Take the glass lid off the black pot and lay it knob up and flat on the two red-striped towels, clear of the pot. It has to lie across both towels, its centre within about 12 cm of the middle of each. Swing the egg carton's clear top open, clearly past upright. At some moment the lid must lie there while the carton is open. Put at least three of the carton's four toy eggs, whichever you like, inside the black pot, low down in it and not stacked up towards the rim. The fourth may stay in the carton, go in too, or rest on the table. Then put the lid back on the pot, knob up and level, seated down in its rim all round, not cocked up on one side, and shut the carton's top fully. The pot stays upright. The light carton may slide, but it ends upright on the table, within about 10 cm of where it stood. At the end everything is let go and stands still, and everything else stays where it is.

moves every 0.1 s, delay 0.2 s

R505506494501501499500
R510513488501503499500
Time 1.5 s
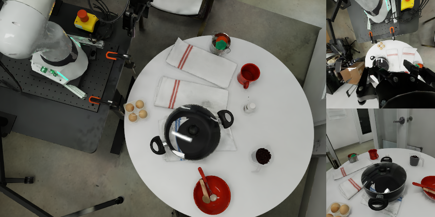C577 R481672354487596477540526588089e371580370

R516522479502505499500
R521528471502507499500
R523531468502507499500
R524532466502508499500
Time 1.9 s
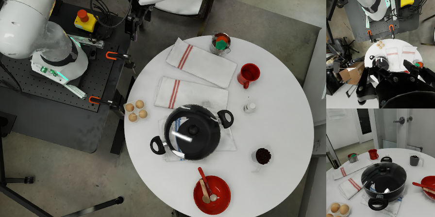C577 R483675352489597478543524587089e374579370

R525533466502508499500
R526533466502508499500
R520525475501506500500
R520525475502506500500
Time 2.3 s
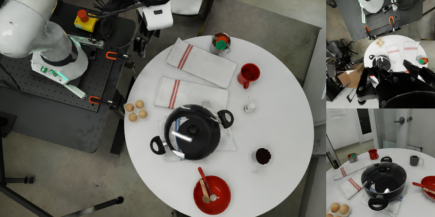C577 R490684343491598482549520585089e384575369

R523525473502506500500
R527527469502507499500
R522521474501506500500
R524524474501506500500
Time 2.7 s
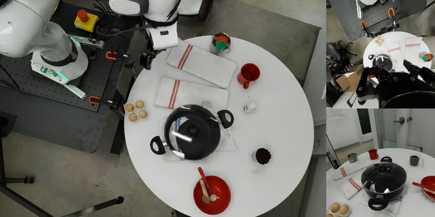C577 R494692336491598485554517582089e395572366

R526525472501507499500
R528529468502508499500
R523523474502506500500
R524525473502506500500
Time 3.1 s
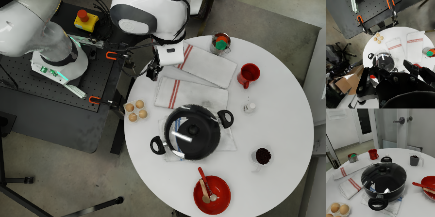C577 R500699329492599487559515579089e406571361

R526527472502506499500
R529530468502507498500
R523525474501506499500
R523527472502506500500
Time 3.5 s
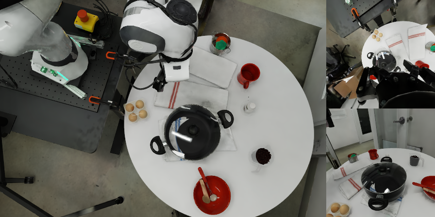C577 R505706322493599490564512576089e417571355

R525528471502506499500
R529530467502507498500
R523525473501506499500
R524527472501506499500
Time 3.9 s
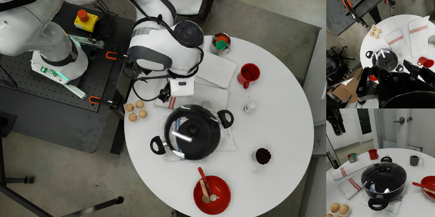C577 R511713315494600493568509573089e427573347

R526529471502506499500
R528531468502507498500
R523525473501506499500
R524528472501506499500
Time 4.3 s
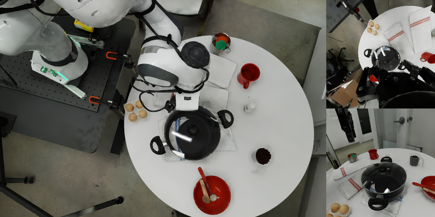C577 R516720308496600495572506569089e436577340

R525528471501506499500
R526528470502506498500
R523526472501505498500
R521524475501505499500
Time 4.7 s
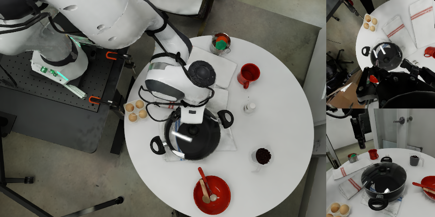C577 R522727301497600497576504565089e444582333

R518520479501504499500
R517517482501504499500
R515514484501504499500
R513511486501503499500
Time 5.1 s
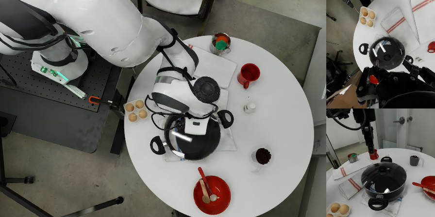C577 R526733296498600499579502562089e449587328

R512510487501503499500
R511509488501503499500
R510509489501503499500
R510509489501503499500
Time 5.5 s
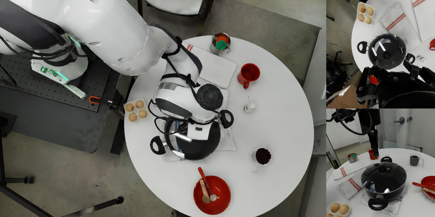C577 R528736293498600499580502560089e452590325

R509507491501503499500
R508505493
R506503495
R505502495
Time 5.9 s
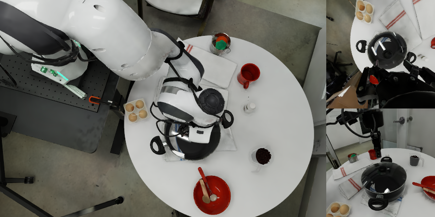C577 R530738291499600500581501559089e453592324

R504502496
R504502496
R503502498
R502501499
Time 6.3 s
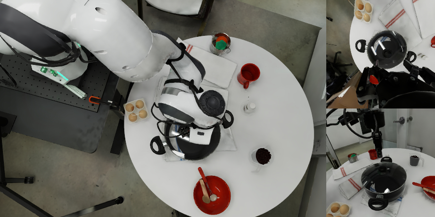C577 R531739290499600500581501558089e454593323

hold
hold
hold
hold
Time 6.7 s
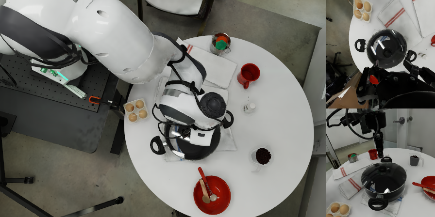C577 R531739289500600500582500558089e454593323

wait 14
R499509500500500500474
R499518500500500500474
R499531500500500500477
R500539498500500500487
R501541497
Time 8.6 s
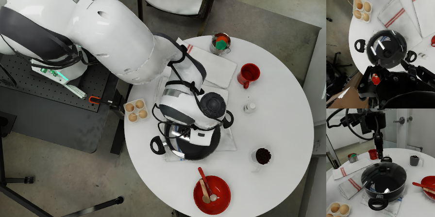C577 R531740290499600501582500557071e455594322

R503537494
R505531493
R506526492497499499500
R506521492497499499500
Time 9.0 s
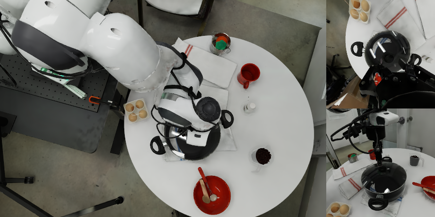C577 R530750291499600503582499557063e458599319

R506519493497498500500
R505517493497498500500
R505516493496498500500
R505517493496498500500
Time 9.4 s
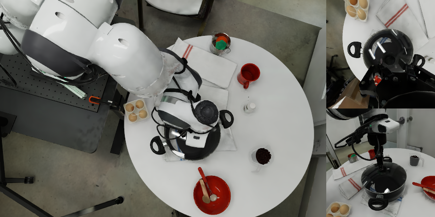C577 R530755291500600503583498556063e461602318

R504515494496498500500
R504513495497498500500
R504510494497498500500
R504508494497498500500
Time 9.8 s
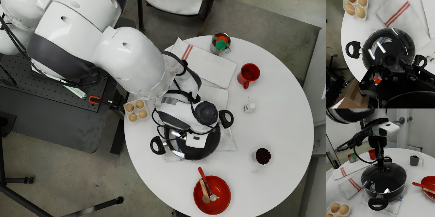C577 R530757290500600503583499556063e462604317

R504507494497498500500
R504506494497498500500
R503506495497499500500
R502505497
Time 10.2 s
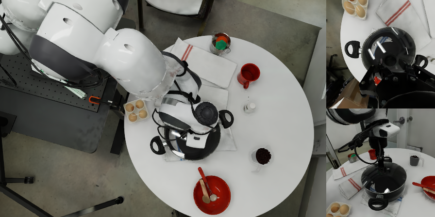C577 R531758290500600502582499557063e463605317

R501503499
hold
hold
R500498499
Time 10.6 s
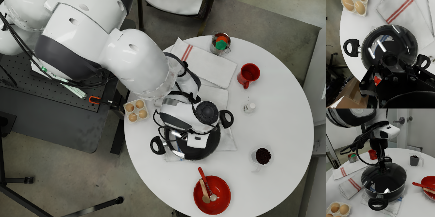C577 R531760289500600500582500558063e464606318

hold
hold
R499499501
R499499501
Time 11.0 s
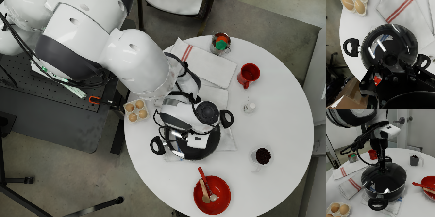C577 R532760289500600500582500558063e464607318

R499499501
R499499501
R499499501
R499499501
R499499501
R499499501
R499499501
R499499501
R499499501
R499499501
R499499501500500500460
R499498501500500500460
R499498501500500500461
R499498501500500500471
R499498501500500500475
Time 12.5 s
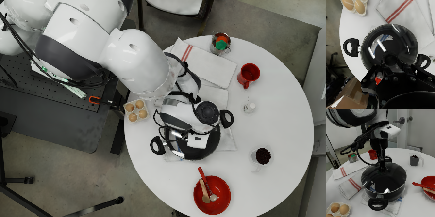C577 R532760289500600500582500558048e464607318

R499498501500500500475
R499486501500500500475
R499475501500501500490
R501465510500508500490
R503457519500515500490
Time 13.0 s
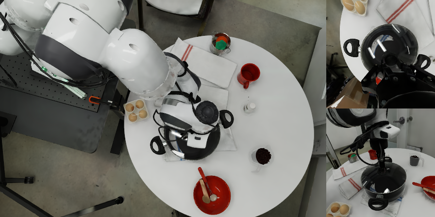C577 R531759289500600500582500557046e464606318

R504463533501517500490
R506472544501517500490
R506482550501516500490
R503489536501511501490
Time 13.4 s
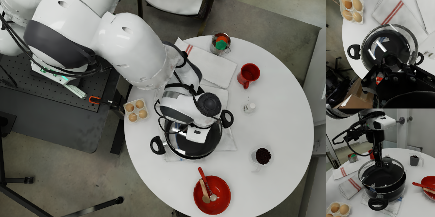C577 R532751294500600499588500547046e462600322

R504492533500511500490
R505493531500513500490
R507492536499515499490
R507492527499512499490
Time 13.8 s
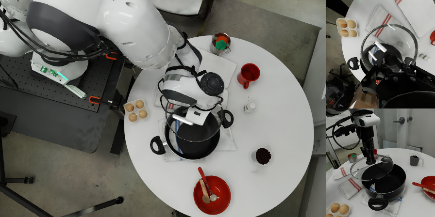C577 R533750308499600501593501536046e462597329

R509491530499512498490
R509491532499513498490
R510491537500515498490
R509491528500511498490
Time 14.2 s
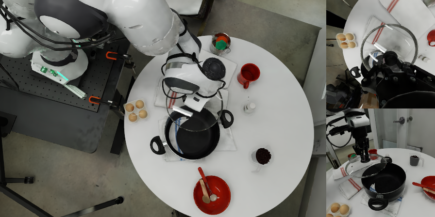C577 R534750319498600500597502524046e464596335

R510492530500512498490
R510492532499513498490
R511492537499515498490
R510492529499512498490
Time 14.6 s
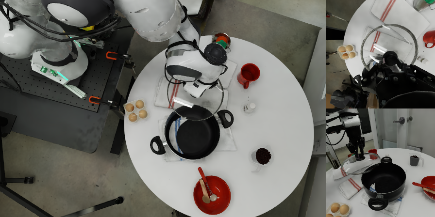C577 R535750330498600500599502513046e465596341

R511493531500512498490
R511493532500514498490
R512494537500516498490
R512504539500518498490
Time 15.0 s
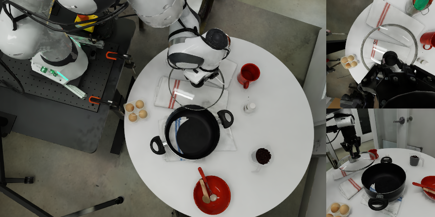C577 R536750342498600500600502500046e466596348

R513514538500520498490
R513517528500517498490
R513530515500516498490
R515540504499516498490
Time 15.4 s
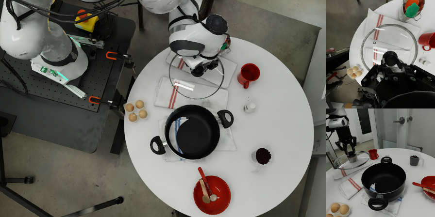C577 R536751354498600500599502483046e467597354

R516548498499517498490
R517552497499515498490
R518551498500511498490
R518546498500509498490
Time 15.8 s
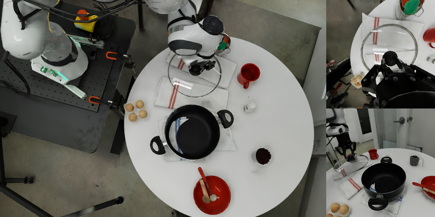C577 R535761357498600500595502468046e472603358

R518539498500507497490
R518527499500505497490
R517522500500503497490
R516518500500502498490
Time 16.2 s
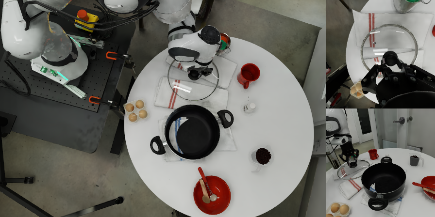C577 R535773357497600500592502460046e478612358

R516516500
R515515500
R514515500
R513514500
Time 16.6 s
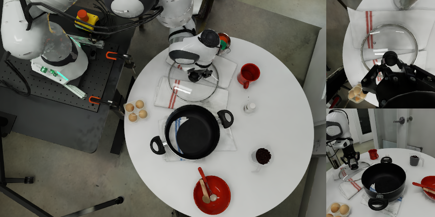C577 R536778357497600500591502459046e480617359

R513514501
R513514501
R513511501
R513508501
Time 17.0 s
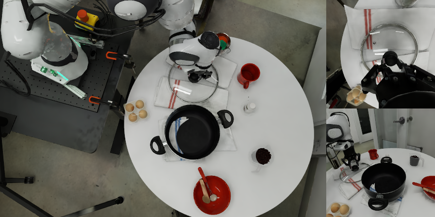C577 R536781356497600500591502459046e482619359

R513505501
R512504501
R510503500
R507503499
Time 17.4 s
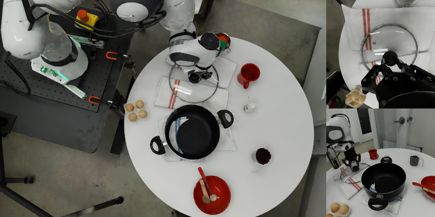C577 R537783357498600500591502458046e482621359

R503502498
R501501498
R499501498
R499501498
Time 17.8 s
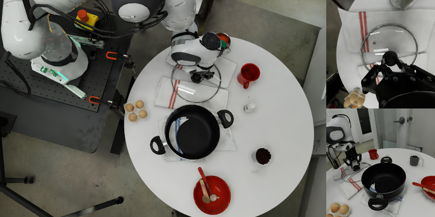C577 R540783357500600500590501457046e483622359

R499501499
R499500499
hold
hold
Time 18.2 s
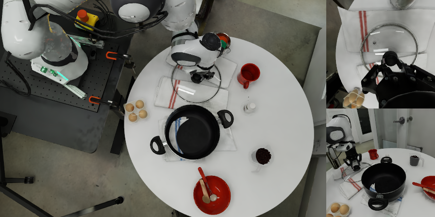C577 R540783357500600500591500458046e483623359

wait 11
R499500500500500500517
R499500500500500500517
R499500500500500500517
R498500501500500500509
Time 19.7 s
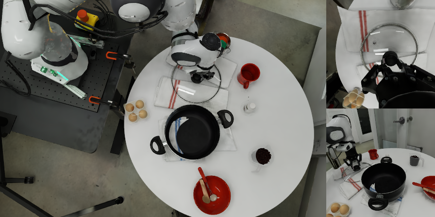C577 R540783357500600500591500458049e483623359

R498488502
R498476502
R495456500504501502500
R491438499507502504500
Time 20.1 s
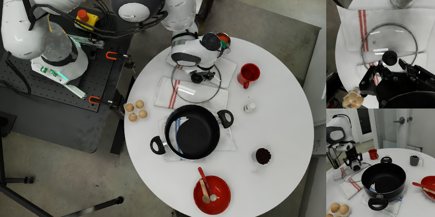C577 R540783356500600500591500458063e482621359

R476444491509502506500
R464455485510502506500
R452470480510501506500
R460483486508501505500
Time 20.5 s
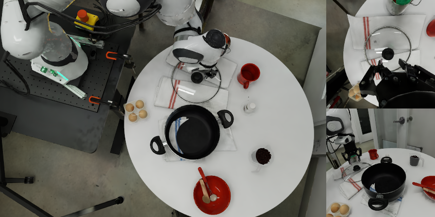C577 R539771355498600504590503457063e478613356

R459490488508500505500
R460493489509501505500
R456494487509501505500
R466493490508501504500
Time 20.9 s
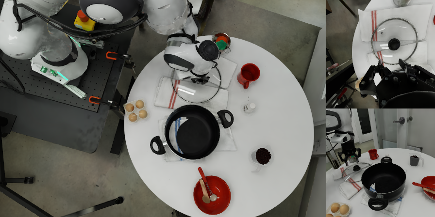C577 R528767348494599510589510456063e474606347

R466492488508501503500
R464491488508501503500
R459492485509501504500
R468491489507500503500
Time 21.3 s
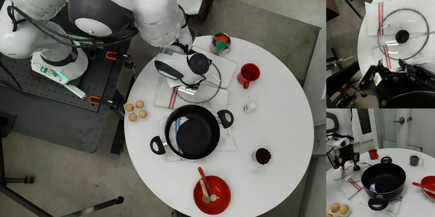C577 R517768343490598516588516455063e471604340

R467491488508500503500
R465491488508501503500
R460491486509501504500
R469491489508501503500
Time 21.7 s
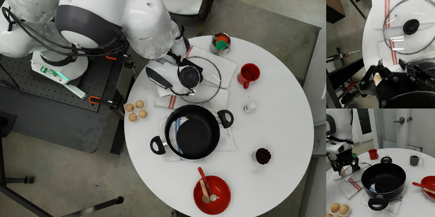C577 R507768337487597522587522456063e468603332

R468491488508501503500
R467492488508501503500
R462492486509501504500
R471492490507501502500
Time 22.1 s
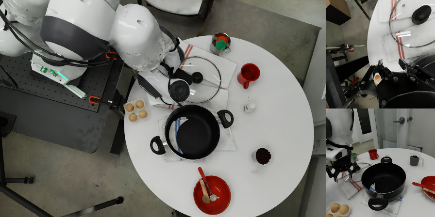C577 R497768332483595527585528456063e464602326

R471493486508501502500
R469494483508501503500
R465495479509501504500
R473496483507501503500
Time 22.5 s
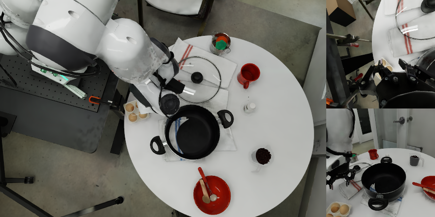C577 R487768326481592533584533457063e461601320

R474499479507501503500
R474502476508501503500
R472505470509501504500
R480506475507500503500
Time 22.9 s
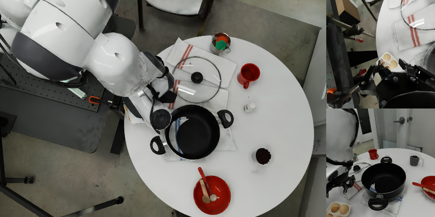C577 R478768320478590539582538457063e457601315

R482510471507500503500
R483513471508500503500
R483514470508499504500
R485514471507500503500
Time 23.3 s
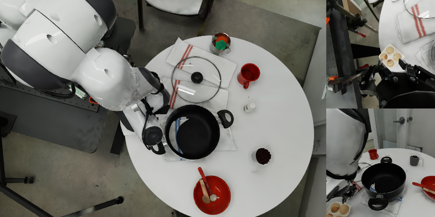C577 R471769312477587544580543458063e455603310

R487514474507500503500
R490512478506499503500
R492510482505499503500
R494509485505499502500
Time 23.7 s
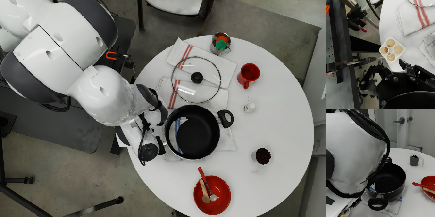C577 R466772304475583549578547459063e454607305

R495507487504499502500
R495506488504499502500
R494506488504499502500
R494505488504499501500
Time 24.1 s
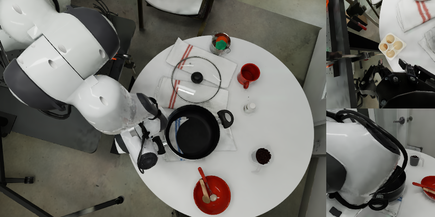C577 R464774300474582551577549460063e454611302

R494505489504499501500
R495504492503499501500
R496503494503498501500
R497502496502498501500
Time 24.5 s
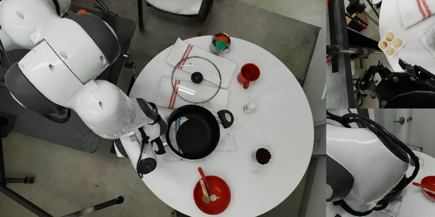C577 R463775298474581553577551461063e454612300

R497502497
R497501497
R497501497
R498501498
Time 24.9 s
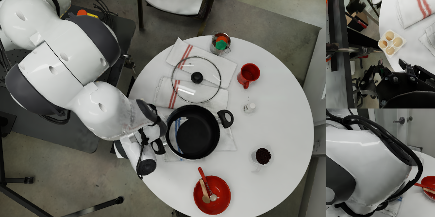C577 R463775297473581553577551462063e454613300

R500501498
hold
R502501501
R503500502
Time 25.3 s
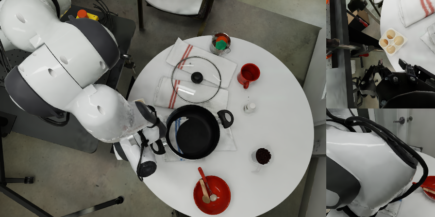C577 R462776296472580554577552463063e453614299

R502500502
R501499502
hold
hold
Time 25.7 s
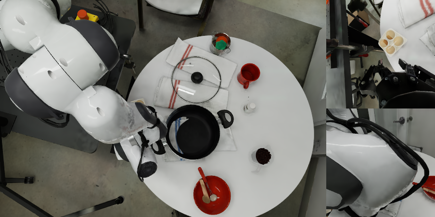C577 R463776297472579554577552464063e453614298

hold
hold
R494509499500500500460
R489519498500500500460
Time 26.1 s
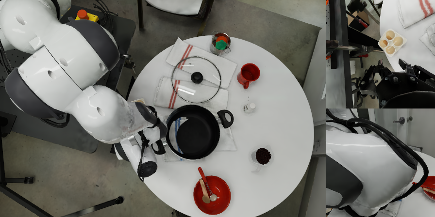C577 R463776297472579554577552463063e453614298

R486528499500500500462
R486536498499500500472
R492533502499499499481
R499528505499499499491
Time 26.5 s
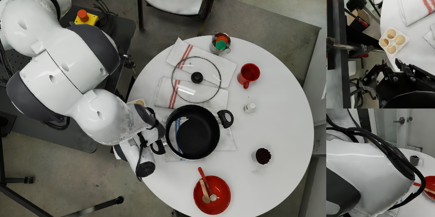C577 R460779298472579555576553463034e453617297

R504519506
R507511507
R509507508498499498500
R510504510
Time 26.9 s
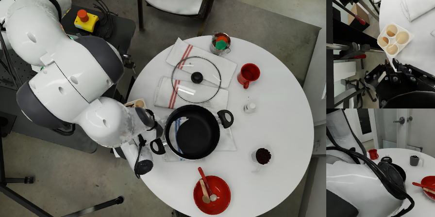C577 R458786300472578556576554463020e454622295

R509504512
R508503515
R508503516
R508503517
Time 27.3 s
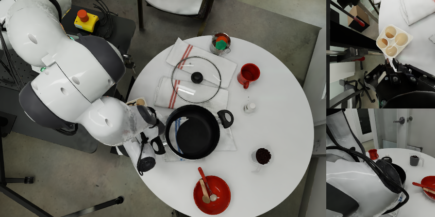C577 R461786303472578556577553464020e455623295

R508502517
R508502517
R507502517
R507502517
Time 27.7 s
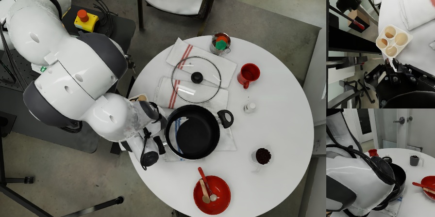C577 R464787307472578556577553464020e456623296

R506501515
R505501513
R504500510
R503499508
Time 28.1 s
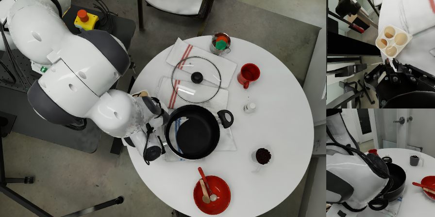C577 R466787312472578556577553464020e458623297

R502496506
R502493505
R502490504
R502487504
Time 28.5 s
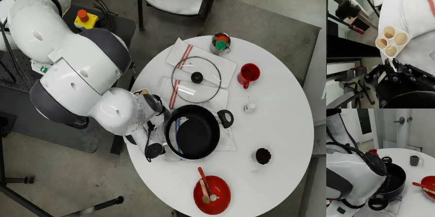C577 R467787314472578556577553464020e459623298

R503484504
R503482504
R504481505
R504481506
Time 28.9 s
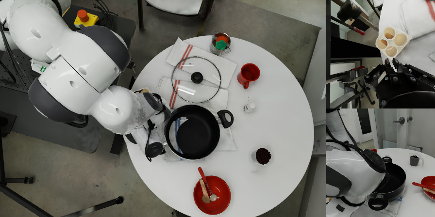C577 R467785314472578555577553464020e458621299

R505481507
R505480507
R505480507
R505480507
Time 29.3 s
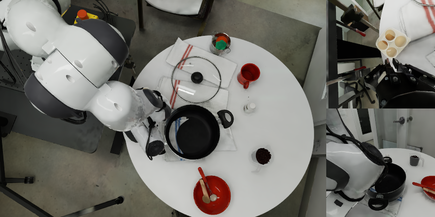C577 R468782315472579555577552464020e458618300

R505480508
R506480508
R504483507
R502487506
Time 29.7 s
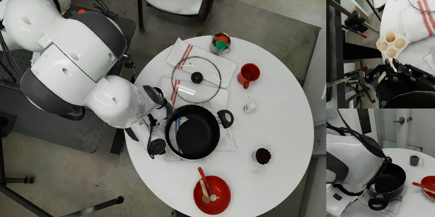C577 R470778315472579554577552464020e457615302

R501490505
R500493505
R500493505
R500494504
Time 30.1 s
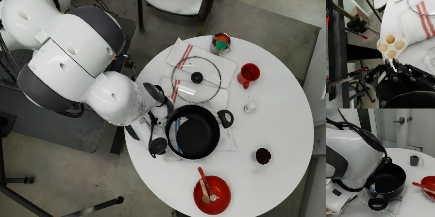C577 R471776316472579554577552463020e457613303

R499496502
R498498499
R497500498
R498501497
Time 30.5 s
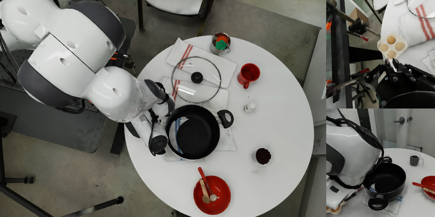C577 R471774318472579554576552462020e458611305

R499502498
R500502498
R501502499
R501502499
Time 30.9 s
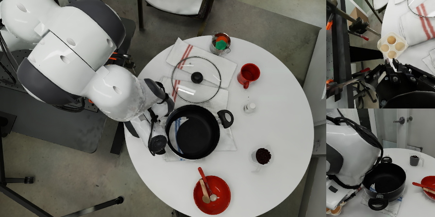C577 R471774317472579554576552462020e458611305

R501502499
R501502499
R501502500
R501502499
R501502499
R501502499
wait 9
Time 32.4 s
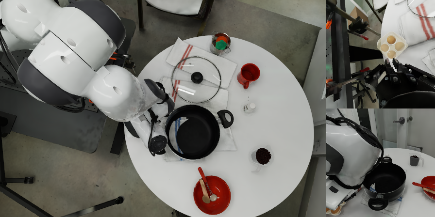C577 R471774317472580554577552463020e458611305

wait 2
R494498491500499500500
R487496482
R488511483
R491525487
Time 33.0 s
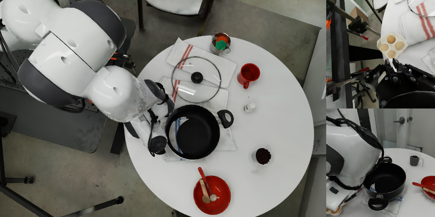C577 R470775316472580554577552463020e458612305

R495524497
R498520504
R498511510
R498503513
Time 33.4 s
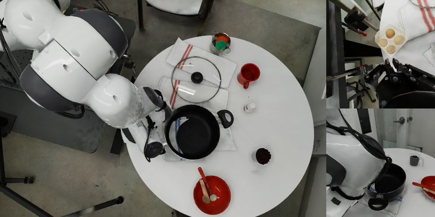C577 R468779312473580554577552462020e458615303

R499498515
R499496516
R498495514
R498494510
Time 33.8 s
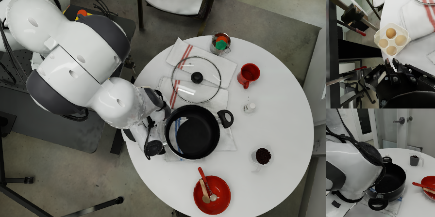C577 R467782315472579554577552463020e459617302

R500492508
R501490506
R502487507
R503484507
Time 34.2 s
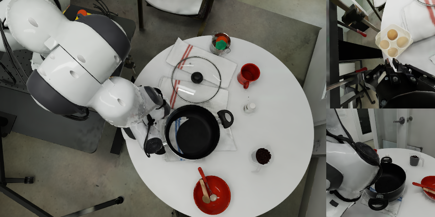C577 R467782317472579555577552464020e459617302

R504481508
R505478508
R505476509
R505475510
R505474511
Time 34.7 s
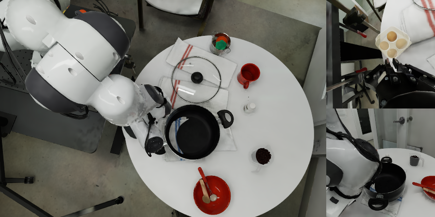C577 R468780317473580554578551464020e459616303

R506474512
R504477511
R501481510
R499485509
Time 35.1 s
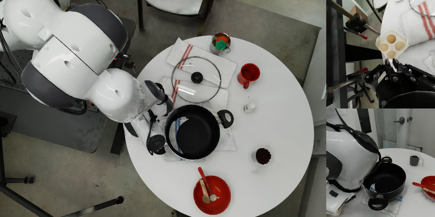C577 R471777318473580554578550464020e458613304

R498487509
R498488509
R498488508
R498489507
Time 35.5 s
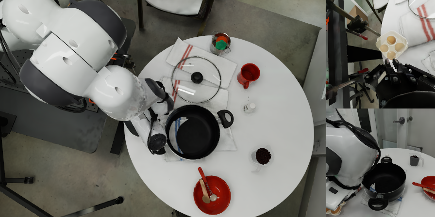C577 R471776318473580554578550464020e458611305

R499491504
R499494502
R499498501
R499500500
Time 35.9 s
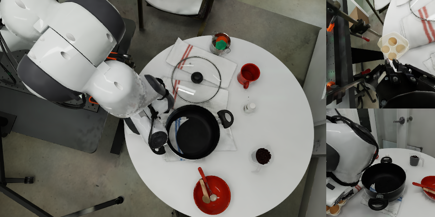C577 R471773320472580554577552463020e458609307

R500502500
R500503499
R501503499
R501503499
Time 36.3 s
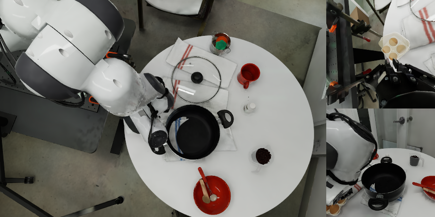C577 R470772320472579554577552463020e458608307

R501503499
R501503499
R501503499
R501503499
R501503499
R501502499
R501502499
R501502499
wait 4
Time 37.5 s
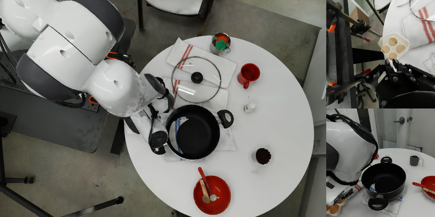C577 R471773320472579554577552463020e458609307

hold
R496498491498500504500
R492496483497501509500
R485494480494502514500
R480493480492502518500
R478495490491504518500
R479498500490505516500
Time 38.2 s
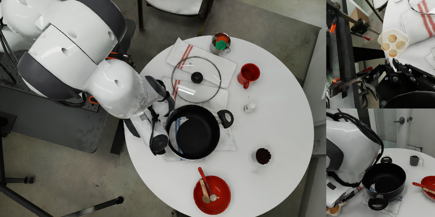C577 R469772316468579553572557459020e459609308

R479501516490507512500
R478503530489509509500
R480504540490510503500
R483503547491511499500
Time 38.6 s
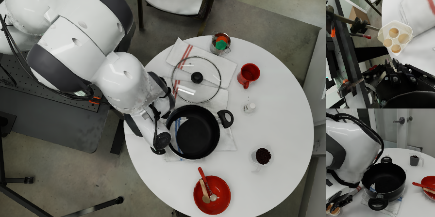C577 R464772317461578549560562450020e462609312

R488499538493508498500
R496495530494509496500
R506492524493510495500
R515490518494511493500
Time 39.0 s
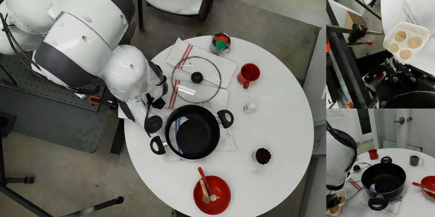C577 R460776329465580548553559440020e464609314

R520488514495512493500
R521482509495510495500
R520478506495509498500
R523476507496506500500
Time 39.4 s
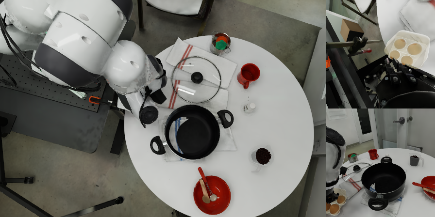C577 R465776335474584547550554432020e463608315

R526474509497503500500
R530477513
R535480515
R539486516
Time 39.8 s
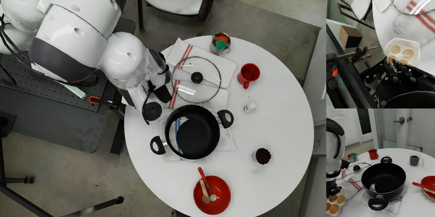C577 R472772337478586547546551427020e462605317

R540492516
R535498514
R530503512
R521506510
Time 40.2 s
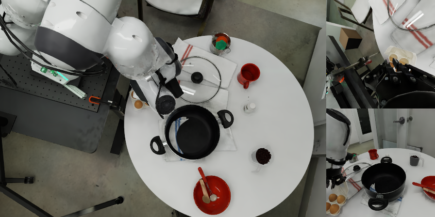C577 R484769341479586546546550427020e464603322

R515508508
R508507506
R505505504
R494502500496495500500
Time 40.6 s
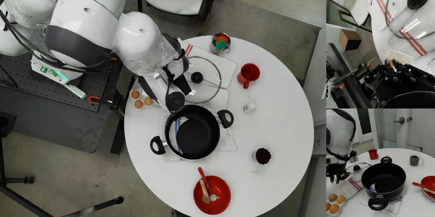C577 R491770343479587545546550427020e466605324

R485500497493490498500
R478499492489484497500
R472497487486480496500
R471493481485478495500
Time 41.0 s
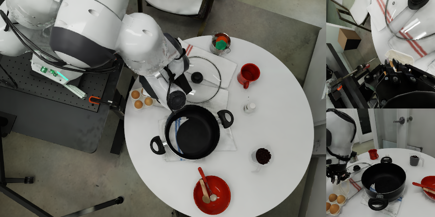C577 R490771343478588543548548427020e467606325

R473489478484477495500
R476486475484477494500
R478485473485477494500
R484485481489483496500
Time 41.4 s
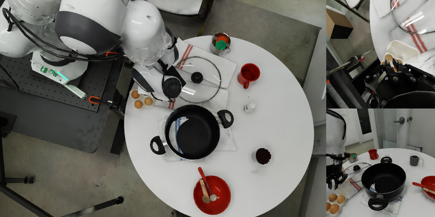C577 R484773338475593526563537432020e469604332

R485486483490484496500
R487486483491485496500
R487487483491485496500
R489488488494488497500
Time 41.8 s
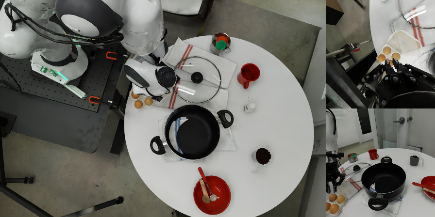C577 R480772333475596512574527439020e469602339

R491489491495489497500
R492489492495489497500
R492489491495489497500
R492489491495489497500
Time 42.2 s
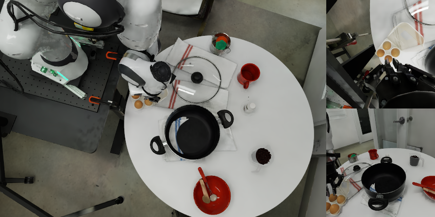C577 R477771329476597503580522444020e470601343

R492489492495490497500
R493489493495490497500
R495490495497492498500
R496491498498494498500
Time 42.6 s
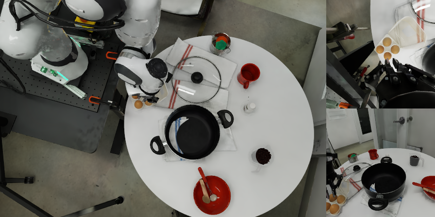C577 R475770326478598497584518449020e470601346

R498492499499495499500
R498492499499496499500
R498492500499496499500
R498492500499496499500
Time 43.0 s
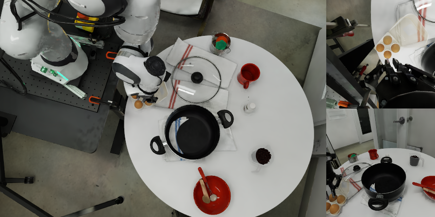C577 R474770325479598495586516451020e470601348

R498493501500497499500
R499494501
R500495501
R500497500
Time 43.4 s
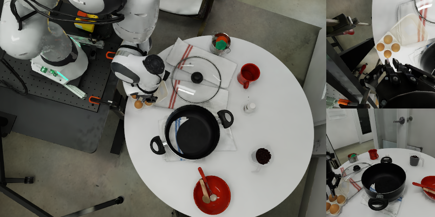C577 R474769325479598494587516453020e470600349

hold
hold
hold
R500502499
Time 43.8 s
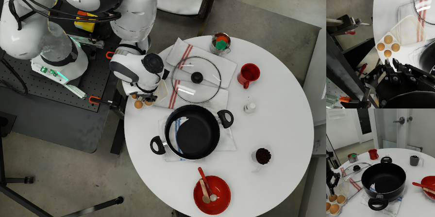C577 R474767325480598494587515454020e469599349

R500502499
R500502499
R500502499
R500502499
R500502499
R500502499
R500502499
R500502499
R500502499
R501502500
R501502500
R502502500
R501501501
R501501501
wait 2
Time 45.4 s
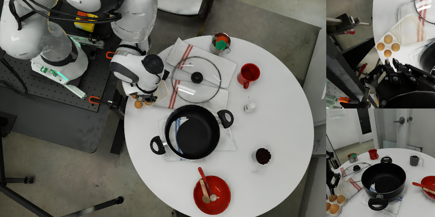C577 R474768325480598494587515453020e469599349

hold
R499508501500499500534
R497517500500499500534
R495526499500500499531
R494533498500500499522
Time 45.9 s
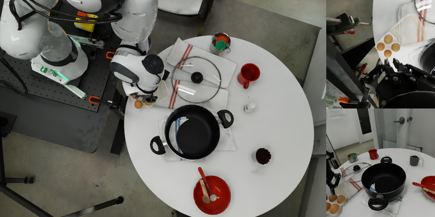C577 R474768325479598494587515454028e470600349

R496527497500500500512
R497526497
R499523498
R500521499
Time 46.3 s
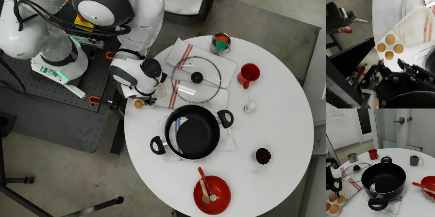C577 R472776324479598494587516454055e474607346

R500517500
R500515499
R500513499
R500511499
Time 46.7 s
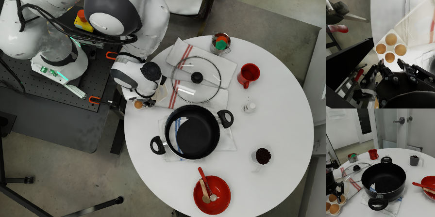C577 R471781324479597494587516454054e478613344

R500511499
R500511499
R500510500
R501507500
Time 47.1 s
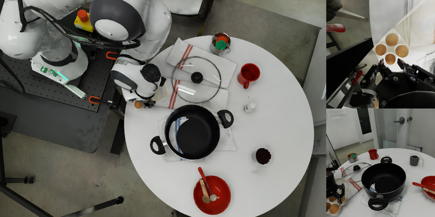C577 R470784324479597494587516454054e479616343

R501504500
R501503500
R501502500
R501502500
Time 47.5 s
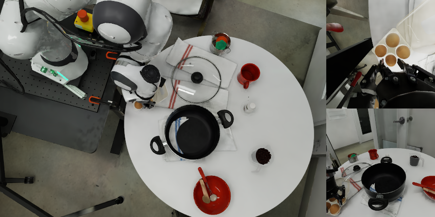C577 R470786324479598494587516454054e480618343

R501502500
R501502500
R501502501
R501502501
hold
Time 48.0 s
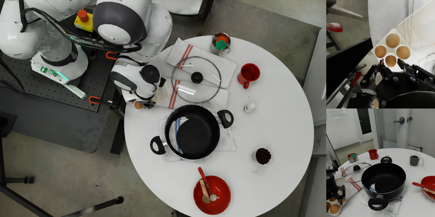C577 R470786323479598494587515454054e480618342

hold
hold
hold
hold
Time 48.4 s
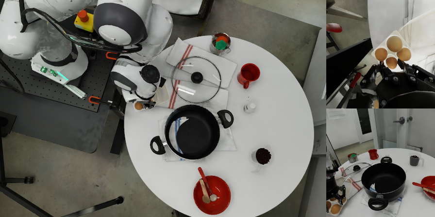C577 R471787324480598494588515454054e480619342

hold
hold
R499499500
R499498500
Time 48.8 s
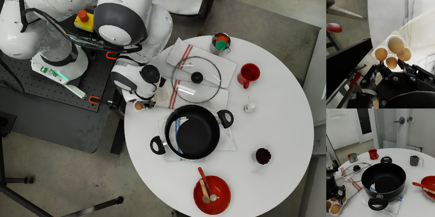C577 R471787324480598494588515454054e480619342

R499497500
R499496500
R499495500
R499493500
R499493500
R499493500
R499493500
R499493500
R499493500
R499494500
R499494500
R499495500
R499497500
R499498499
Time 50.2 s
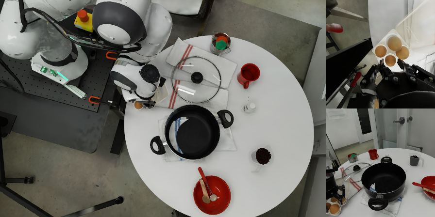C577 R471786324480598494588515454054e480618342

hold
hold
hold
hold
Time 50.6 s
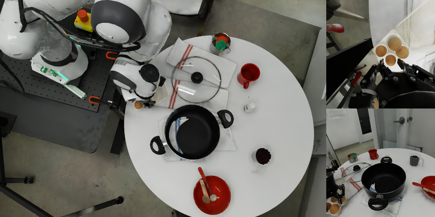C577 R471785324480598494588515454054e480617342

hold
hold
hold
hold
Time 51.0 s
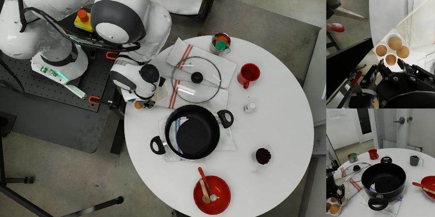C577 R470785324480598494587515454054e480617342

hold
R502500499500499500470
R503500498500499500470
R503500498500500500474
R502500498499500500483
R504488500500500499488
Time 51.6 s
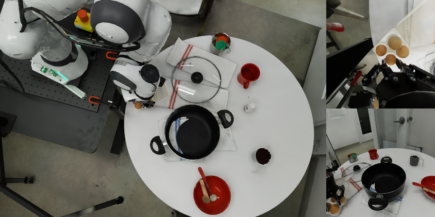C577 R470785323480598494588515454039e479616342

R506476502500500500488
R513455499500500500488
R518438497
R529432485
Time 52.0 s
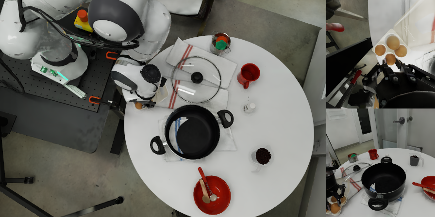C577 R472782323479598494588516454037e478613343

R536433476
R536445472
R533458471
R531470471
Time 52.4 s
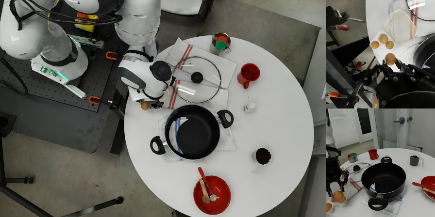C577 R481765317479598493588515454037e468599348

R523482478
R526489477
R529493475
R534493470
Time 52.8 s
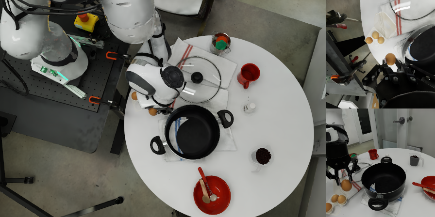C577 R490754309480598495587515454037e461591347

R529496473
R530501469
R531506466
R535509462
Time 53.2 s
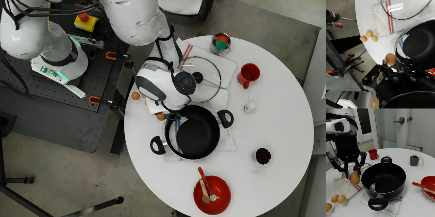C577 R498750303481598495588515454037e461591346

R530512467
R532513467
R534514467
R538514465
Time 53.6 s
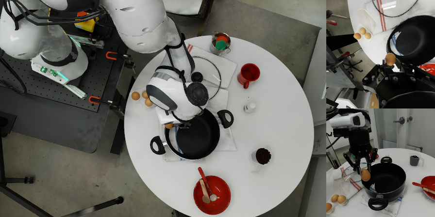C577 R507748294481598494588515454037e463594343

R533514471
R532523472
R532532474
R534540473
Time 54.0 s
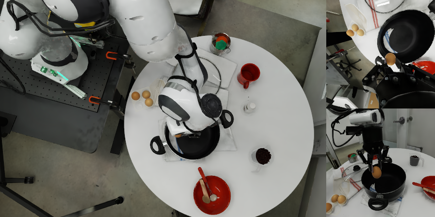C577 R515748285480598493588515454037e467599341

R528536479
R521545486
R515553493
R511560497
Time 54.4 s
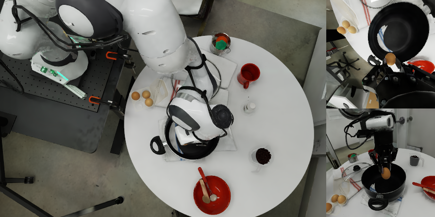C577 R522753278479598492588515455037e472607337

R510554498
R511552498
R511548498501501497490
R511544499501501496490
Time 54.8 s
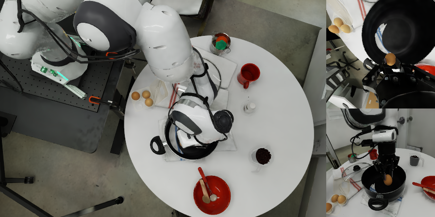C577 R522765277477597493588517455037e477615334

R511541499501501496490
R510534499501501496490
R510530499501501496490
R509527500501501496490
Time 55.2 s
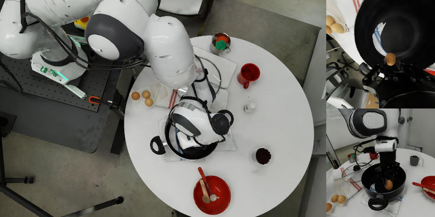C577 R523773277477597493588517455037e480622333

R509526501501502496490
R508526501501502496490
R508527501501502496490
R508527501501502497490
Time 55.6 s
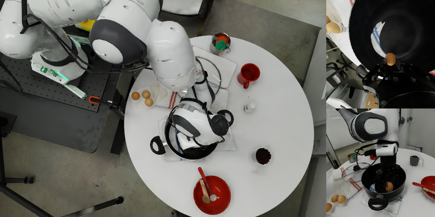C577 R523777277477597492588517456037e481625332

R507526501501502497490
R507523501501502496490
R507520501501502496490
R507517501501502496490
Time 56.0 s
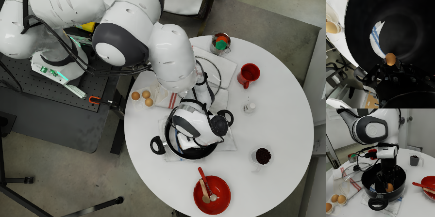C577 R523780277477597492588517456037e481628332

R507516502501502496490
R507516502501502496490
R507516502501502497490
R505514501501502497490
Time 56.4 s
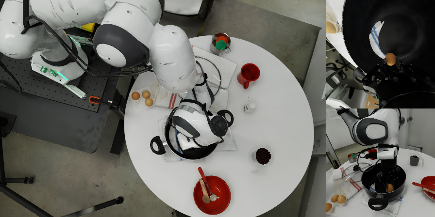C577 R524780277478597492588517456037e482629332

R504511500
R502506499
hold
hold
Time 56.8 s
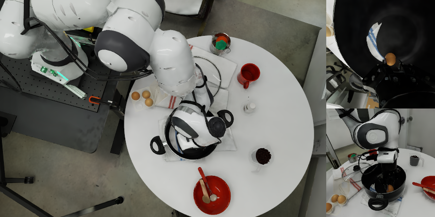C577 R525784277480598493588515454037e482631330

hold
hold
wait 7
R499499501500499501518
R499499501500499501518
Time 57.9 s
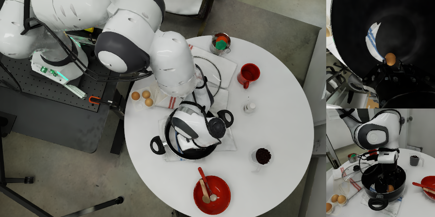C577 R525784277480598493588514454037e482631330

R499499501500500501518
R499498500500500501508
R499486499
R499474499
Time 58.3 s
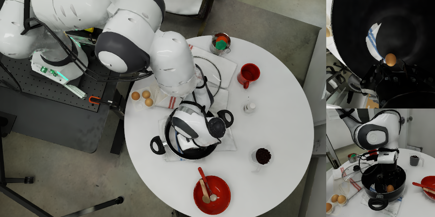C577 R525785277480598494588515454055e482631330

R499453499
R497433500
R486425509500504502500
R476424520500508502500
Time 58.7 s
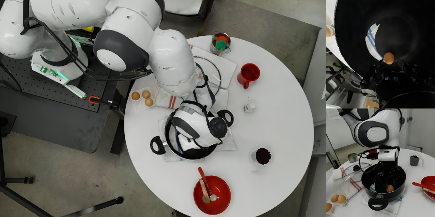C577 R527780276481598493588514454055e481628331

R464445531500510502500
R456466539500511502500
R451483543500510503500
R461491532499508502500
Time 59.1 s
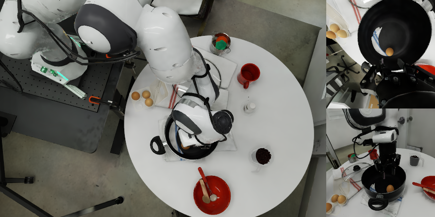C577 R525763280481598495585514450055e477614335

R463494530498508501500
R464494530498509500500
R462493533498510499500
R470491526498508499500
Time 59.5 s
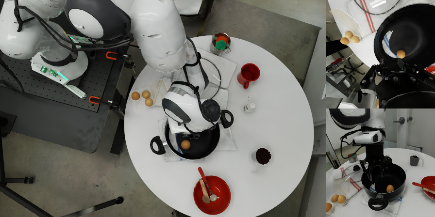C577 R514763290478598497582516445055e474608339

R469491528498508499500
R468491530498508499500
R464492534498509499500
R471492528499508500500
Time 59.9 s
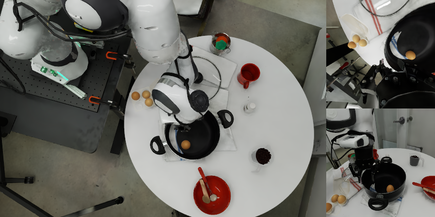C577 R506764298478598497578516439055e472605342

R470492530499508499500
R469493532499509499500
R465494536499510499500
R472493529499508499500
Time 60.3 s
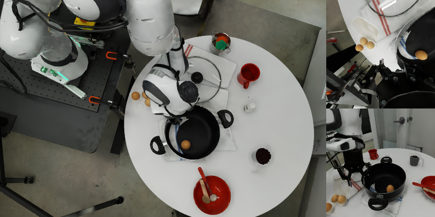C577 R498765306477597498574516435055e471602346

R472493531499508499500
R470493532499508499500
R466494536499509499500
R473493529499507499500
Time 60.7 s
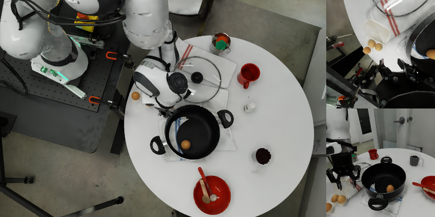C577 R489766314477597499570516430055e470600348

R472497529498507499500
R473500529498508498500
R471503530499508499500
R474503526499507499500
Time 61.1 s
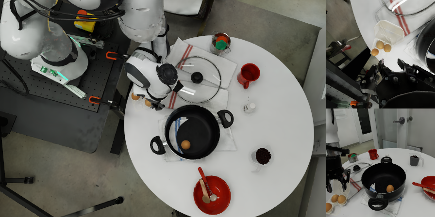C577 R481767323477597500566515426055e469599350

R478506519499506499500
R483508513499505499500
R485510509499504499500
R487511507499503500500
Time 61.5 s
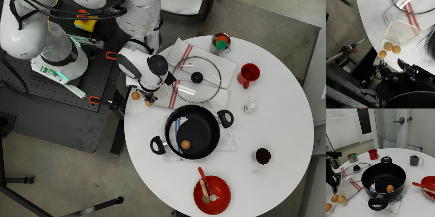C577 R475769331477597500563515423055e469600351

R489510506
R490508506
R492507505
R492507505
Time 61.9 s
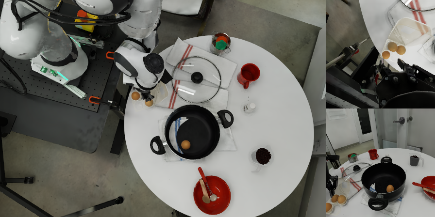C577 R472772333477597500562515423055e471602350

R492506504500503499500
R493505503500503499500
R494503501
R495501500
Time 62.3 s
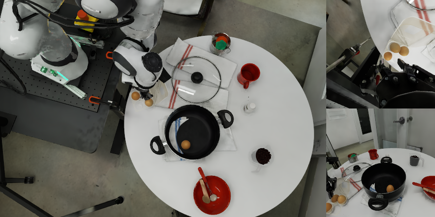C577 R470774335477597500562515423055e473604349

R496499500
R497499500
R497499500
R498499500
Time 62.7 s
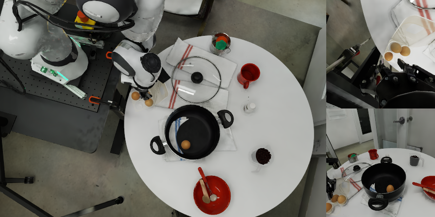C577 R470775335478597501561515422055e473605348

hold
hold
hold
hold
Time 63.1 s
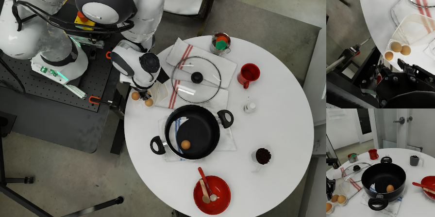C577 R469775335478598500560514421055e473605347

R498505498
R497512496
R495518496
R495521497
R496522498
R499520498
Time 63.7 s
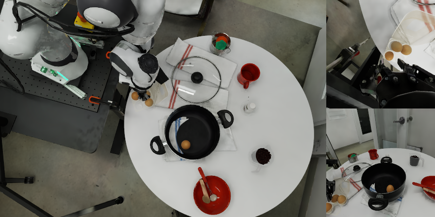C577 R468776335478598500559513421055e474607346

R501518498
R502516498
R502516498
R502516498
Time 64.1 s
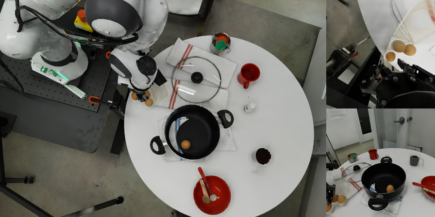C577 R466780335478598500558513420055e477612344

R501515498
R502512498501497500500
R502509498501497500500
R503507498501497500500
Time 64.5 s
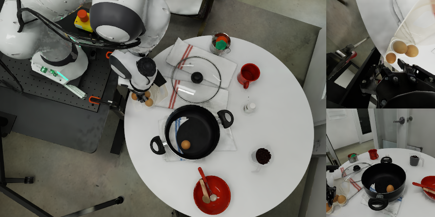C577 R466783335478598500558513420055e478614343

R503506498501497500500
R503505498501497500500
R502504498
R501503498
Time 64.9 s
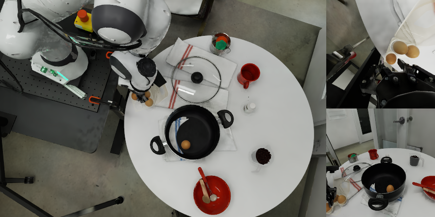C577 R466784335478598500559513420055e479616342

R500502498
hold
hold
hold
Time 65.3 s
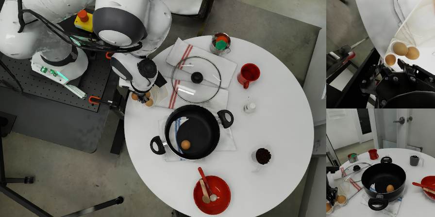C577 R467785335478598501560514421055e479617342

hold
R500499499499500500469
R500499499499500500469
R500498500499500500473
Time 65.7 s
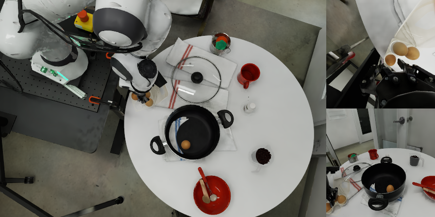C577 R466785334478598501560514421053e479617341

R500498500499500500483
R502487500500500500486
R505475500500500500486
R513455498500500500486
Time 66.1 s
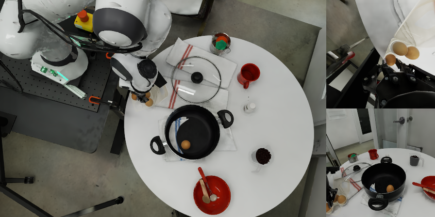C577 R466785334478598500560514421039e479616342

R518437497
R530430490
R538429484
R544435478
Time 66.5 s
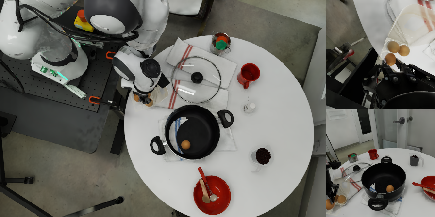C577 R471777331478598499561513422039e475609346

R546443474
R543457474
R539469476
R536478479
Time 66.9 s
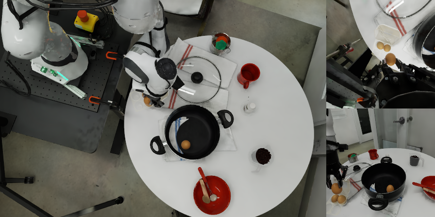C577 R485760322479598499562512422039e465594353

R526487488
R527492487
R530496485
R535498479
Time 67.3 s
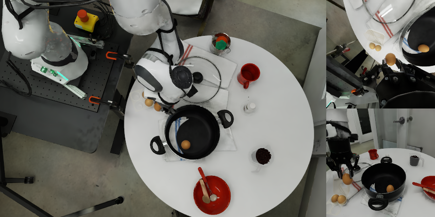C577 R496753314480598500562512422039e462592352

R528500483
R530503480500502503490
R532504478500501503490
R537504475
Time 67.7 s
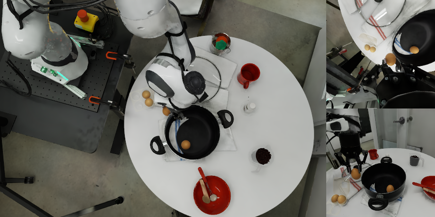C577 R504751308480598499562512422038e464594351

R530505480
R531505479
R533506478
R538505476
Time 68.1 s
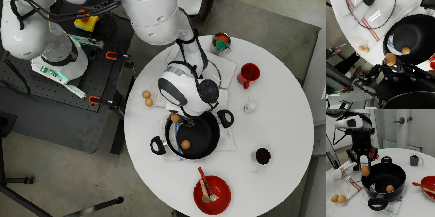C577 R514751301480598498562512422038e468598349

R531505481
R530516483
R529527485
R530535486503500501490
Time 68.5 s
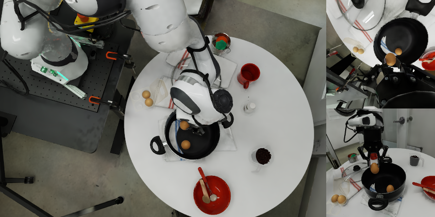C577 R522751294479598498561511422038e472604346

R524545492503501501490
R517552497503501501490
R512554502504501501490
R511544506504501500490
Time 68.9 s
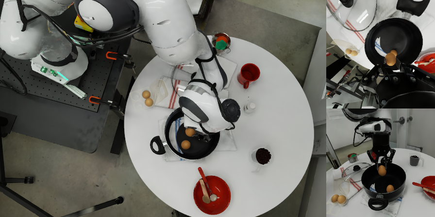C577 R528759288478598497561511422038e477612343

R512539506503502498490
R513534506503502497490
R513530506503502497490
R512527506503502497490
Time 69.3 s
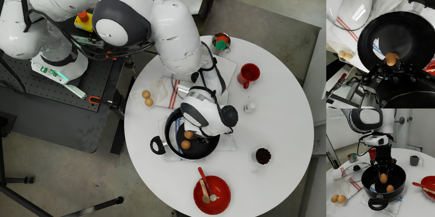C577 R528771287476597497561513422038e482622341

R511520506503502497490
R511518507503502497490
R510516507503502497490
R510515507503502497490
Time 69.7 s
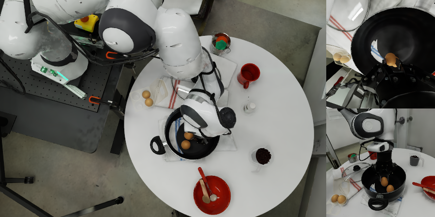C577 R528777287476597497561513422038e483628340

R510515507503502497490
R510515507504502497490
R510516507504502497490
R509514507503502497490
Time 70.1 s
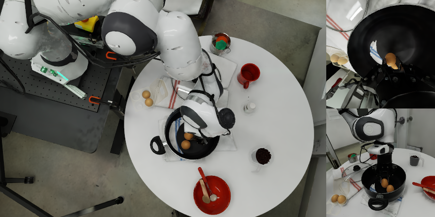C577 R528780287476597497562513422038e484630339

R509511507503502497490
R509508508503502498490
R509506508503502498490
R509505508503502498490
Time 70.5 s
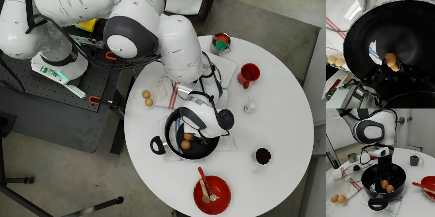C577 R528783287476597497562513422038e484632339

R509504509504503498490
R507504507503502498490
R504503504502501499490
R501501502
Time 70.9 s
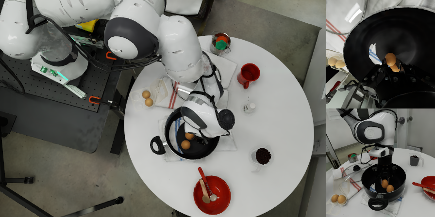C577 R530784288477597498561513422038e485633338

hold
hold
hold
hold
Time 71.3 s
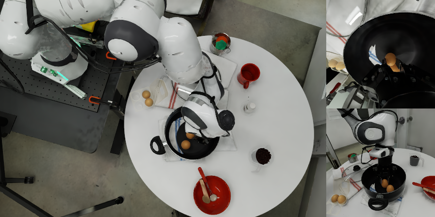C577 R531784289478598500560513421038e485633338

hold
R499499500501500500516
R499499500500500500516
R499499500500500500516
R499498500500500500508
R499486500
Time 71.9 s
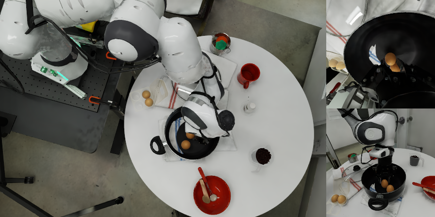C577 R531784289478598500561514422051e485633338

R499475500
R499453500
R497434500
R492429503502493499500
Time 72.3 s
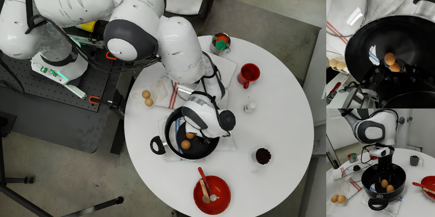C577 R532782289478598500561514422055e484631338

R486431507504486498500
R472451519506481498500
R460469529506479498500
R460484529505483498500
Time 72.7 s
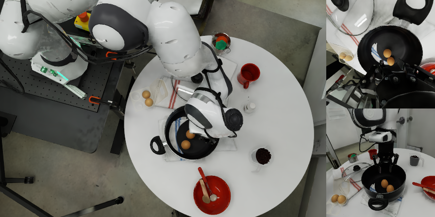C577 R534765288482598502566514427055e480619338

R459493532504483497500
R459497533505482496500
R462497529504484496500
R461496530504483495500
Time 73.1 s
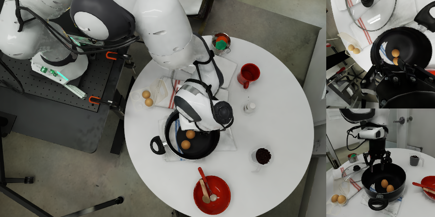C577 R525761297483598507579518441055e475609339

R461495531505482494500
R464495528504484495500
R462495530505484495500
R461495531505483494500
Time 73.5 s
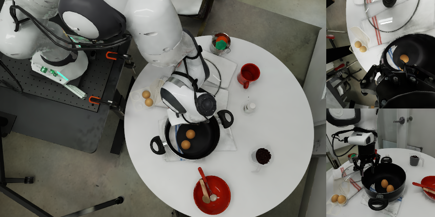C577 R516763305485598510588518456055e471604337

R465495528505485494500
R463495529505485494500
R461495531505484494500
R464495528504485495500
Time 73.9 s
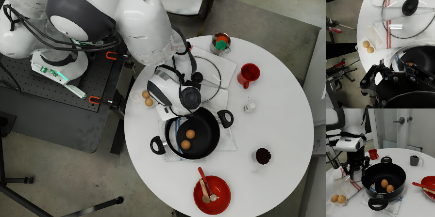C577 R507764314487598514595517473055e467601335

R462496529504484495500
R461497530504483495500
R464497527504485495500
R463501525504484495500
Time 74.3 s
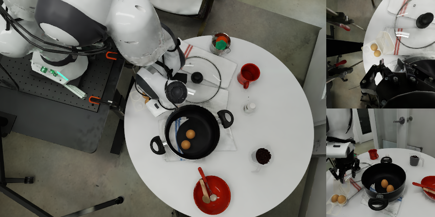C577 R498765323488597519599514490055e464598331

R464504521504484495500
R468505517504486495500
R473510510502490496500
R478515505500494498500
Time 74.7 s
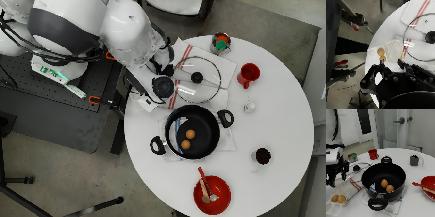C577 R490766331489597524599509507055e461598327

R482518502499497499500
R485518503
R487516503
R489514502499498499500
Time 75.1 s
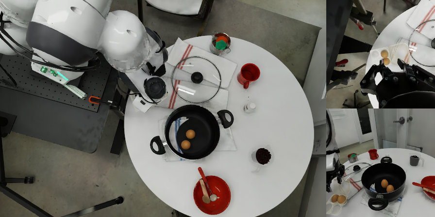C577 R485769333490596525599507513055e461600322

R490512501
R490512500
R491512500
R492510500
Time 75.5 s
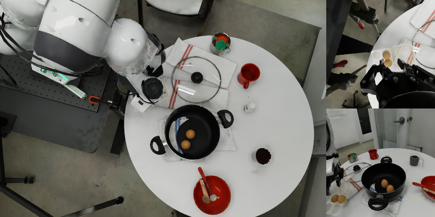C577 R483772333489596525599507514055e463603320

R494507500
R496505500
R497504500
R497503500
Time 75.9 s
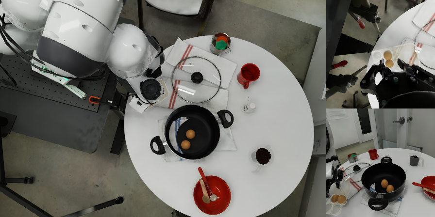C577 R481774333489596525599507514055e463605319

R496503500
R495503500
R495502500
R496501501
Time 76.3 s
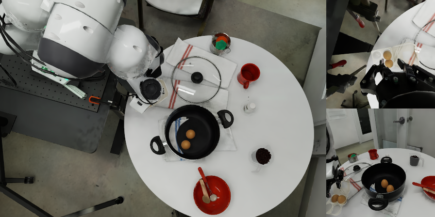C577 R482774333490596525599506515055e464605319

R497499501
R499498500
R500498500
R501498500
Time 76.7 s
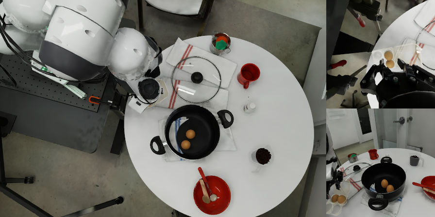C577 R480775333490597524599506515055e464606318

R500498500
R500498500
R500498500
R500498500
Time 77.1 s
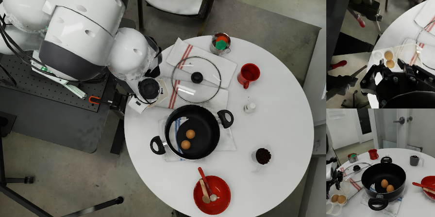C577 R480775333490597524599506515055e464606318

R500498500
R500498500
R500498500
hold
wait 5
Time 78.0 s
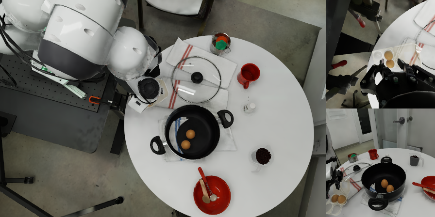C577 R480775333490597524599506515055e464606318

R500507502
R500514503
R499519504
R500524505
R501526505
R503524504
R504522503
R504521503
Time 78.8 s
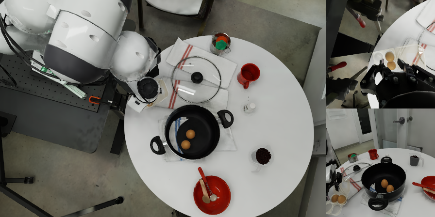C577 R479778334490597524599507515055e465609317

R504521502
R503521503
R503520502
R503517501
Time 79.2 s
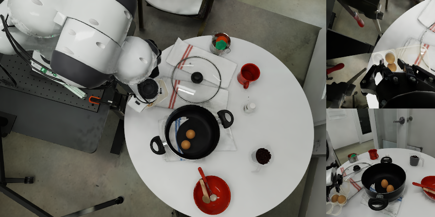C577 R479781335490596524599507514055e467612316

R503514501
R503512500
R503511500
R503510500
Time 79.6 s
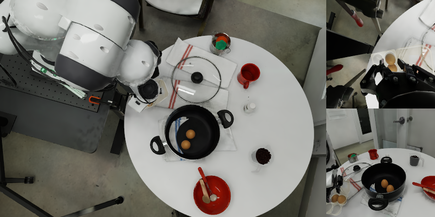C577 R479783336490596525599507514055e468615315

R501507499
R500505498
R499502497
R499500497
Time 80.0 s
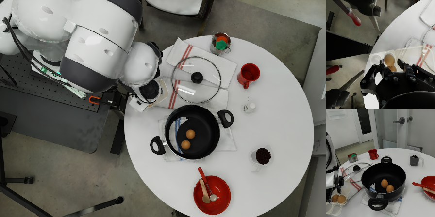C577 R480785336490596524599506515055e469617315

R499498498
R499498499
R499498499
R499498499
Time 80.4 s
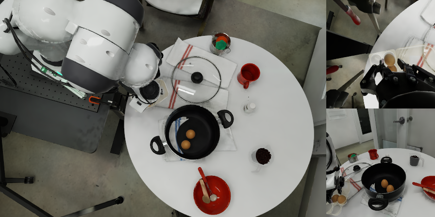C577 R480786336490597524599506514055e470618315

R499498499
R499498499
R499498499
R499498499
R499497500
R499498500
R499498500
R499498501
R499498501
R499498501
R499498501
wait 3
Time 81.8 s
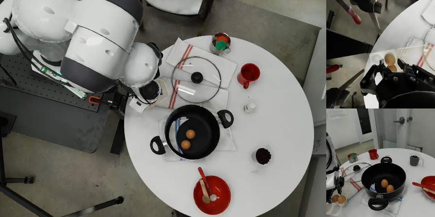C577 R480785335490597524599506515055e469617315

hold
hold
R501500501501500500470
R501500501501500500470
R501500501501500500473
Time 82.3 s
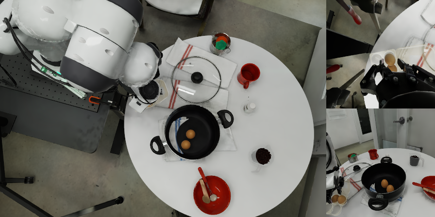C577 R480785335490597524599507515053e469617315

R501500501501500500483
R499488501501500500488
R497476500500500500488
R495454497500500500488
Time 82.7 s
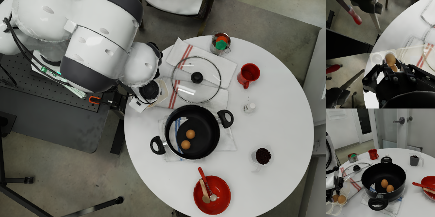C577 R480785335490597524599507515037e469616315

R492436496
R507429487498501499490
R522428479495502498490
R532441475494503498490
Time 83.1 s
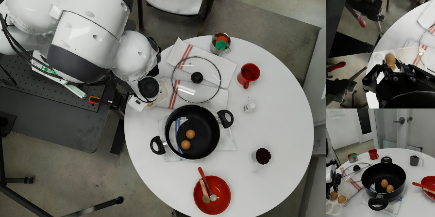C577 R479776335489597524598507517037e465607319

R535454475493503499490
R535466478493503500490
R526480485495502500490
R529487483495502500490
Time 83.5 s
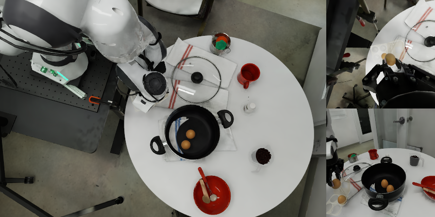C577 R488758327492598519599505516037e455591329

R532492479495502500490
R539493474494502500490
R533495479495502500490
R535498478495502500490
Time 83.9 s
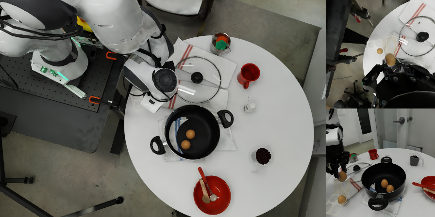C577 R497753323493599514599505516037e454588334

R537502477495502500490
R542505473495502500490
R535508478496502500490
R536511477496502501490
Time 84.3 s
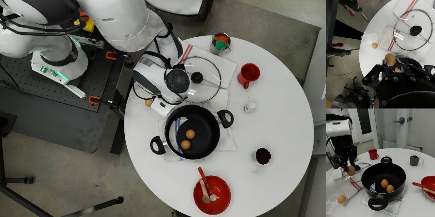C577 R507749317495599510599504516037e455588336

R538513475495501501490
R544513472494501501490
R536513477495502500490
R534524478494502500490
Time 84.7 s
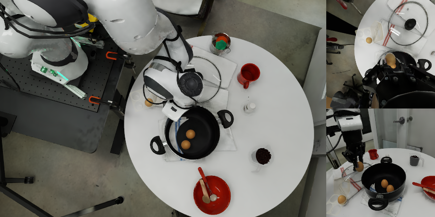C577 R516748311496600506599503515037e458591336

R532534478493502500490
R533542477492501500490
R528552481491501499490
R521559485491501499490
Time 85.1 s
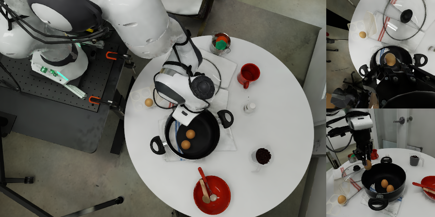C577 R525751306496600502599503515037e464596337

R514563489492501498490
R511552491493501498490
R510547491494501498490
R510541491494501498490
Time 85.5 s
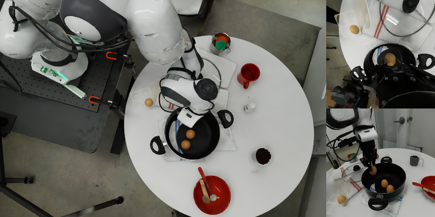C577 R529764304496600496599504515037e472606337

R510536491495501498490
R509533492495501498490
R508527492496501498490
R507524493496501498490
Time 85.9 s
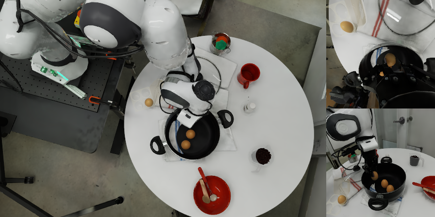C577 R529773304497600493599504514037e477614338

R507522493497501498490
R507521493497501498490
R507521494497501498490
R506521494497501498490
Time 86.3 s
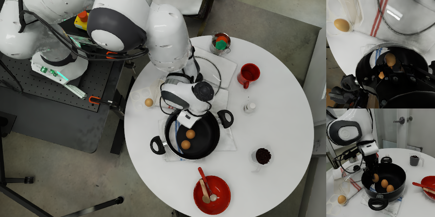C577 R530778303497600492599504514037e479618338

R506521494497501499490
R506520495
R506517495498501498490
R505514494498501498490
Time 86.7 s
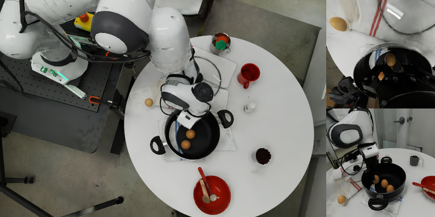C577 R530780303497600492599504514037e480621338

R505512494498501498490
R505511495
R505511495
R505511495
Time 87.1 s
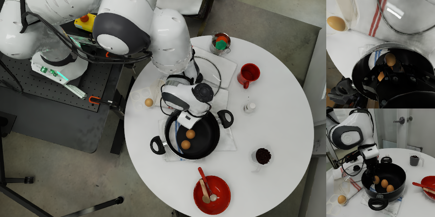C577 R530782303497600492599504514037e481622338

R504510495
R502508496
R502504497
hold
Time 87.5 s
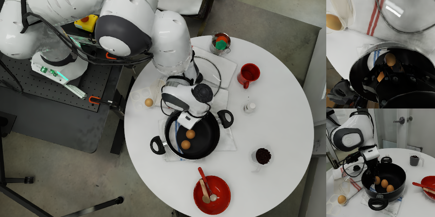C577 R531784302498600491599503514037e482624338

hold
hold
hold
hold
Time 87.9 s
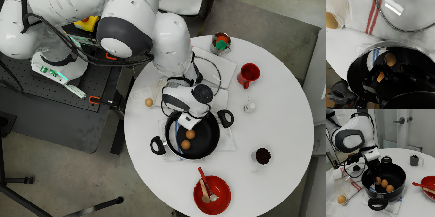C577 R531784302499599490599503513037e482625337

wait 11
R498499501500500501520
R498499501500500501520
R498499501500500501519
R499499501500500500510
R499488500
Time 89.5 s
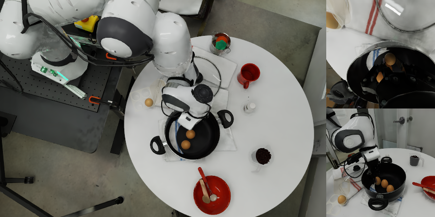C577 R531784302498599490599503513051e482625337

R499477500
R499456500
R499438501
R499427509502504500500
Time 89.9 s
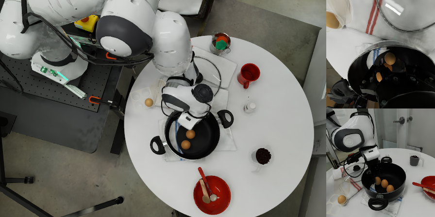C577 R532783301499599490599503514057e481623338

R498423517503507500500
R498441532504508500500
R498461543504508500500
R499479550503507500500
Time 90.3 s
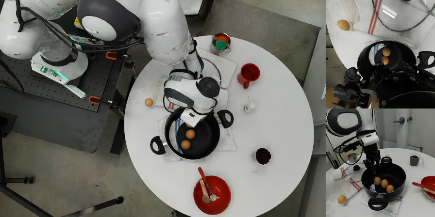C577 R534765302499600490599502510057e476611341

R500492552503508499500
R502498551503508499500
R504499549503509499500
R506501548504509498500
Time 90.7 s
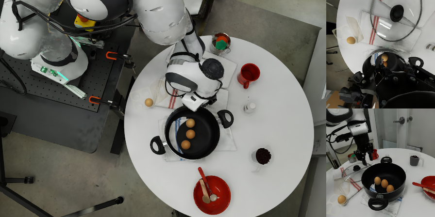C577 R534758316498600493600502504057e472603348

R508502549504508498500
R508503549504508498500
R508506549504508498500
R508509547504508499500
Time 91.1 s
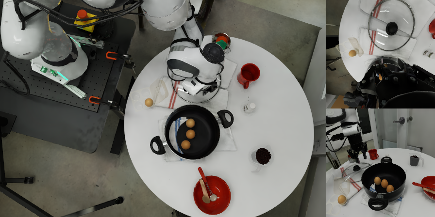C577 R536759331498600495600502496057e472603354

R508511543503507499500
R508511533503506499500
R510512528503505499500
R511511523503505498500
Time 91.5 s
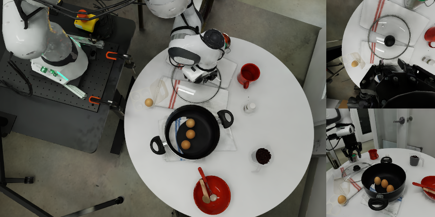C577 R536760344498600497600501490057e472604360

R512511520502505498500
R512510518502504498500
R511509517502504498500
R511509515502503498500
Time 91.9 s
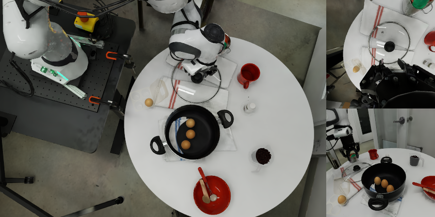C577 R537762351498600498599502487057e473605363

R511508514502503498500
R510508513502503498500
R510508513502503498500
R510507511502503498500
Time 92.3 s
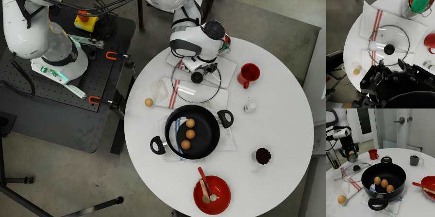C577 R538763354498600498599502485057e474606364

R510506509502502498500
R509505507502502498500
R509505505502502498500
R508505505502502498500
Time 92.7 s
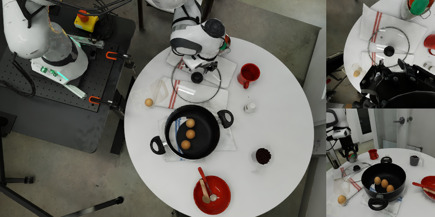C577 R538764356498600498599502484057e474607365

R508505505502502498500
R507504504
R506504502
R504502500
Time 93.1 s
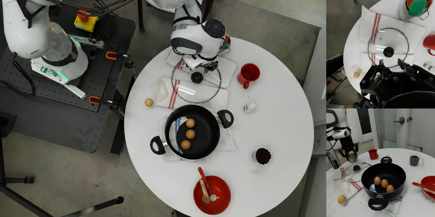C577 R539764357499600499598501483057e474607365

R502501499
hold
hold
R499499499
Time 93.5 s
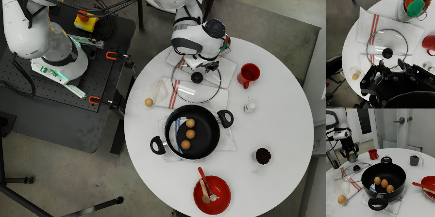C577 R540765358500600499598500482057e475609366

hold
hold
hold
hold
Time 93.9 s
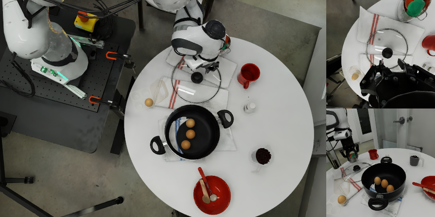C577 R540766357500600500598500482057e475609365

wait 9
R499507500500500500506
R499515499500500500506
R499526499500500500505
R500534499
R502537499
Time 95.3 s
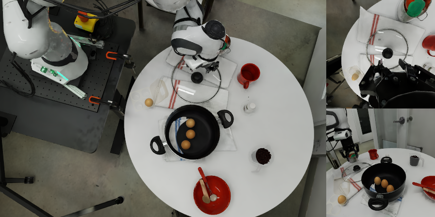C577 R540766357500600500598500482063e476609365

R505534499
R507530499
R508525500
R508521500
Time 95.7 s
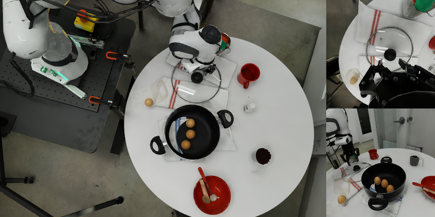C577 R538774357500600500598500482063e478614365

R507519500
R507518500
R506518500
R506518500
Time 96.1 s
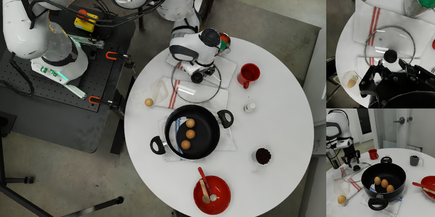C577 R539778357500600500598500482063e480618365

R506515500
R505513500
R505510500
R505509500
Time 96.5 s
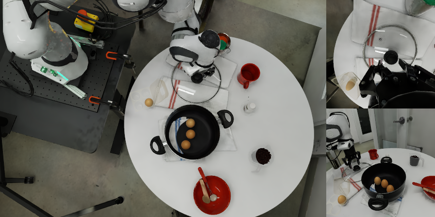C577 R539781357500600500598500482063e481620364

R505508500
R505508500
R504507500
R503506500
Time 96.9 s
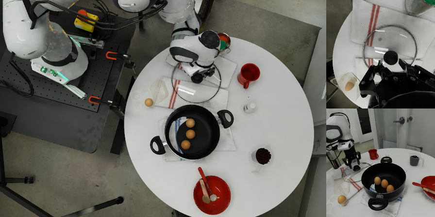C577 R539781357500600500598500482063e482621364

R502503500
hold
hold
hold
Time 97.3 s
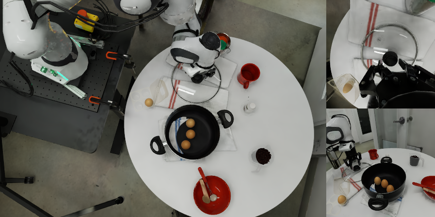C577 R540783357500600500598500483063e482623364

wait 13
R498499500
R498499500
hold
hold
hold
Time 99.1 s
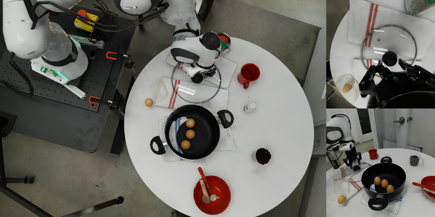C577 R540783357500600500598500483063e482623364

hold
hold
R500500500500499500460
R500500500500499500460
R500500500500500500461
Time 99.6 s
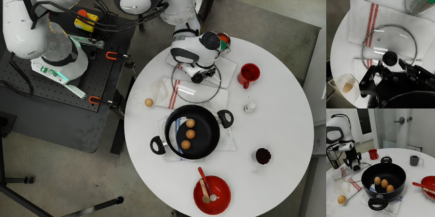C577 R540783357500600500598500483061e482622364

R500500500500500500471
R500500500500500500475
R500499500500500500475
R500489500500500500475
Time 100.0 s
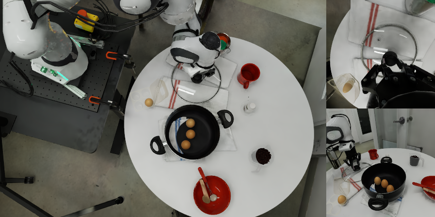C577 R540783357500600500599500483045e482622364

R500478500
R500457500
R501438500
R501422500
R499412499
R496414491502500501490
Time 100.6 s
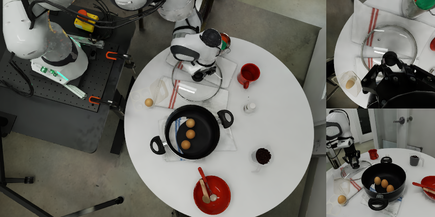C577 R541775357501600501598500483045e479616364

R492419482504500500490
R489441467504499500490
R488462455504500500490
R488479450504500500490
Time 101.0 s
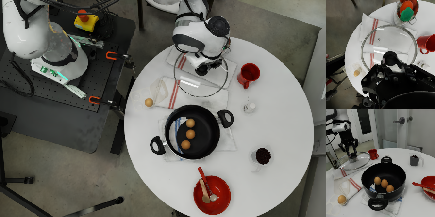C577 R541753356501600504599499483045e470601362

R491489451504500500490
R494493454504500500490
R497494457504500500490
R499493458505500499490
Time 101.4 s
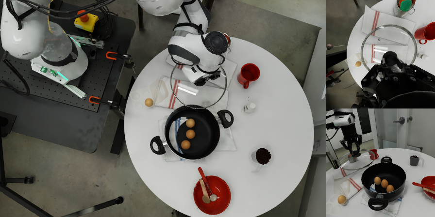C577 R537748340501600506599500483045e465595353

R500492457505500499490
R501492456505500499490
R503492455505500499490
R505492455505500499490
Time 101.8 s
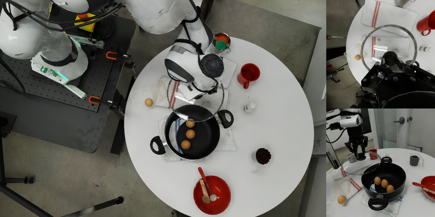C577 R534748326501600510599501483045e464595345

R506493455505500499490
R506495454505500498490
R507497456505500498490
R507499460505500499490
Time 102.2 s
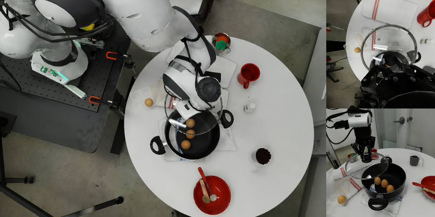C577 R531747312502599513599501483045e463595338

R508501466504500499490
R510501473504501499490
R511501478503501499490
R511501482
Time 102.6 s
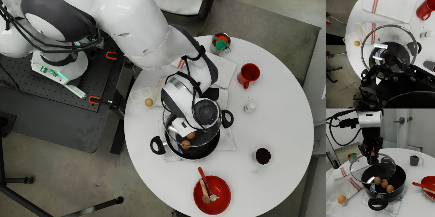C577 R529746300503599517599500483045e462596331

R511500484
R511500486503500500490
R510499487
R510499486
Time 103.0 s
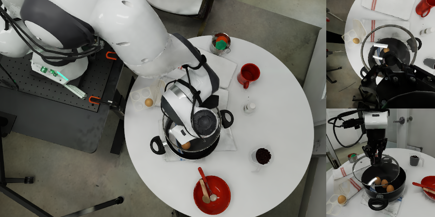C577 R529747295503598518599500483045e462597329

R510499485
R509500487
R509500490
R509500493
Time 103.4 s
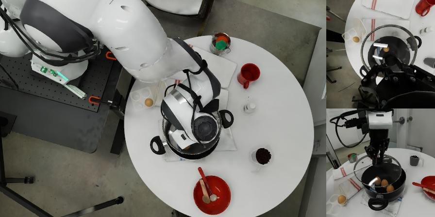C577 R529746292503598519599500483045e462598327

R510499494
R510499495
R509499495
R506500496
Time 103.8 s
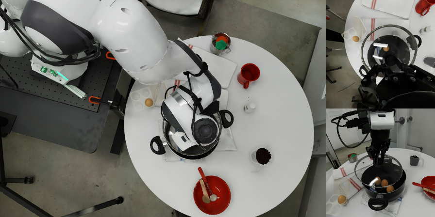C577 R530747291503598520599500484045e462598326

R502501497
hold
hold
hold
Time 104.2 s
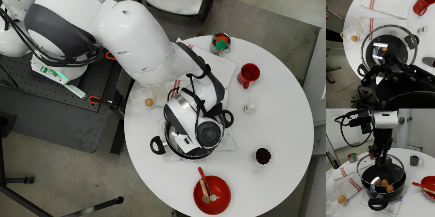C577 R532746290503598520599500483045e463600326

R499498501
R499498501
R499504501499500500490
R498510501497500500490
R498515499496500501490
R498519498494500501490
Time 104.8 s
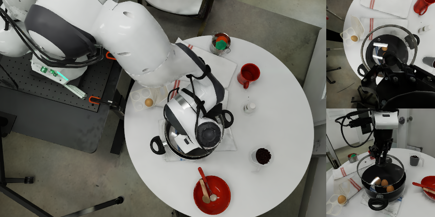C577 R532747290503598521599501483045e463600326

R499520496492500501490
R500520493491500501490
R499518492489500501490
R498515490488500502490
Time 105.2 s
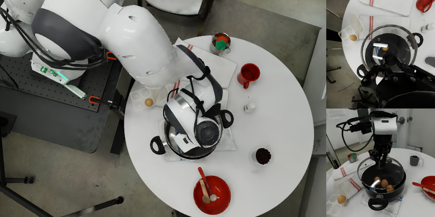C577 R531751290503598519599501483045e465602326

R498513491488500502490
R498511493489499502490
R498510494490499501490
R498510493490499501490
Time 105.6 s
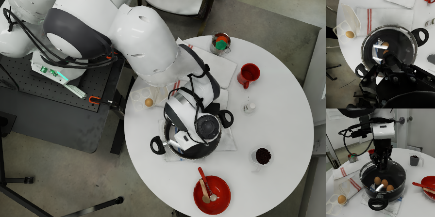C577 R531756289501599512598501482045e468605328

R497511492490499501490
R497510492491499501490
R497509492492499500490
R497508492493499500490
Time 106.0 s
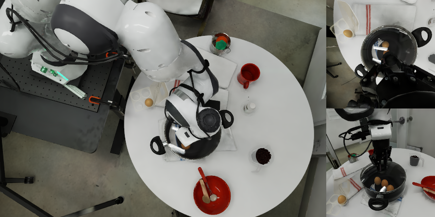C577 R531758289500600507598501482045e470606330

R497508492494499500490
R497508492494499500490
R497508492494499500490
R497507492495499500490
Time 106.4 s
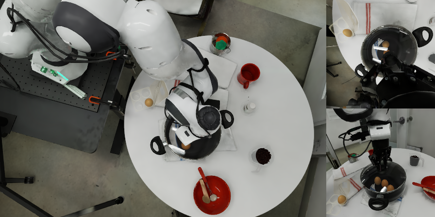C577 R531758289500600505598501482045e470606331

R497507493496499500490
R497507493497499500490
R497507493
R497507493
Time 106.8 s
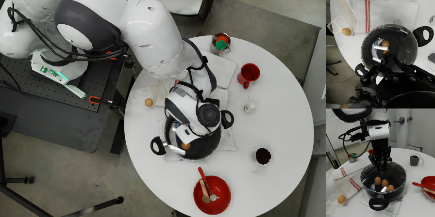C577 R531758289500600503598501483045e471606332

R496502492500499500490
R495497491502499500490
R495495490504499500490
R495493488505499499490
R495493489505499499490
R497494492504499499490
R498495496504499500490
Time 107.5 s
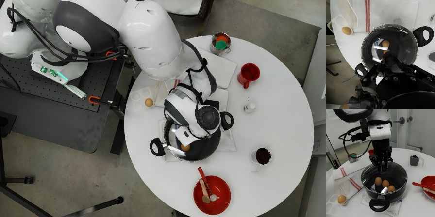C577 R531758287500600503598501482045e470606331

R500495500503498500490
R501497502501498500490
R501499503500498500490
R501501503498498500490
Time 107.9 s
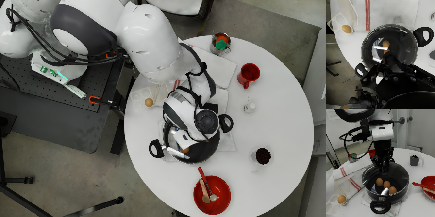C577 R530758285500600504598501482045e470606330

R501503504497498501490
R501505505496498501490
R500507506495499501490
R501507508496499501490
R501507510497499501490
R501507510
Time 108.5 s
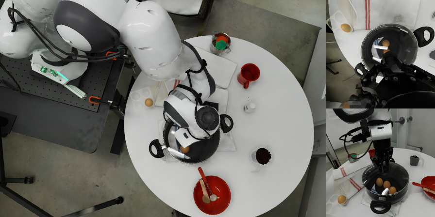C577 R530758285499600500598501482045e471606332

R501507510
R501507510
R501507510
R501508510
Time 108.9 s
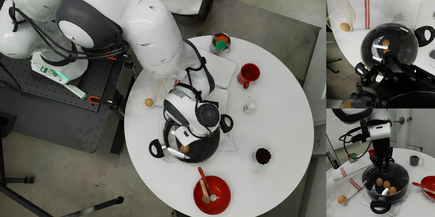C577 R530758285499600498598501482045e471606333

R501507510
R501507510
R501507510
R501503509
R500498508
R500493507
R500487505
R499484504498499500490
R499482503495499501490
R499480502493499501490
R498480502491500501490
R497480502491500501490
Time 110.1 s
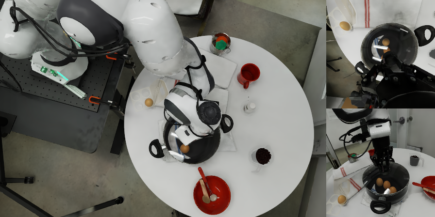C577 R530757284498600495598501483045e472606335

R495480502491500501490
R495482502494500500490
R495485503
R495487503
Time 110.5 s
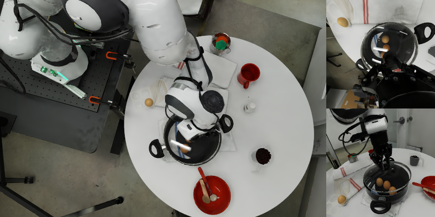C577 R531754284496599485598501483045e473606342

R495488502
R495488502
R496489503
R497491504
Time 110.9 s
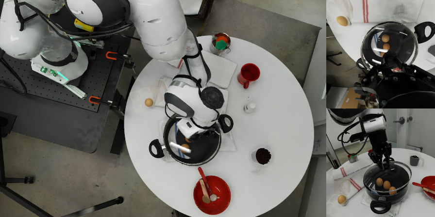C577 R530753284496598483598501482045e473605344

R499494504
R500498502
hold
R500503499
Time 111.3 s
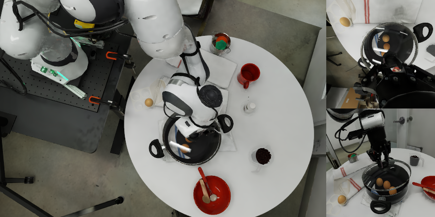C577 R530750285497599483598500482045e471603344

R500503499
R501503499
R501503499
R502503499
R503506497
R504509496
R504512496
R505514497
R506514499
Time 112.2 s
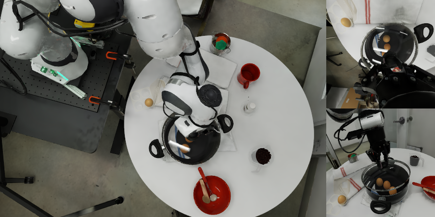C577 R529751285497599484598500482045e471603344

R507513501
R508511503
R508509505
R509507507
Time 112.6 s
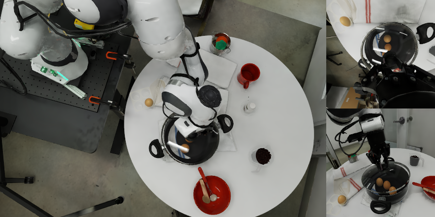C577 R528754285496598483599501483045e472604344

R509506508
R508506509
R507507510
R506510511
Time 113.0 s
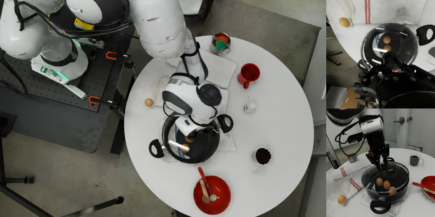C577 R529754286496598483599501484045e473605344

R506512512
R505514512
R505515512
R505516511
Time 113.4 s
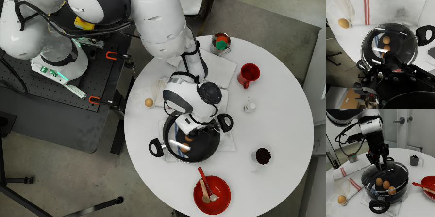C577 R530755287497598482599500483045e473605345

R506516511
R505517510
R505518510
R505517508
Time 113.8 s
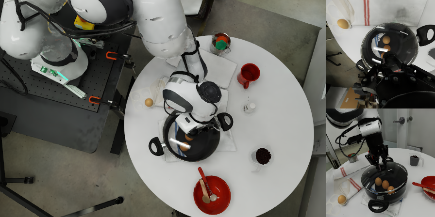C577 R530756288497598482599500484045e474606345

R504516505
R504514505
R504513506
R504512506
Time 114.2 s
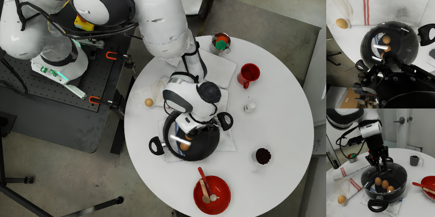C577 R530758288496598482599500484045e475607345

R504511506
R504510506
R504507505
R504507505
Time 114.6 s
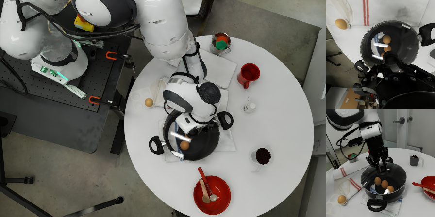C577 R530759288496598482599501483045e475608345

R504507504
R501503502502500500517
R499499500502500500517
R499499501502500500517
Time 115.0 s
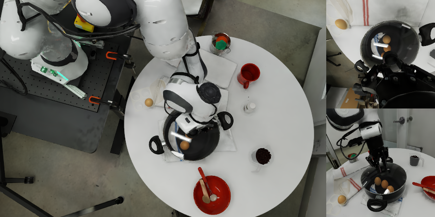C577 R530759288496598482599500483045e475608345

R498498499501500500510
R496485497
R495472496
R492461502504497506500
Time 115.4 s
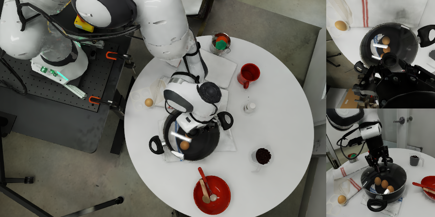C577 R531759289497598483599500483063e475608345

R486453508508494513500
R479464521510492516500
R476477531509491516500
R472492538508491516500
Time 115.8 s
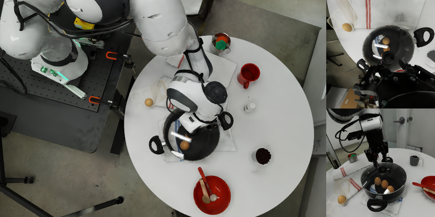C577 R531752291493599488599505485063e472604345

R476499530506493512500
R475504531506492513500
R473505531507492514500
R471506535508491516500
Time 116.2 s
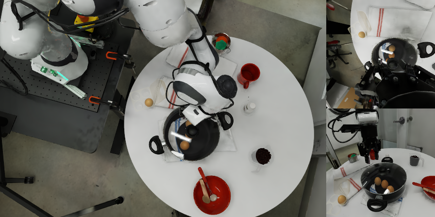C577 R527749302481598495598518492063e470600347

R478504524505493512500
R479505524505492512500
R478508526506491513500
R475511531507491515500
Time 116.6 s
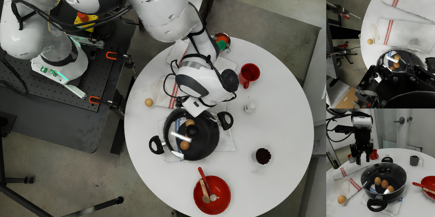C577 R522751313471596501596529499063e470601348

R476515534508490517500
R476518533508490517500
R479518529507491516500
R483515519505492513500
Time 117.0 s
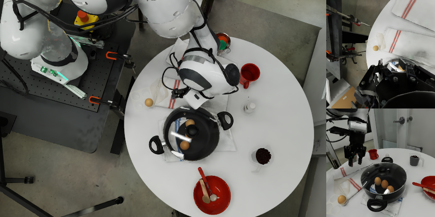C577 R516754325459591507591540509063e472603350

R486514514505493511500
R487512510504494510500
R488510508504495509500
R489508507503495508500
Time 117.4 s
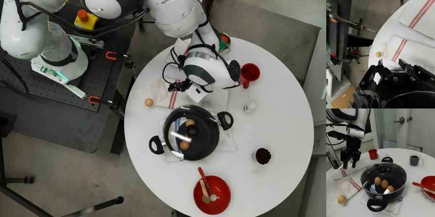C577 R512759334449585510585549517063e476608351

R490507505503496507500
R491505503503496506500
R491504502502496506500
R492504502502497506500
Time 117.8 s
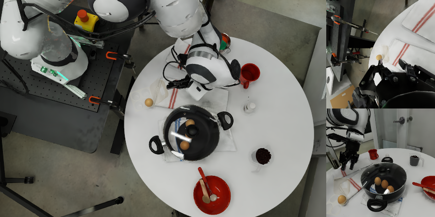C577 R510762337444582511582553521063e478611351

R492504502502497506500
R492503501502497506500
R493502498501497505500
R494501496501498504500
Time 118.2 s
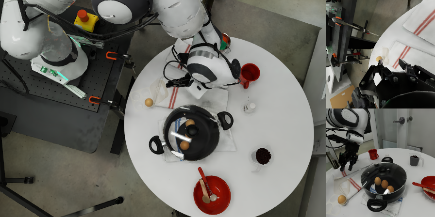C577 R509764340442581511580555523063e479613352

R494499495501498503500
R494498495501498503500
R494498495501498503500
R495499494
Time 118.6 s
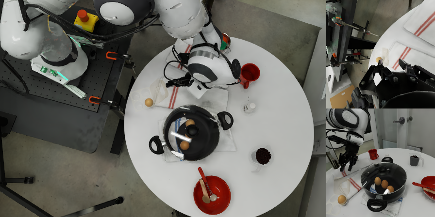C577 R509764340441580511579556524063e479615352

R497499494
R498500494
R499500496
hold
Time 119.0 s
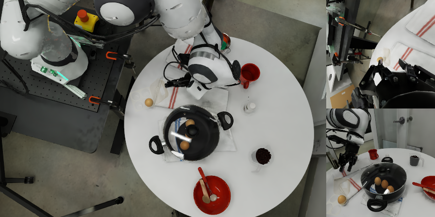C577 R507764340439578512578557526063e479615352

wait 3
R495505501
R490511502
R486516503
R484518503
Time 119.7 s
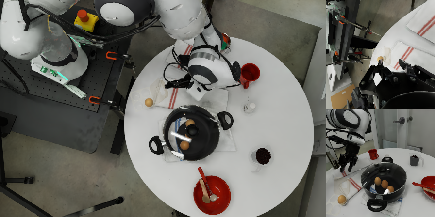C577 R507764339438578511578557526063e480615351

R485518504499499498500
R488515504
R491512505
R492509504
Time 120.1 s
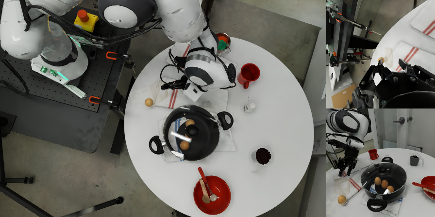C577 R503769339437577510576559526063e481618352

R493509504
R493509504
R492510505
R494508505
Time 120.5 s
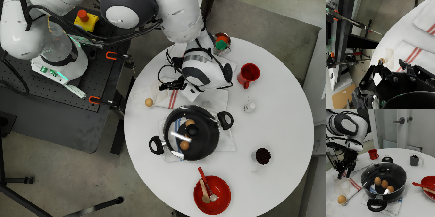C577 R501771339437577510576559526063e481619352

R496506505
R498503505
R499502504
R499502504
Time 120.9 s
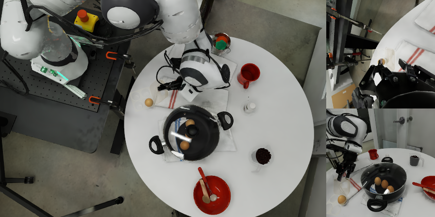C577 R499773339437577509576559526063e482619352

R498501504
R498499504
R499498503
R500496502
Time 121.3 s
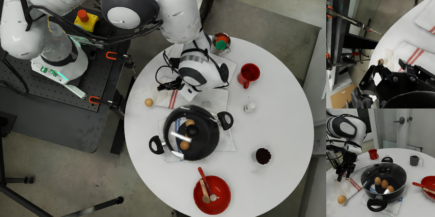C577 R499774340438578509577558527063e482619352

R501496501
R501496501
R500498501
hold
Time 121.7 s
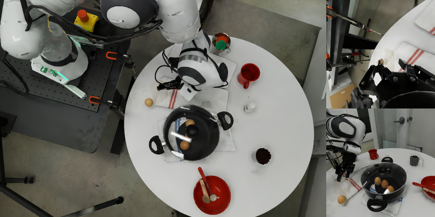C577 R499774340439579509577557527063e481619352

hold
hold
hold
hold
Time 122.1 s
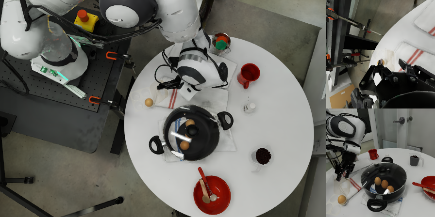C577 R499773340439579510578557526063e481618352

hold
R501500499501499500460
R501499499501499500460
R501499500501499500460
R501498500500499500469
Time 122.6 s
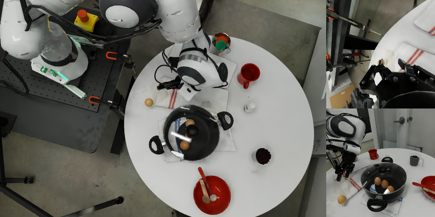C577 R499773340439579510578557526054e481618352

R500496500501499498479
R499494500502499495483
R496492499503499491483
R493490498505500487484
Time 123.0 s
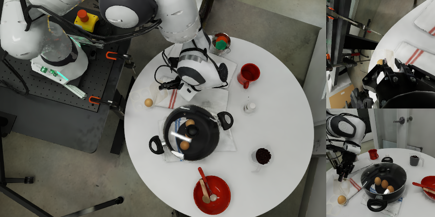C577 R499773340439579510578556527035e481617352

R490488497506500485490
R487487497506500485490
R486487497506500485490
R486487499506499484490
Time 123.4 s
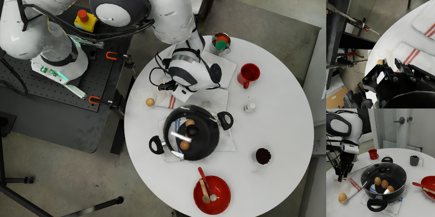C577 R498772339450585514584545529035e478612349

R486488499506499484490
R486489499506499484490
R486489499505499484490
R486490498505499484490
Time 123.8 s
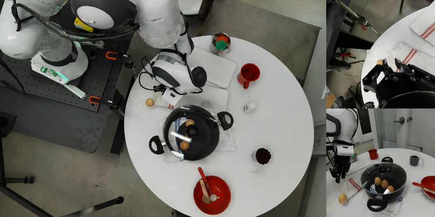C577 R496770338464591519591529531035e472605343

R486491498505499484490
R486491498506499485490
R486492497506499485490
R487493497505498486490
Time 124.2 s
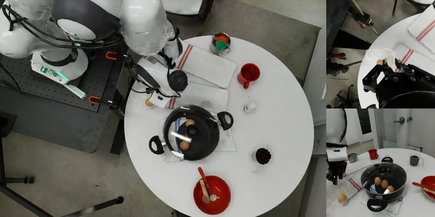C577 R492769337480595524594512531035e467600335

R490495497504498489490
R492496499503498491490
R495498500502499492490
R496500502502499492490
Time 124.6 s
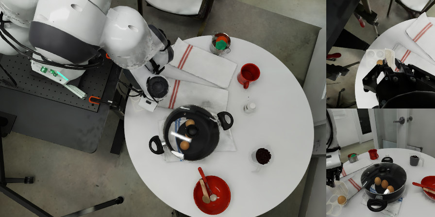C577 R489767336493595529595498532035e460599323

R495502502503499492490
R494504502503499492490
R494505501504499492490
R496506502503499494490
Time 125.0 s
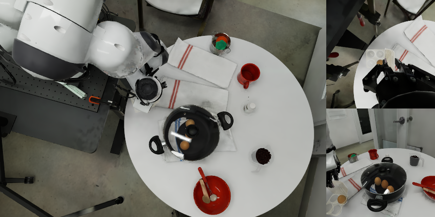C577 R487765335500595530594489532035e455599314

R498506503502499497490
R501506505
R503504506
R503504506
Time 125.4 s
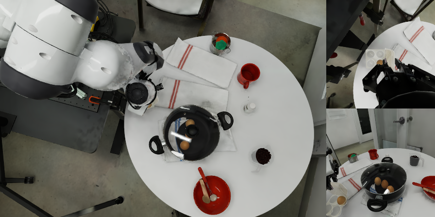C577 R485766334505594533594484531035e450601307

R503504505
R502504503
R501504502
R501503501
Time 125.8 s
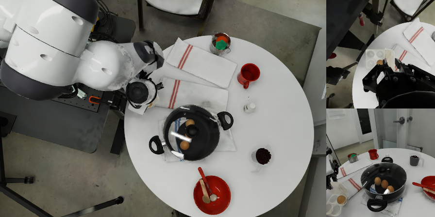C577 R486766335506594533593483532035e450602307

R502502500
R502501499
R501501499
R500501498
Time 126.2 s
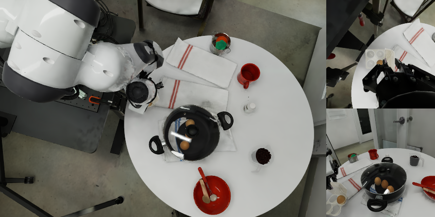C577 R486766336506594533593483532035e451603306

R499500499
R499500498
hold
hold
hold
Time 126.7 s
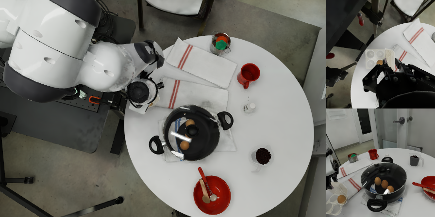C577 R486767336506594533593483533035e451603306

hold
hold
hold
R493499497500499501526
R486499493500498502526
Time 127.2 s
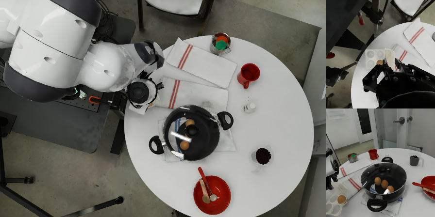C577 R486767336506594533593483533035e451603306

R480497491499498504526
R475494491499498505516
R472493492498498506507
R471492493498499506500
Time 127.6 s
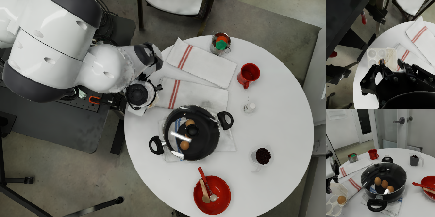C577 R483768333504595532593485533057e451603306

R472496494498499507500
R473500495498499507500
R477506496498500508500
R481511498498500508500
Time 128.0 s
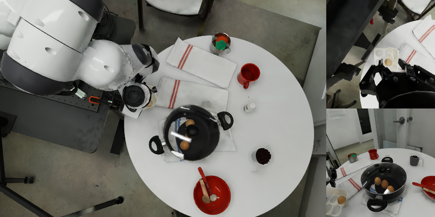C577 R476768330498595530594491534061e453601309

R488509501499501506500
R494512502499501506500
R497515503500502505500
R497517503500502506500
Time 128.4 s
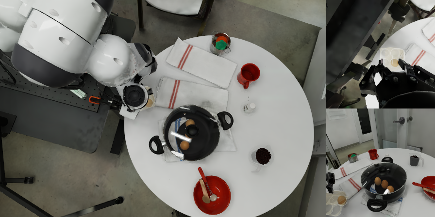C577 R471771329492596527593498536061e457602313

R498514503500502505500
R498513503500502504500
R498512503501502504500
R498512503501502504500
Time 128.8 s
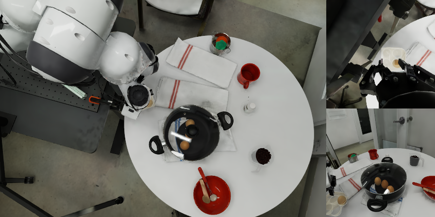C577 R470774328488596525593503536061e461605316

R497513503501502504500
R498513503500502504500
R498510504501502503500
R498507505501502502500
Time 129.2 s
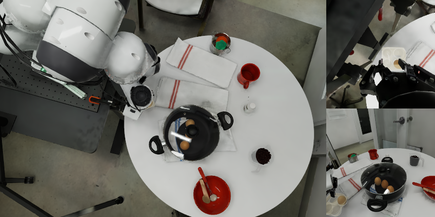C577 R470777328485596524593505536061e464607317

R498505505501502502500
R498505505501502502500
R498505505501502502500
R498505505501502502500
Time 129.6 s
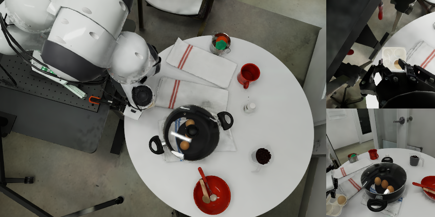C577 R470778328484596524593506536061e465608318

R498505505502502502500
R498505505502502502500
R498505505502502502500
R501493501502502502500
R504481498502502502500
R513463490501502501500
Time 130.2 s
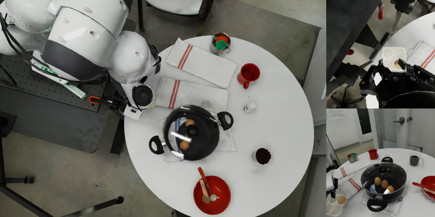C577 R470778328484596524593506536061e465607318

R522446483
R525441483
R524443485
R514460494
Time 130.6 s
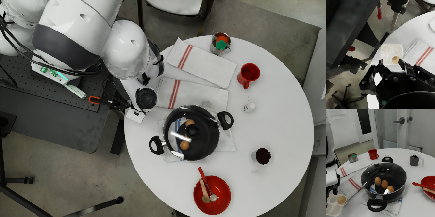C577 R474771324483596524593507536061e462601322

R504476500
R496490504501502502500
R491496505501502503500
R491498505502502503500
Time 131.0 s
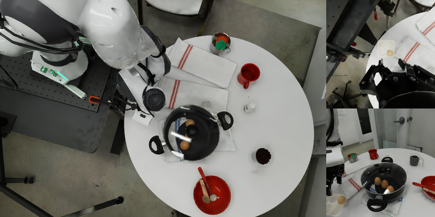C577 R481760320485596524593506536061e456592329

R492498505502502502500
R495498504
R497497502
R499497501
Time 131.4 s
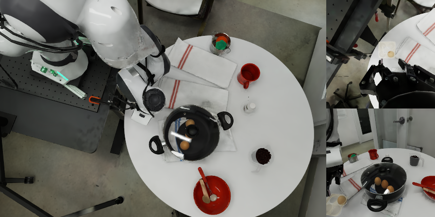C577 R479760320483595525593507535061e456591329

R500497500
R501497500
hold
hold
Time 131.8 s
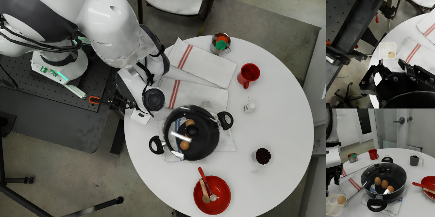C577 R479759321483595525594508535061e455591329

hold
hold
hold
R501501502
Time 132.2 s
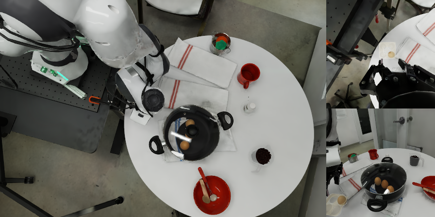C577 R479759321483595525594507534061e455591329

hold
hold
hold
hold
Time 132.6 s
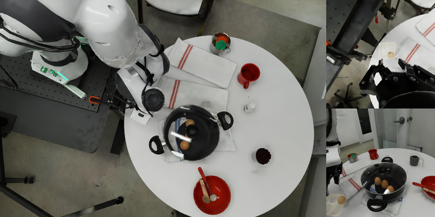C577 R479759321483595526594507534061e455591329

hold
hold
hold
hold
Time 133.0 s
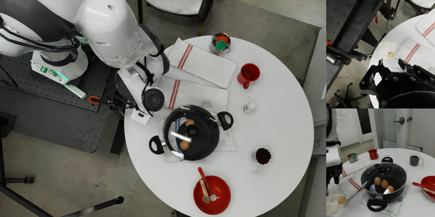C577 R479759321483595526594507534061e455591329

hold
hold
hold
hold
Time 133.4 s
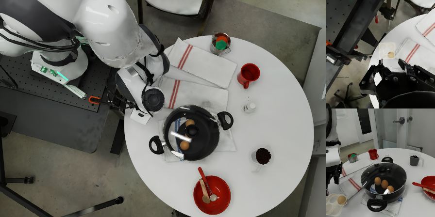C577 R479759321483595526594507534061e455591329

hold
hold
hold
hold
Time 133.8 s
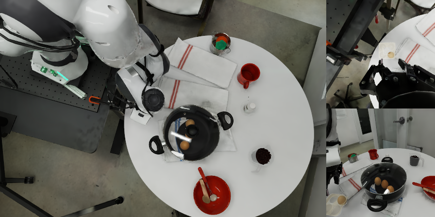C577 R479759321483595526594507534061e455591329

done
